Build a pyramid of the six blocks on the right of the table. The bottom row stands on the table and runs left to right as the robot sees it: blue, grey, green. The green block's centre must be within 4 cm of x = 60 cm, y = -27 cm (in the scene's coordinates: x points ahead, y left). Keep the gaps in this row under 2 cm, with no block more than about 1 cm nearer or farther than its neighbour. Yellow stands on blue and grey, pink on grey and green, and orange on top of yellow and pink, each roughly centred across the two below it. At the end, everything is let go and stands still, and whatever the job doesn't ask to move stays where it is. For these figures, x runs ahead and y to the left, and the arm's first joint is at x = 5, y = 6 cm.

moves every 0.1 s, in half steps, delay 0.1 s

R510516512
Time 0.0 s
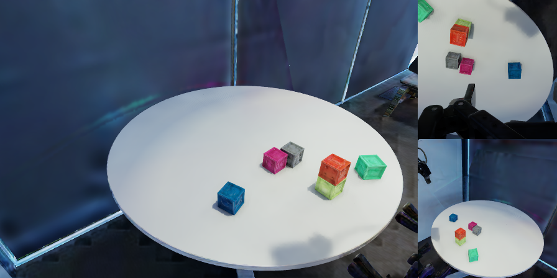C534 R573534342481595524438507422087e678467249

R517530522
R535564548498506501500
R553588572498510499500
R572616593493522496500
R580630606490530495500
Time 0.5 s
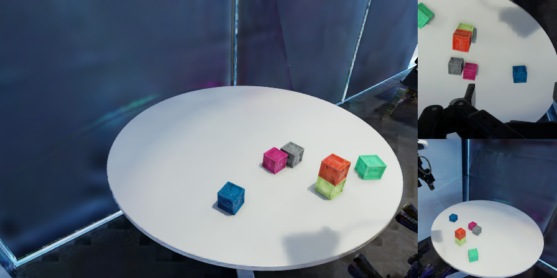C534 R576541346481595523435505424087e677466249

R584638613488538493500
R584642615483544493500
R583644615481548491500
R581646616479554492500
R579648616478556490500
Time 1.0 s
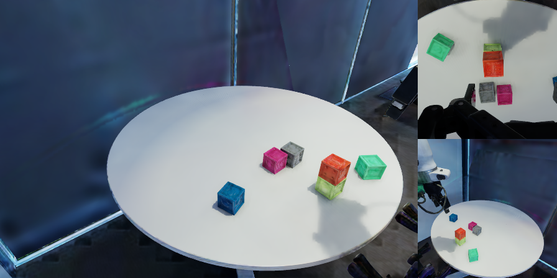C534 R593568365488598518417500444087e657453264

R576648621478558490500
R577648625478556490500
R578652627478554490500
R575650624481548491500
R569650619483544493500
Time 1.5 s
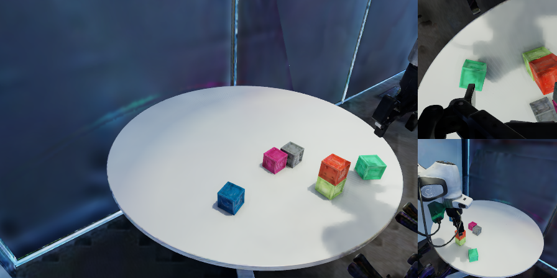C534 R606590381496600508404498473087e639447295

R556636604486536496500
R548622590491528497500
R531598568495516497500
R519578549498506501500
R507546531
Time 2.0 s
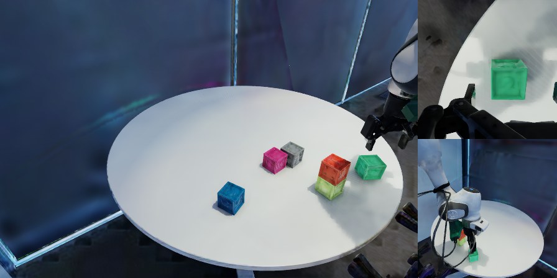C534 R618615397501600500400501496087e628459327

R501522523
R497504518
R496496514
R497494511
R498494509
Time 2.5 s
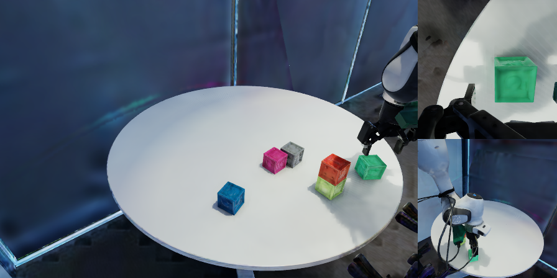C534 R619620399501600499400501496087e627463333

R500496508
R501496504
hold
hold
hold
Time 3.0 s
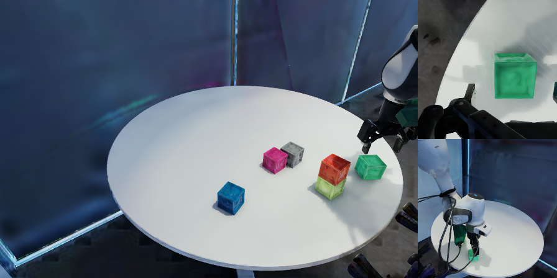C534 R619620400500600500400500496087e627463334

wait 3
R496526499
R492554500
R494572500
R498582499
R501572504
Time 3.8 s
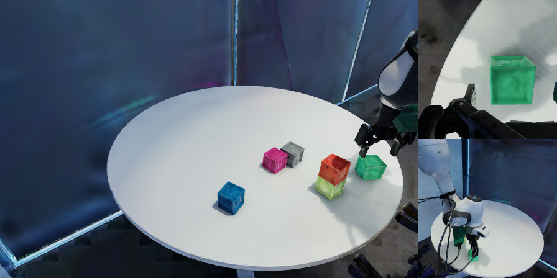C534 R618624400499600500400499496087e627465336

R502560508
R501542510
R501530510
R500520508499498498484
R500514506499498498484
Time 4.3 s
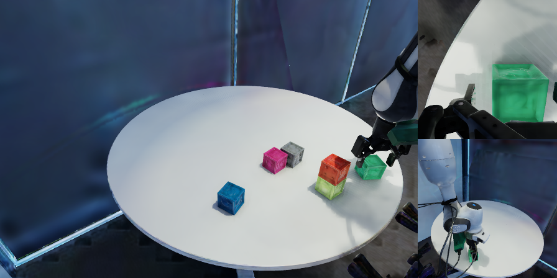C534 R618632400499600500400499496087e625470342

R499512504500498500460
R499512504499498498460
R501512502499498498460
R501512502499500498460
R501510502500500500460
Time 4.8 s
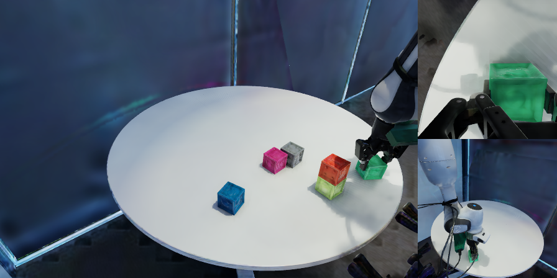C534 R618633400500600500400500495055e625471343

R502504499499500498460
R502504499499500498460
R502504499
R502504499
R502504499
R502504499
R502504499
R502504499
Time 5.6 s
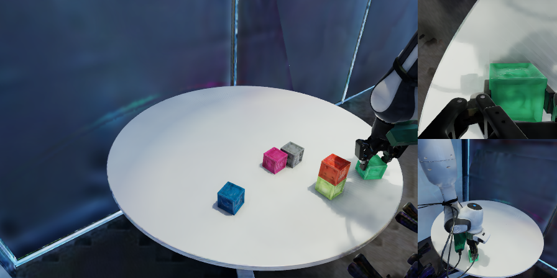C534 R618633400500600500400500495054e625471343

R502504499
R502504499
R502504499
R502504499
R502504499
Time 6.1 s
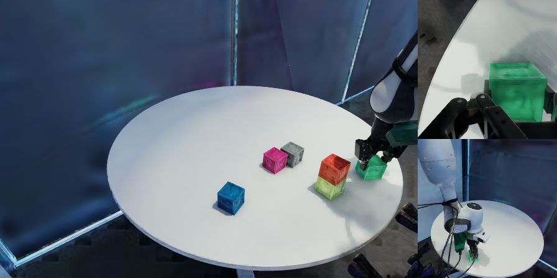C534 R618633400500600500400500495054e624471343

R502480499
R501454502
R507434536498518501490
R507416567499536502490
R510420595499562502490
R511434607499582502490
R509458608499594502490
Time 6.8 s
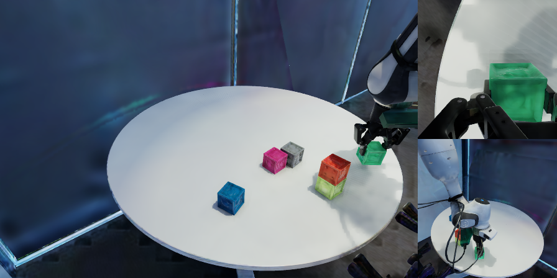C534 R620626409501600500400501508054e624469341

R507478607499598502490
R507498615498600501490
R510510624496600501490
R511526626496578501490
R511538626496556501490
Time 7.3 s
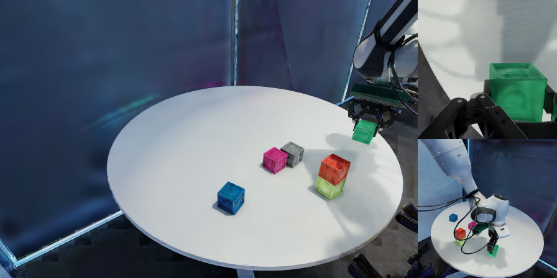C534 R623621432500600501426500567054e620476346

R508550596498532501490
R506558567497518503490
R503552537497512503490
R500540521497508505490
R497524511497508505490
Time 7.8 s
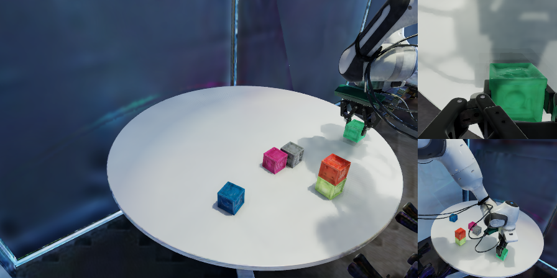C534 R625629445502600501438501578054e618489355

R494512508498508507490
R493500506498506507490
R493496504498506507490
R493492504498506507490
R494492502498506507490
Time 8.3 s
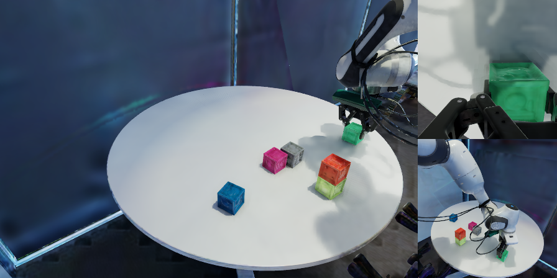C534 R625634447503600501438502578054e617493357

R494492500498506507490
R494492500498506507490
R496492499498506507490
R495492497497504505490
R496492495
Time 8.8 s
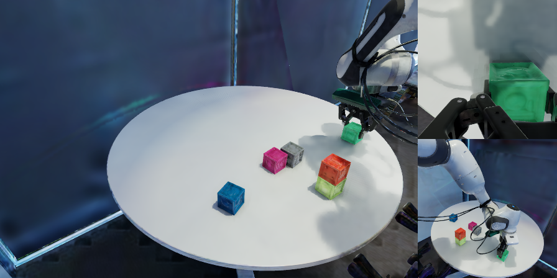C534 R625634448501600500439501580054e618493357

R496492495
R496492495
R496494495
R499496496
R501498496
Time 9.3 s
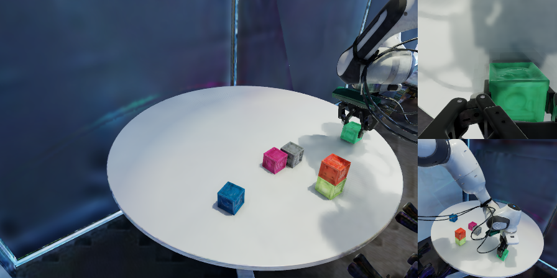C534 R624633448500600500440500580054e619493357

R503500495
R503500495
R503500495
R503500495
hold
hold
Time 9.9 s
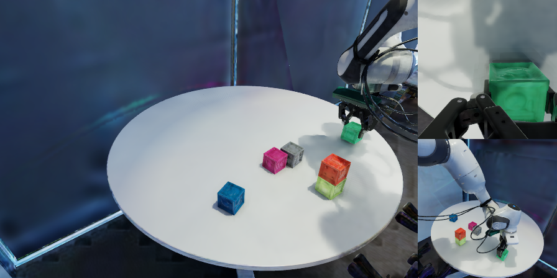C534 R624633447500600499440501580054e619492357

hold
hold
hold
hold
R501498502502500499534
R501494502502500499534
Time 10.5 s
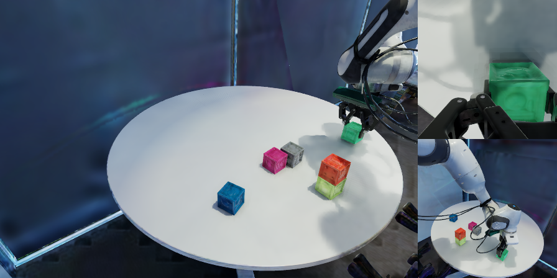C534 R624633447500600499440501580054e619492357

R501492502502500499534
R501490502502500499526
R502474501502500499517
R502456501502500499508
R484426490
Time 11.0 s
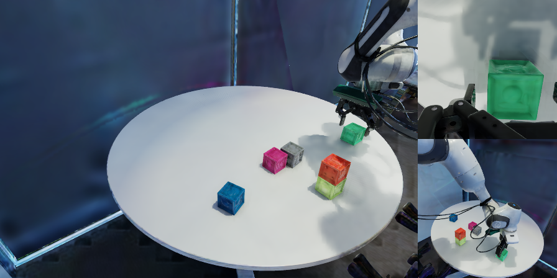C534 R624631447499600500440500580088e619491356

R466400477499498498500
R420406449498494499500
R384420426495492497500
R360454408495490497500
R352480402496490495500
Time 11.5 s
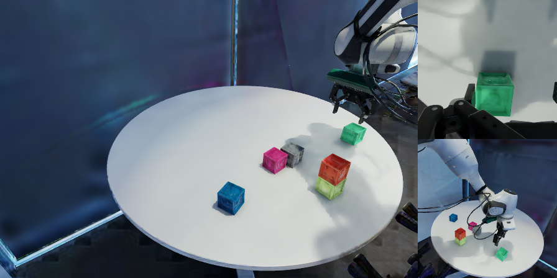C534 R614617444498600501438498579087e617481349

R354500404498490494500
R358508411501490496500
R366510421501492498500
R370512428501494498500
R389514443
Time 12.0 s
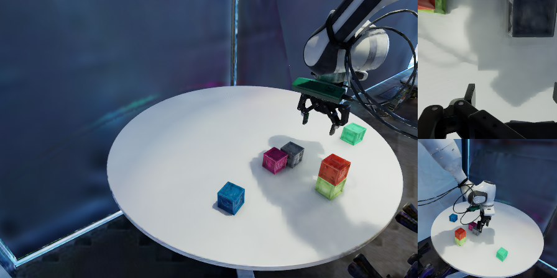C534 R580615424499600499432500574087e605475338

R403516456504496499500
R436526475
R464536490
R489532505
R500528515
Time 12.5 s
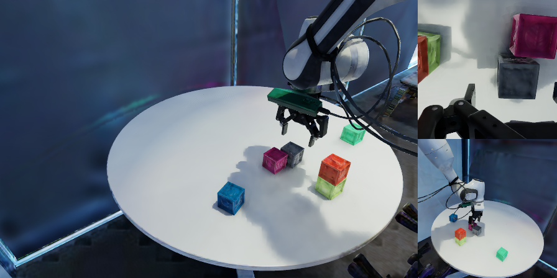C534 R563618414499600499430500572087e599475333

R503520516
R501514516
R499512517
R499512517
R498512515
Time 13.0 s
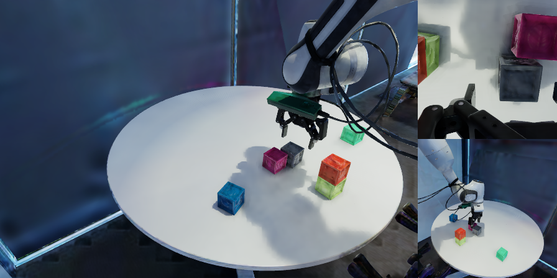C534 R563619414499600499430500572087e599476334

R498510515
R497506511
R497504509
R497500503
hold
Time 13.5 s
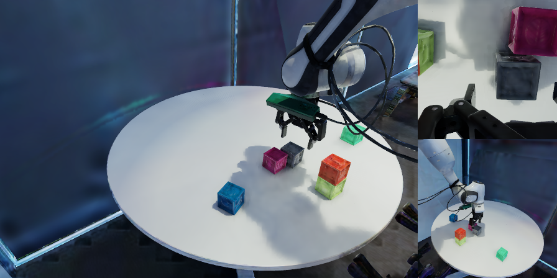C534 R564621416500600501431500572087e598478335

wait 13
R495518504
R488538510
R489558512
R492572515
R493570517502502499492
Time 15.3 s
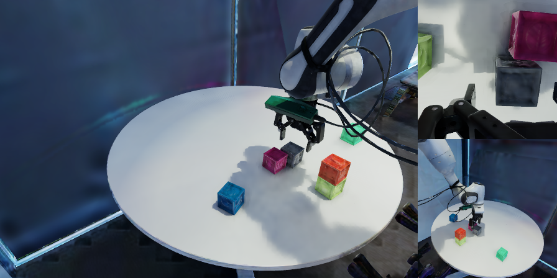C534 R563623415500600499431500572087e598479336

R491562519502502499492
R489548520502502501477
R487534520503502503484
R487524520505502503460
R489518518505502503460
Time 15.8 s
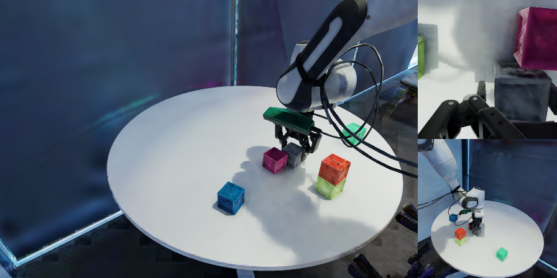C534 R563632415501600498430502572065e596485339

R490516516505502503460
R490514516503502503460
R492516515503502503460
R493516512503502503460
R495516510502500501460
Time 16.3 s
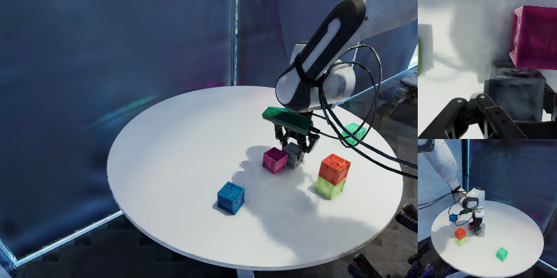C534 R562632417500600499431501573054e595486340

R497516505
R499516504
R501516502
R501516502
R502484501
R504452501
R544432514500500500490
R585414527500504500490
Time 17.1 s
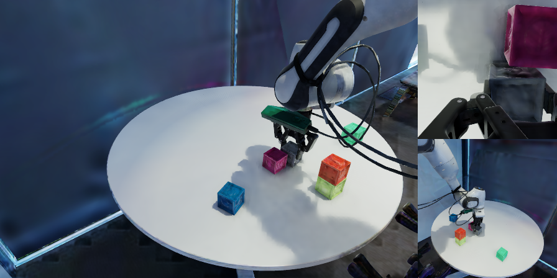C534 R562631418499600500432500573054e596485340

R637422538498508499490
R673438540496510499490
R690460541496510499490
R691478539494510500490
R667500529494506500490
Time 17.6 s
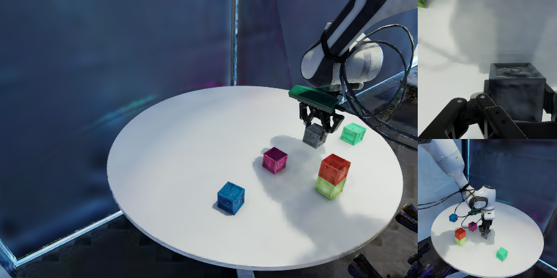C534 R587622431500600502438498579054e605480343

R641514525494502500490
R596528515
R559542509
R525542505
R504540505
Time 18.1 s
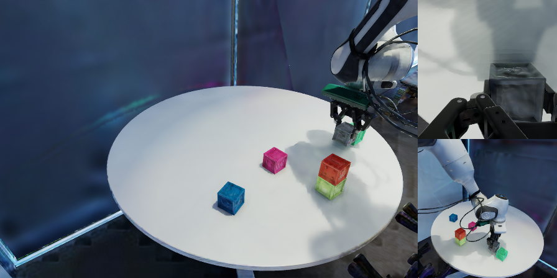C534 R611625436501600500442500582054e614482348

R495530506
R496520507
R498508507
R500500506
R499496504
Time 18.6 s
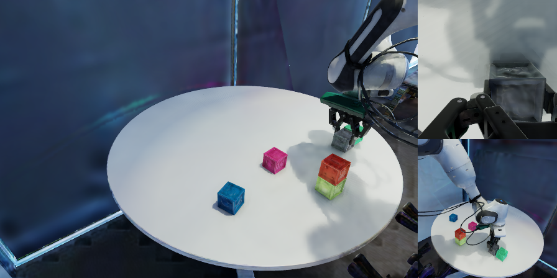C534 R611632436501600499442501581054e613486351

R501498504
R501498502
hold
hold
hold
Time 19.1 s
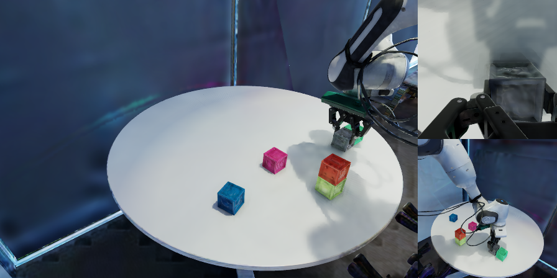C534 R612632437500600500440500580054e614486352

hold
hold
hold
R500496500500502500534
R500492500500502500534
R500490500500500500534
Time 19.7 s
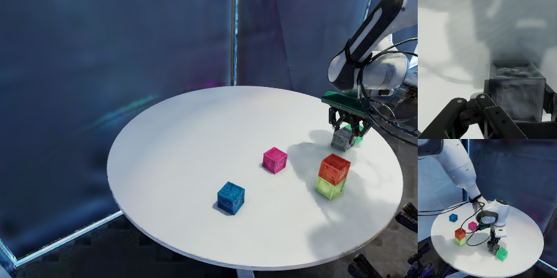C534 R611632437500600500440500580054e614486352

R501488498500500500527
R501466496500500500517
R503446495500500500508
R486412467
R474386433
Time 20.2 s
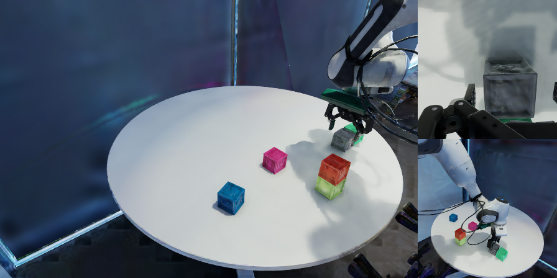C534 R611630438500600501440499580087e614486351

R451384379495496497500
R434392336494496495500
R423412306494496495500
R423428291494496495500
R431440297
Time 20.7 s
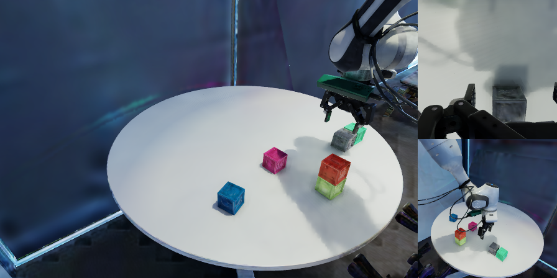C534 R597613421498600500436499577087e613469336

R438448306501498496500
R449458329
R457466350
R478486392
R494504425
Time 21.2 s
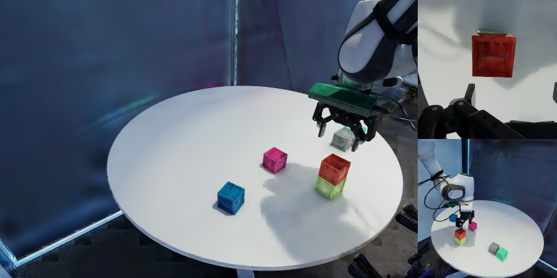C534 R581606391499600499434500575087e614458318

R508510458
R513508475
R510502484
R507500488
R507498489
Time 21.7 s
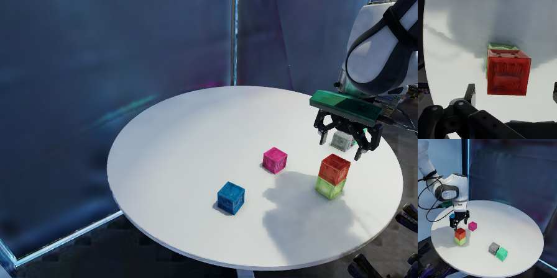C534 R581607385499600499434500575087e615456315

R507498489
R505498490
R503496491
R505494494
R504494499
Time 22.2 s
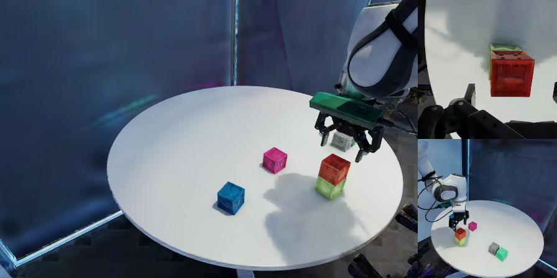C534 R581608384500600500435500576087e615456315

R502496501
hold
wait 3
R493524498
R486544496500502500500
R487562498
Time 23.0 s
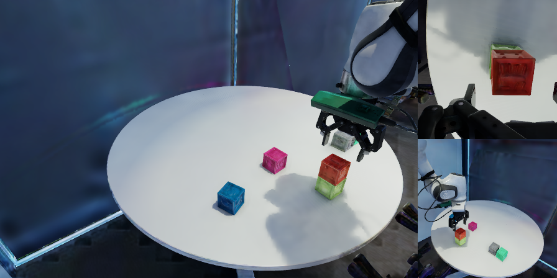C534 R581607384500600500435500576087e616456314

R487576500
R492574502498502501492
R494564508498500501492
R495548512498498501477
R493534517499498502484
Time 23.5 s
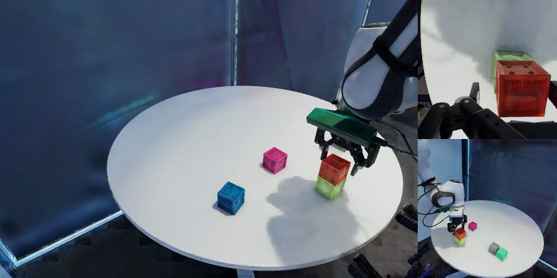C534 R581616382501600501437500578078e610460318

R490524516499498502460
R489518514499498502460
R491516513497498503460
R491514511497498503460
R493514511497498503460
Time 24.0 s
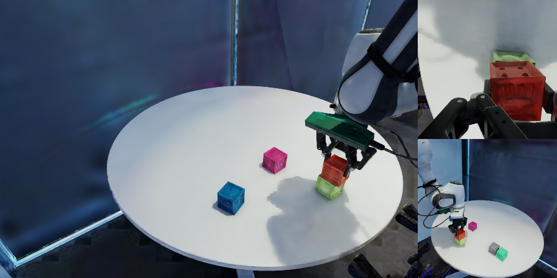C534 R581618382502600501437500578054e608461320

R492514509497498503460
R494514508499498502460
R497514505
R499514502
R500514500
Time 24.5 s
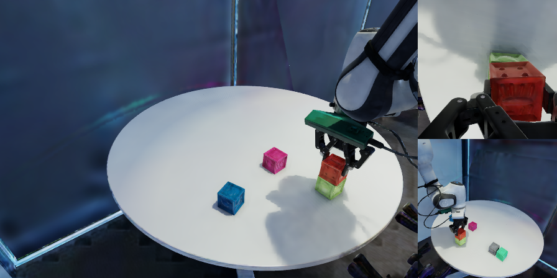C534 R580618383500600501437499577054e608462321

R500514500
R500514500
R501482502
R501450502
R500438542
R497426580498504499490
R495456623498508499490
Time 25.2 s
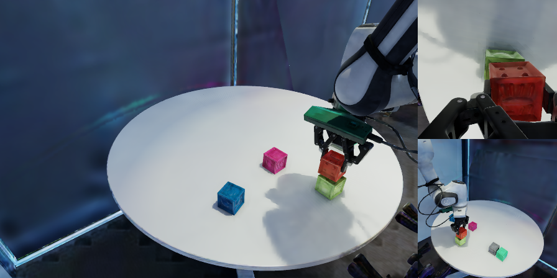C534 R579615387499600500436499577054e609462322

R495494652499510498490
R499550636499508496490
R502598612499506496490
R497612566
R491602534
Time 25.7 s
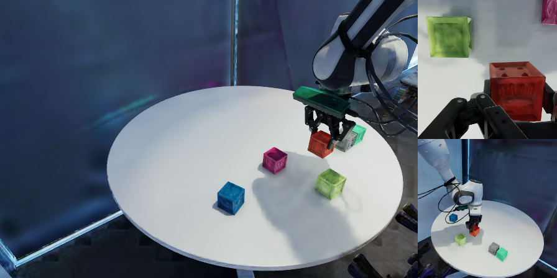C534 R580618409499600500440499580054e606469330

R487572520
R486542515
R489516514
R491504513
R494498508
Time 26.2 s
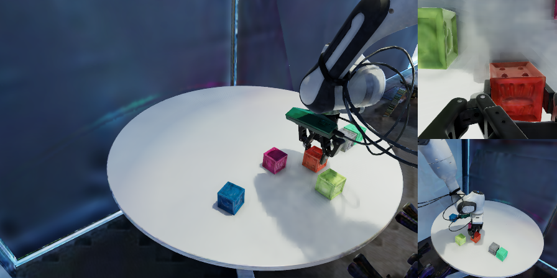C534 R579632412500600499440501580054e601480339

R497498505
R497498505
R497498505
R497498505
R497498505
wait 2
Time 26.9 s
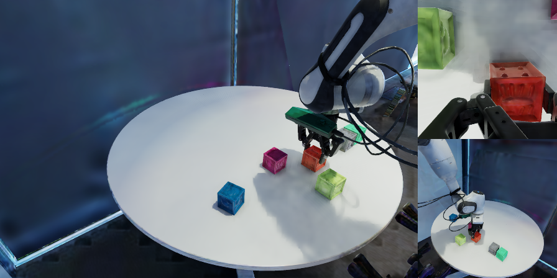C534 R578632412500600499440500580054e601480339

hold
hold
hold
hold
R502496499500500500534
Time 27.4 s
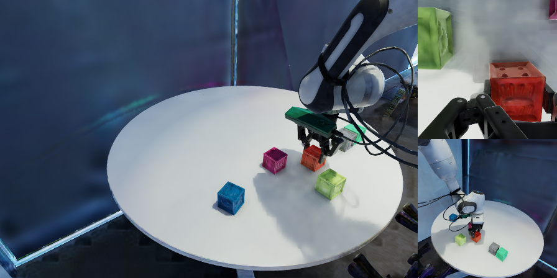C534 R578632413500600500440500580054e601480339

R502494499500500500534
R502492499500500500534
R501488498500500500527
R501470498499500498517
R501452498499500498508
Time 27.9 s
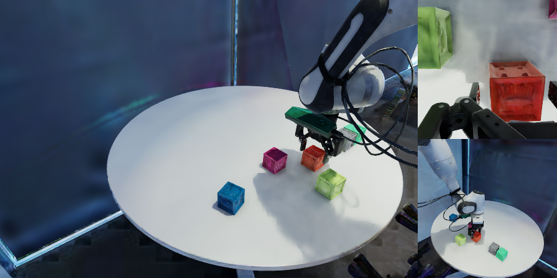C534 R578632413500600500440500580079e601480339

R480422483498498499500
R461398466498494499500
R422400436497488497500
R395414408497484497500
R381440388496482495500
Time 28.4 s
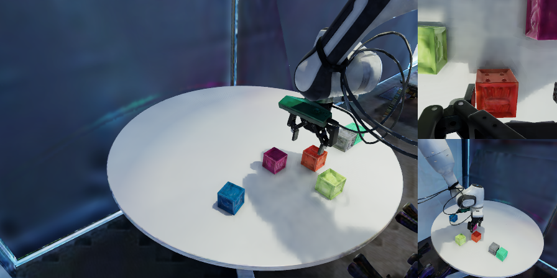C534 R569622412497600501436497577088e600475334

R376462380496480493500
R377478382498478492500
R379484388498476492500
R379484394498476492500
R375484402498476494500
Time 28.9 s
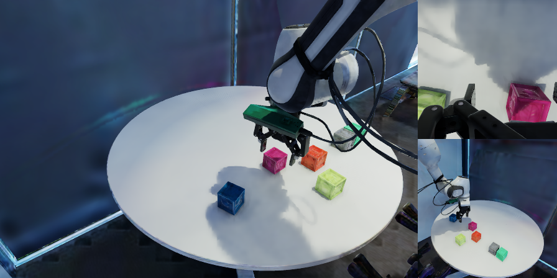C534 R544618394497600501425497567088e594472324

R380490413500480494500
R384498420500484492500
R403508433500490492500
R415514446500494492500
R446524466502498491500
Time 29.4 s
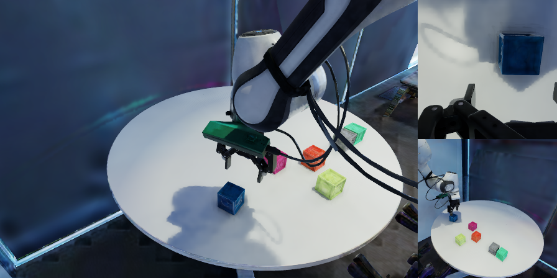C534 R517617375496600499416497554088e587475317

R470530482502500491500
R492522494502502491500
R501512502502504491500
R503500503502504491500
R504492501502504493500
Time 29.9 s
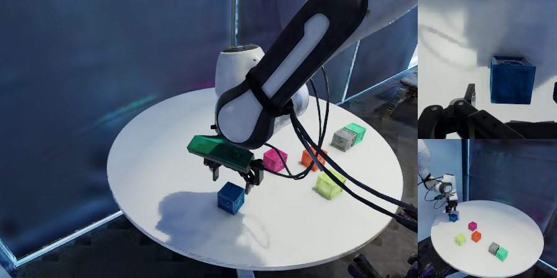C534 R511622371497600499415498552088e582480317

R506490500502504493500
R510490499502504493500
R510492497500502494500
R508492498
R506492498
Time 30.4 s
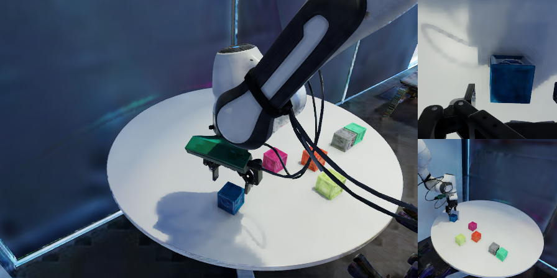C534 R511622371499600500415499553088e582480317

R504494499
R503494497
R501496498
R501496498
R504498499
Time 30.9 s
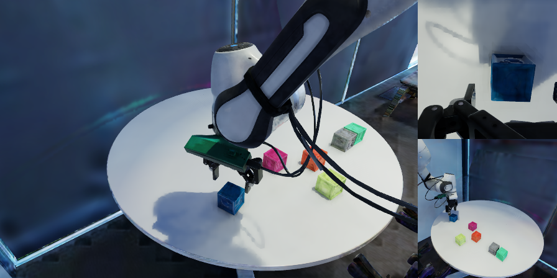C534 R511621371500600500415500553088e582480316

R504500499
R504500499
R503500497
R503500497
hold
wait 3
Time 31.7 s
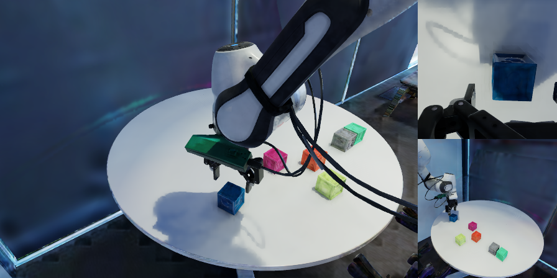C534 R511621371500600500415500553088e582480316

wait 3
R495522504500502500500
R492544507500504500500
R492562507
R490576507
R484572509501504504492
R478564509501504504492
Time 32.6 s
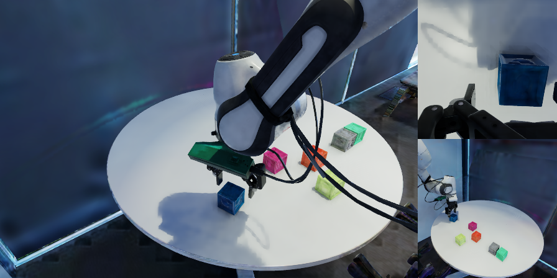C534 R514626371502600500415502553087e581482317

R474548510501504504477
R473536508499504504484
R473526508500504506460
R475522507500504506460
R475520507500504506460
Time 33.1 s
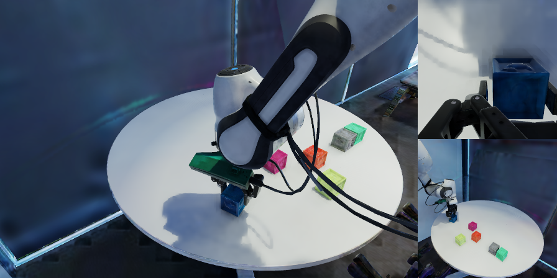C534 R513631371502600500415502553060e578486318

R477520507499506504460
R479520506499506504460
R479520506499504504460
R481520506499504504460
R487520504
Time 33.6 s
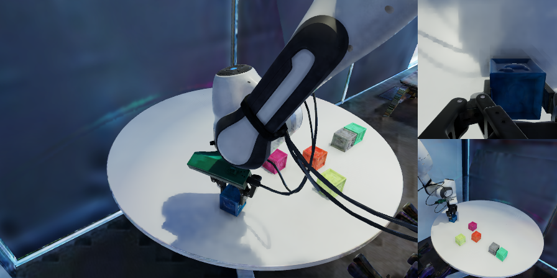C534 R512631371501600500416501554054e578486318

R492520502
R496520501
R498520501
R500520500
R500520500
R502486499
R502454499
R527422515
R552392528500504500490
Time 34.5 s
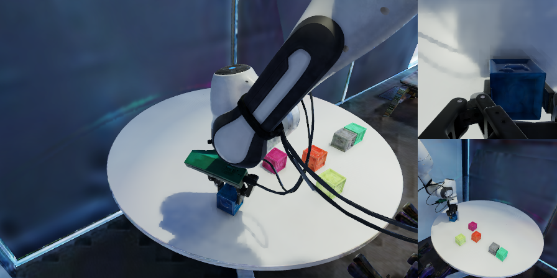C534 R510631372500600500417499555054e579486318

R603386553498508499490
R647392567497510497490
R679412574494510495490
R689432575494510495490
R690444568495512497490
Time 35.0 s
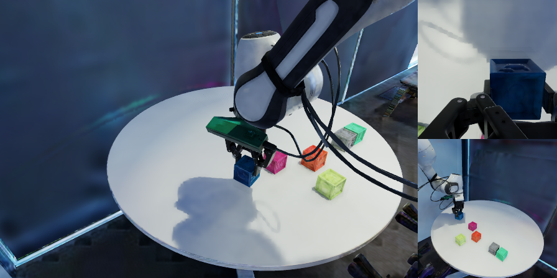C534 R526618387499600502422498562054e587477321

R682452564495514497490
R675452562496514499490
R668452565496514501490
R666452565496514501490
R664454566497514503490
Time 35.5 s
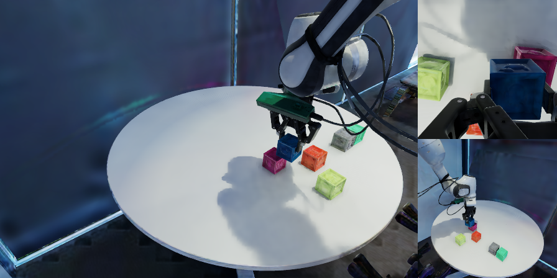C534 R558613406501600502430500571054e599471327

R664460566497514503490
R661466564494512502490
R654492560494510502490
R644518561494508502490
R599556544494504502490
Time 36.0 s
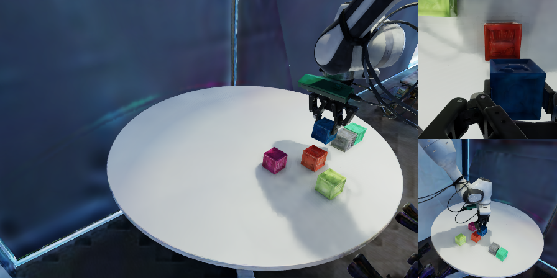C534 R586611421501600502438499579054e608470333

R561590528
R520594513
R498586507
R492560507
R495536510
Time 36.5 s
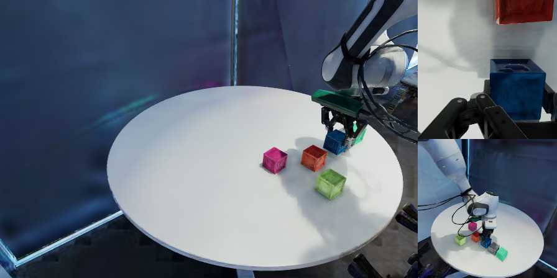C534 R600627426501600499442501581054e609479344

R499516511
R503504510
R504496505
R503496503
R502496501
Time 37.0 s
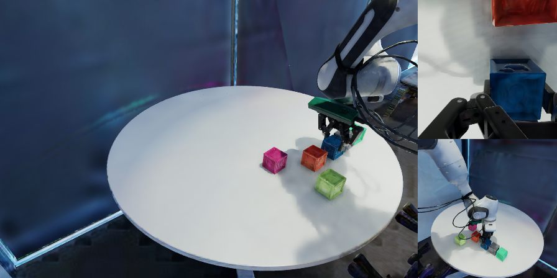C534 R599632427501600500442501581054e608483346

R502496501
R502496501
R502496501
R504496501
R504496499
R501496498
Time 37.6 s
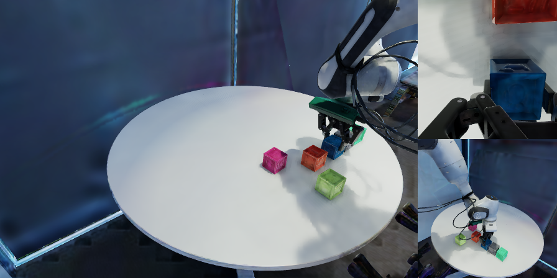C534 R599632427500600500440500580054e608483347

R501496498
R499496496
R499496496
R499496496
R499496496
R499496496
R499496496
R499496496
R501498496
R501498496
R501496496
R501496496
R501498496
R501498496
R501498496
R499498498
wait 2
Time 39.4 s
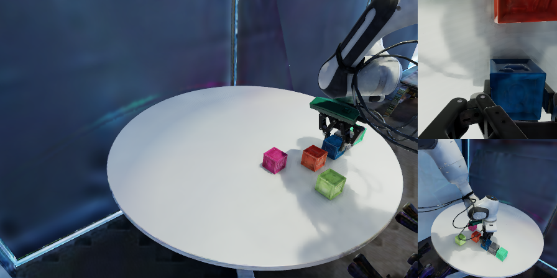C534 R600631427500600500440500580054e608483347

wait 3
R500496500500502500534
R500494500500502500534
R500492500500502500534
R502490499500502500527
R502474499500502500517
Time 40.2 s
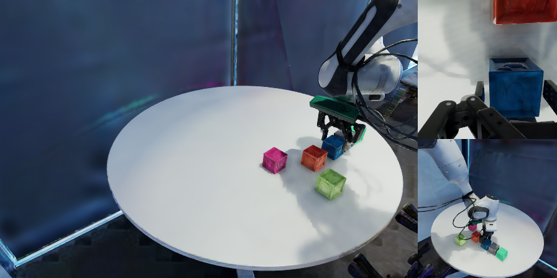C534 R599630427500600500440500580075e609482346

R504458499500502500508
R478434490
R455414482501500498500
R408422465501496496500
R372438451500494494500
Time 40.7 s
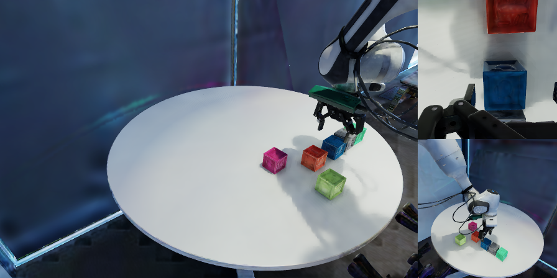C534 R596623427497600499440499580088e610478343

R351466442502494493500
R347490443502494493500
R357508449502494491500
R365514459502494491500
R382520475502496493500
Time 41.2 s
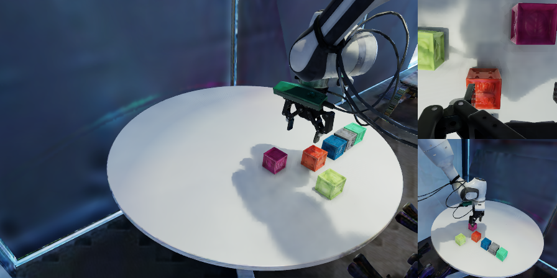C534 R564614414497600499435499576088e601473332

R397528489504498493500
R430542502504500493500
R458552513504502493500
R481546520504502493500
R492536523505502494500
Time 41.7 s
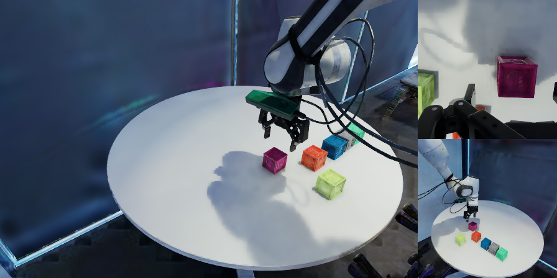C534 R548617407498600498434500575088e595476330

R493526525505502494500
R493518525505502496500
R493516525505502496500
R494516523505502496500
R498516520
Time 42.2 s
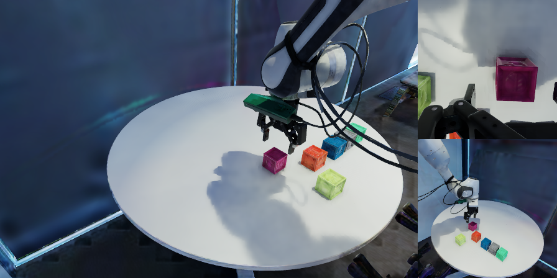C534 R547619408499600498434500575088e593478331

R498514515
R501508510
R502502508
R501496504
R502494501
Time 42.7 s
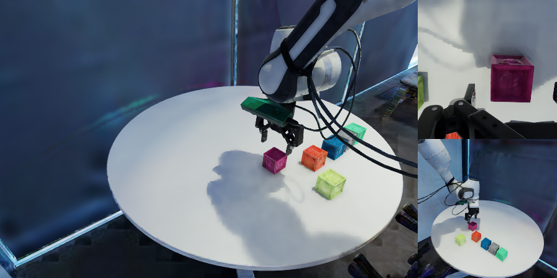C534 R547621410500600500434500575088e592481332

R501494498
R501496496
R501496496
R501496496
R501496496
R501496496
R501496496
R501496496
R501496496
R501498496
R503498495
R503500495
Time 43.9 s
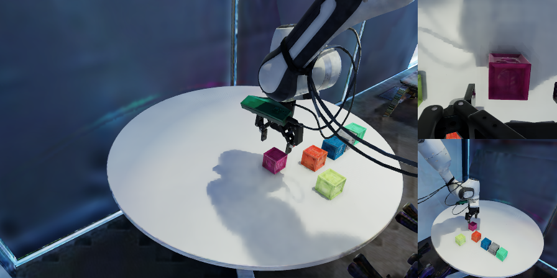C534 R547621411500600500434500575088e592481332

R503500495
hold
hold
hold
hold
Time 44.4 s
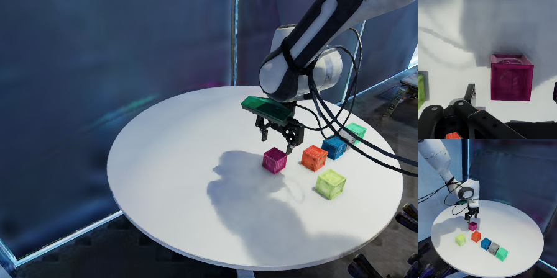C534 R547621410500600500434500575088e592481332

hold
R499522502
R499542504500502500500
R498560507
R496576507
R492574507499502502492
R486564508499502502492
R483548511499504504477
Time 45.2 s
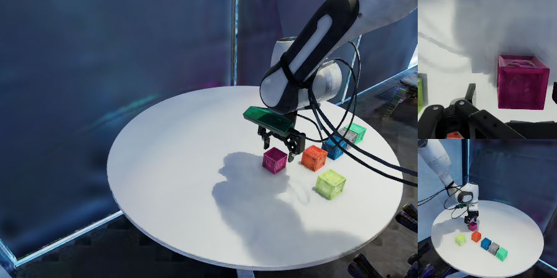C534 R549628409502600501434501575083e590484333

R480534516499504504484
R480526516498504507460
R481522514498504507460
R483520511497504505460
R483518511497504505460
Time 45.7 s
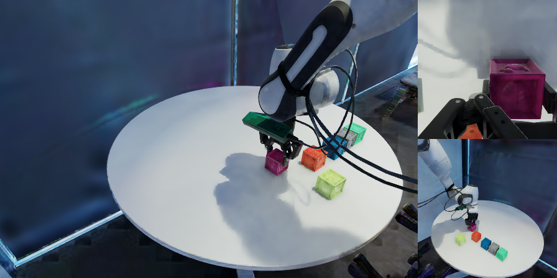C534 R549631410502600501434501575055e589486334

R484520511497504505460
R484520511497504505460
R484520511497504505460
R486520508
R491520505
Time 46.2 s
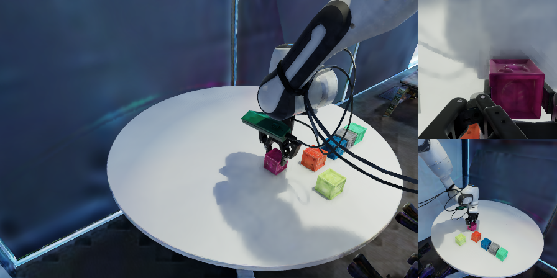C534 R548631410501600501435500576054e589487334

R492520502
R496520499
R498520499
R499520496
R499520496
R499488498
R502456499
R509414502
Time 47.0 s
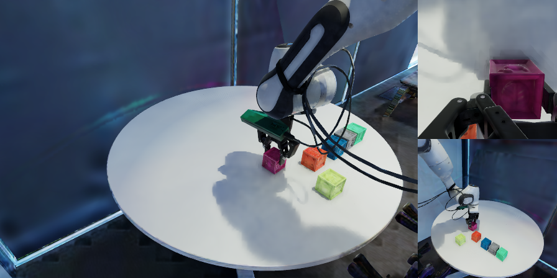C534 R547631411500600501436499577054e590486335

R518376503
R564362518
R609366528497500497490
R653398536497500497490
R679430538497500497490
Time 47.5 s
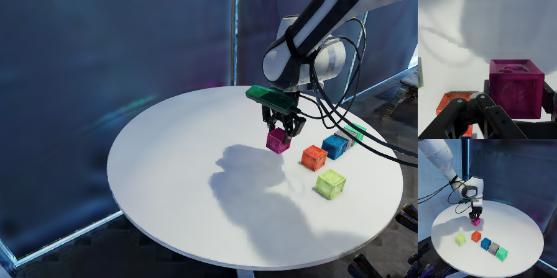C534 R553615418499600501438498578054e595479333

R685456539497500497490
R683470539
R675476539495498497490
R668476539496498499490
R663480541
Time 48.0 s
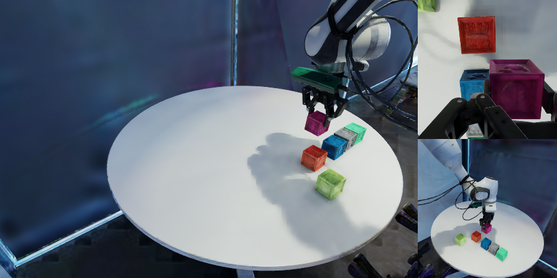C534 R586609431500600501440499580054e607474338

R659484544496498501490
R635496539
R613510537
R571526527
R539540518
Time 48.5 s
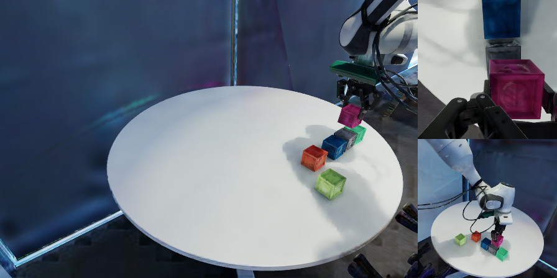C534 R615610440500600501442499581054e617475344

R511540509
R495536506
R493524506
R496516507
R498504509
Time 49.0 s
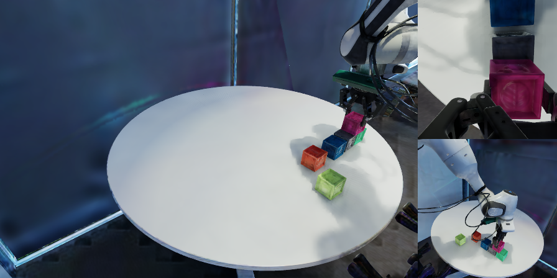C534 R619617440500600499442501581054e617479348

R500498508
R500496506
R499496504
R499496504
R499496504
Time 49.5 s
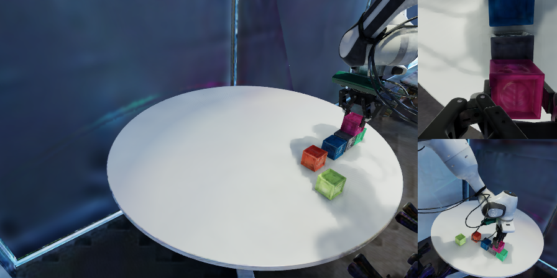C534 R618618441500600499441501581054e617480348

R501496504
hold
hold
hold
hold
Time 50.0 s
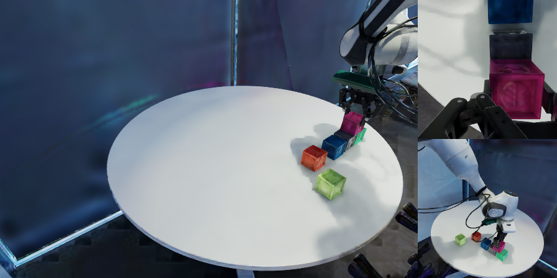C534 R619618442500600500440500580054e617480348

hold
R499496498500502500534
R499494498500502500534
R499490498500502500534
R499488498500500500527
R501468498499500498517
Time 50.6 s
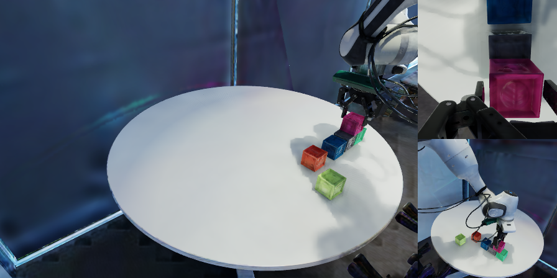C534 R618617442499600500440500580075e617480348

R501448496499500498508
R487418470
R476394442
R450412390
R428440344494504495500
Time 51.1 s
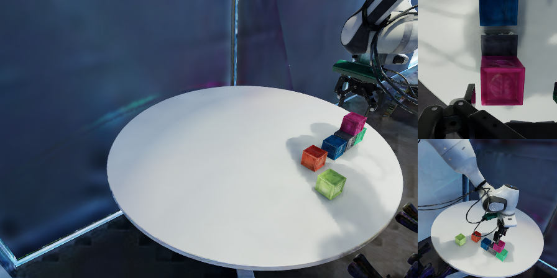C534 R615608442498600502439497579087e618475344

R415480313494504495500
R414508302496504495500
R419524305498504494500
R422530310501504496500
R426532324501504496500
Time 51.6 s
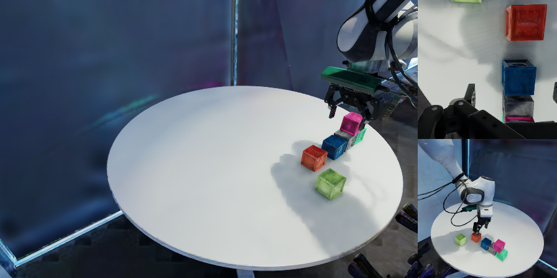C534 R596607414498600500439499579087e614464329

R429534331501504498500
R443538358
R454544382501506498500
R476544421499506498500
R493546454499508498500
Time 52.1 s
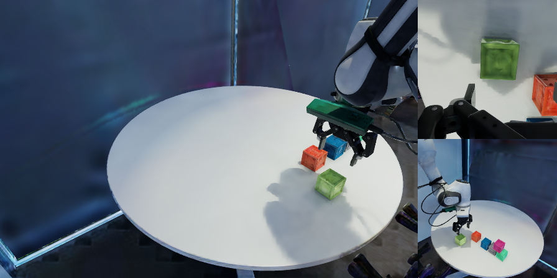C534 R582615388499600500438500578087e610461321

R504534480501508498500
R510524493501506498500
R511514495
R507508494
R507504494
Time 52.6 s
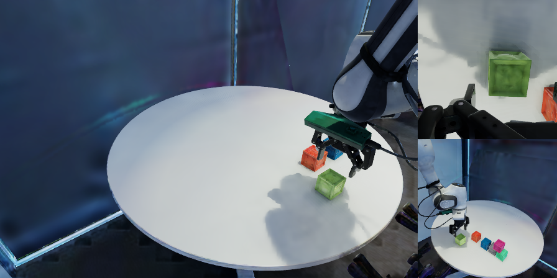C534 R581620385500600500439500579087e607463322

R507504494
R507504494
R505504494
R503504497
hold
hold
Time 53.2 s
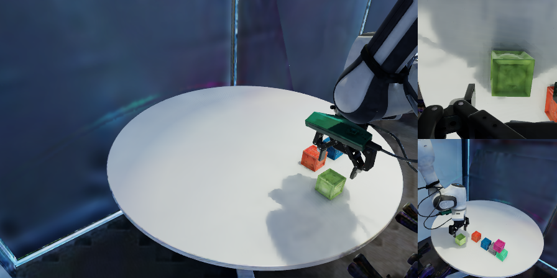C534 R582620384500600500440500580087e607463322

hold
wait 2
R494520500
R490542501
R492558500
R493568504
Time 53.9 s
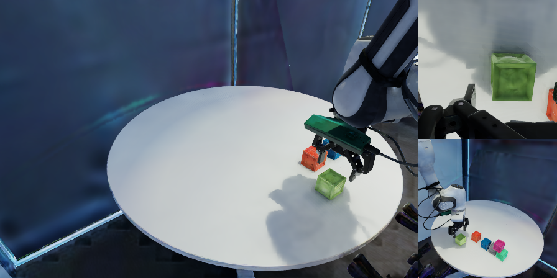C534 R581622383500600500441500581087e607464323

R497562509500500500492
R496552514500498500492
R496536516498496501477
R494522516498494501484
R494512514500494500460
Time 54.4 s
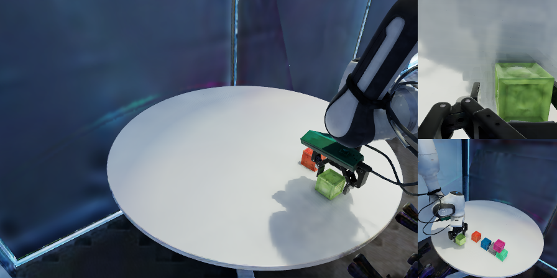C534 R581633382501600500443500582072e602470329

R495506512501494502460
R495504510501494502460
R496502507499494502460
R498500507498494501460
R498500507498494501460
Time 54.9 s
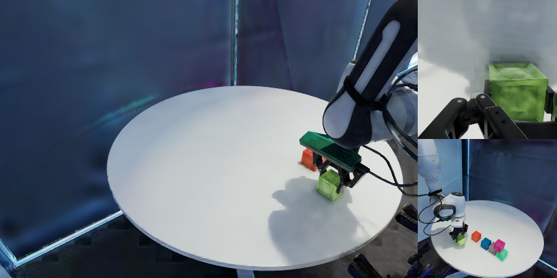C534 R581633383500600500443500582054e602471330

R498500507500494500460
R498500507500494500490
R498500507500494500490
R498500507500494500490
R498500507
R499502504
hold
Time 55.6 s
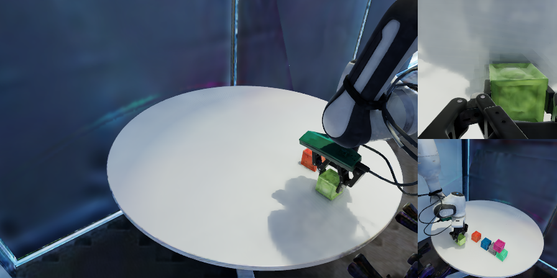C534 R580633383500600500442500581054e602471331

hold
hold
hold
R502478499
R501454498
R508416512
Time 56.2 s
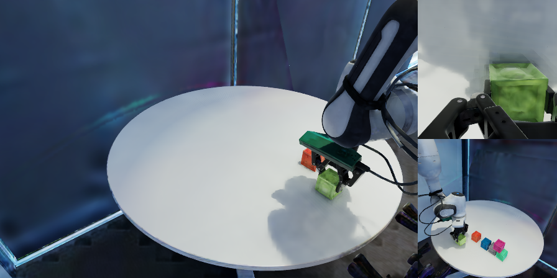C534 R580633384500600501441499580054e602471331

R516380525
R535372561
R550376589
R565404614
R574432630
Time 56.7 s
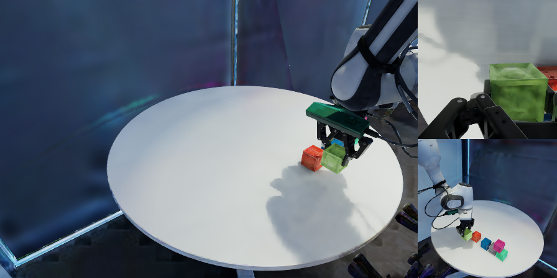C534 R586617396500600501440499580054e609464326

R580460641
R580480647
R565506633
R552526618
R529544581
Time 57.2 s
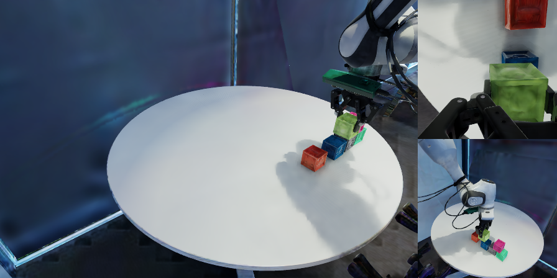C534 R603609422500600502441499581054e615466333

R508554554
R490550528
R481542514
R480526508
R481516506
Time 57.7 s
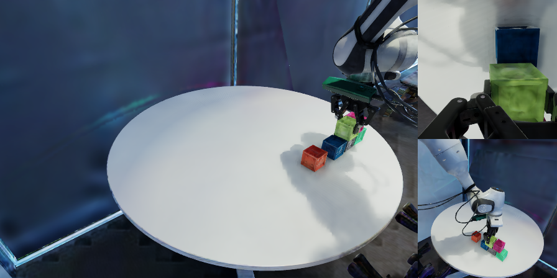C534 R608617430502600500440501580054e614475342

R481506506
R483500505
R483496505
R483496505
R482496503
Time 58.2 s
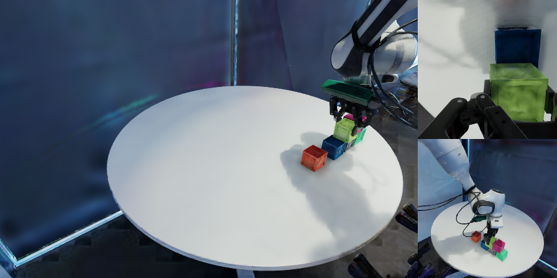C534 R607620431502600499440502580054e613476344

R486498502
R490498501
R496498501
hold
hold
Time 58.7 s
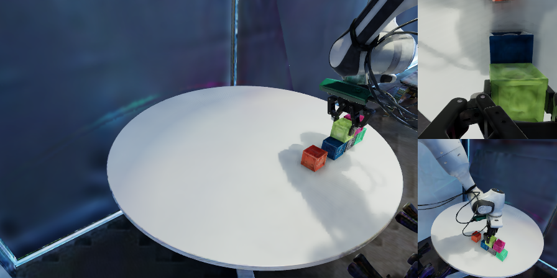C534 R605619431500600500441500581054e613476344

hold
hold
R500496500500498500534
R499494498500498500534
R499492498500498500534
R501490498500500500527
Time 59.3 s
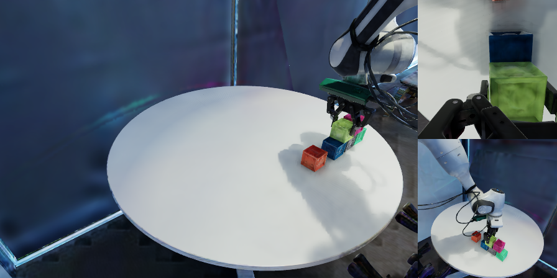C534 R605619431500600500440500580065e613476343

R501472498500500500517
R501454498500500500508
R490422486
R479396473
R442424438
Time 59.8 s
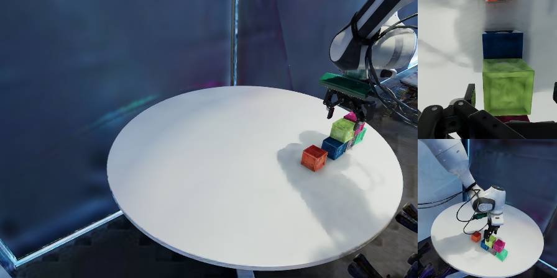C534 R604614433499600502440497580088e613474342

R411460406494502495500
R398510389494502495500
R399546386494504493500
R420560407498504494500
R439562429498506494500
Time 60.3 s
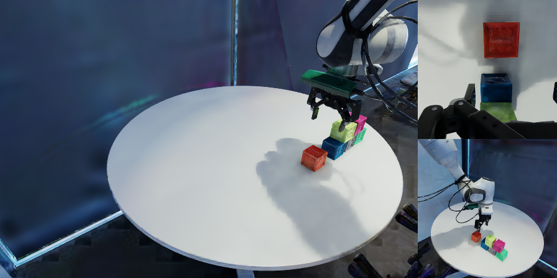C534 R585610420498600500438499579088e609469334

R468558455501506496500
R489552476501506496500
R501536489501506498500
R507520494499506498500
R503508495499506498500
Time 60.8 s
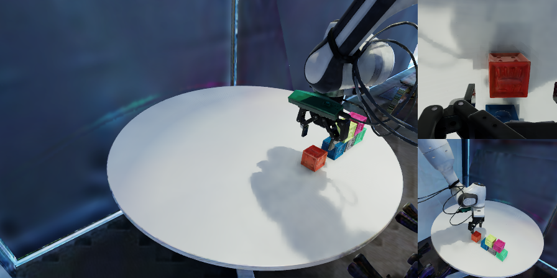C534 R578620413500600500438500579088e604472334

R501502496500506500500
R501500496500506500500
hold
R501500496
R501500496
R501500496
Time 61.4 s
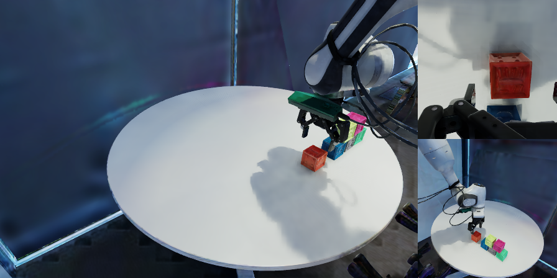C534 R579620413500600500440500580088e604473334

R501500496
hold
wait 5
R499520502500494500500
R497540505500488500500
R500558506499488498500
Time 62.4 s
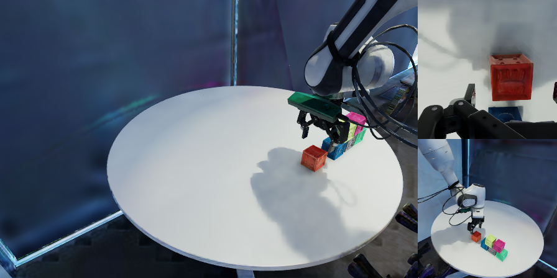C534 R578621412500600500440500580088e604473334

R502572508499488498500
R503568511499492498492
R501558516500492500492
R498542520500494500477
R496530520501494502484
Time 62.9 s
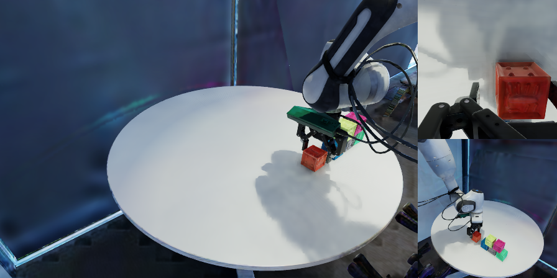C534 R579630411501600500438500578079e602478338

R495520518501494502460
R494516516499496502460
R496512514499496502460
R496512514499496502460
R495512512499496502460
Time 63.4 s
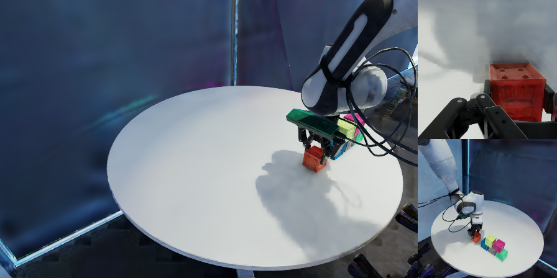C534 R579632412501600500438500578054e601480339

R495512512498496501460
R497512511498496501460
R498512507
R501512502
R500512500
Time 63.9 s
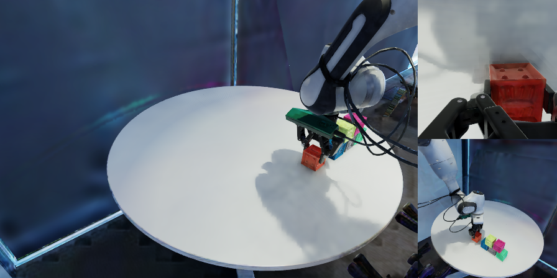C534 R578632413500600501437499577054e601480340

R500512500
R502512499
R502512499
R502512499
R501482498
R501452498
R501408498
R503366497
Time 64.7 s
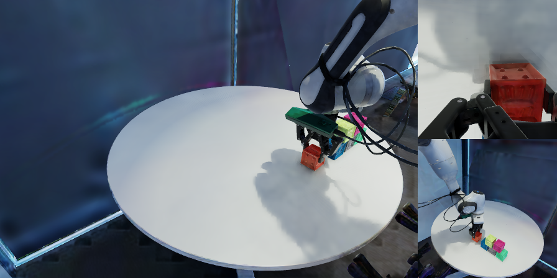C534 R578631414499600501436499577054e602479339

R517330501499502498490
R532310501499504498490
R574332517497508497490
R612362531497510497490
R643410551497510497490
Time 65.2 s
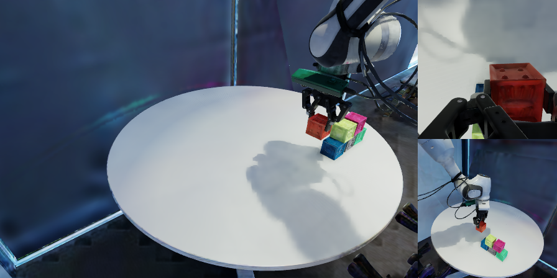C534 R579607419498600501436498577054e608468331

R656444566497508497490
R641480566497504497490
R620502564
R576526544
R540544530
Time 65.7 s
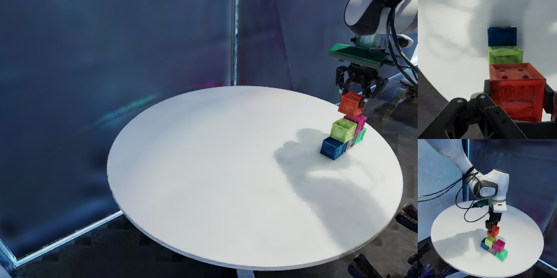C534 R608596433499600501441498581054e618465333

R511546516
R495542510
R490528509
R492518509
R497506509
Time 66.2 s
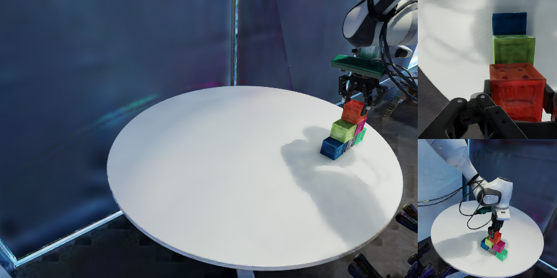C534 R612604434500600499440501580054e617470338

R498500509
R498496509
R498496507
R498496507
R497496505
R497496505
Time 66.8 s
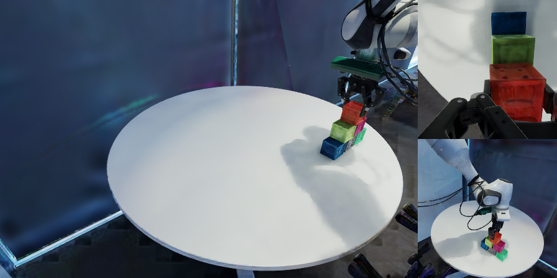C534 R612605435500600499440501580054e617470339

R499498502
hold
hold
hold
R500496500500500500534
R500494500500500500534
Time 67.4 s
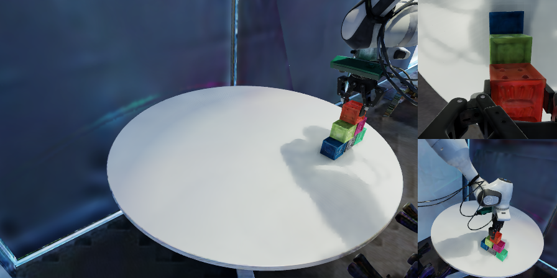C534 R611605436500600500440500580054e617470339

R500490500500500500534
R499488498500500500527
R501474496500500500517
R501460496499500498508
R502428493
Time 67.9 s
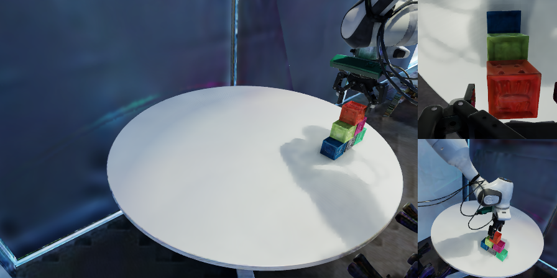C534 R611603437499600501440499580088e617470339

R503400489
R507386483
R508384479495502497500
R508408477494504495500
R508436477494504495500
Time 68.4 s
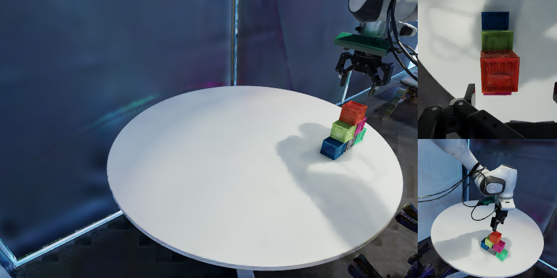C534 R610588438497600502439497579088e620465334

R508466477496504493500
R508486479496504493500
R510494478495506491500
R510496478493506492500
R510496478493506492500
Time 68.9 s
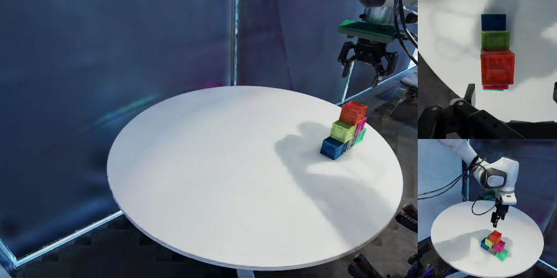C534 R610582438497600502438496579088e622462331

R511496480496504493500
R508496485496504495500
R505496488
R503496491
R500496494
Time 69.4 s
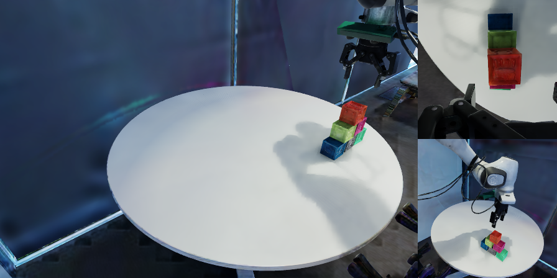C534 R611582436500600500440500580088e621462330

R501498496
hold
hold
hold
hold
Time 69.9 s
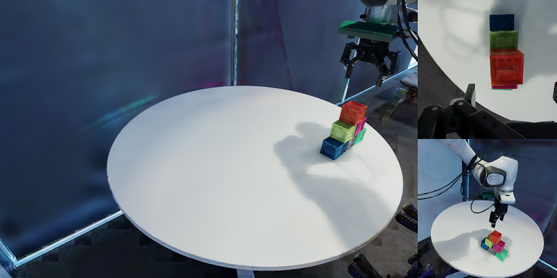C534 R612582435500600499441500580088e622461330

hold
hold
hold
hold
hold
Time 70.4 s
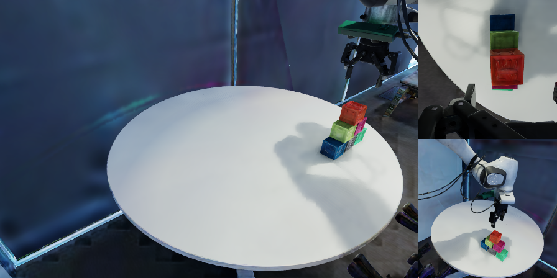C534 R612582435500600499441500580088e622461330

hold
hold
hold
hold
hold
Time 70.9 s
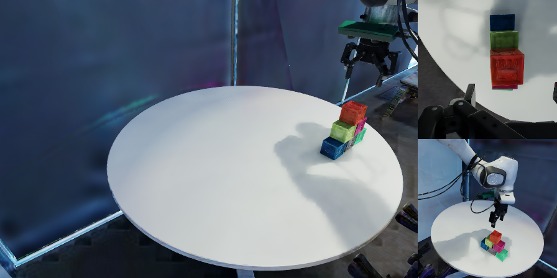C534 R612582435500600499441500580088e622461330

hold
hold
hold
hold
hold
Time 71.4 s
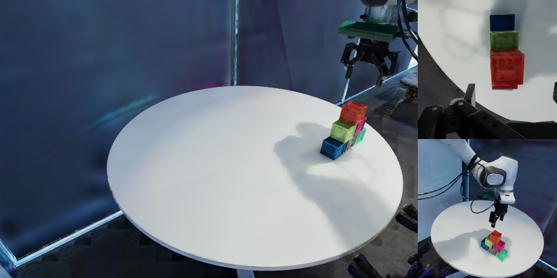C534 R612582435500600499441500580088e622461330

done
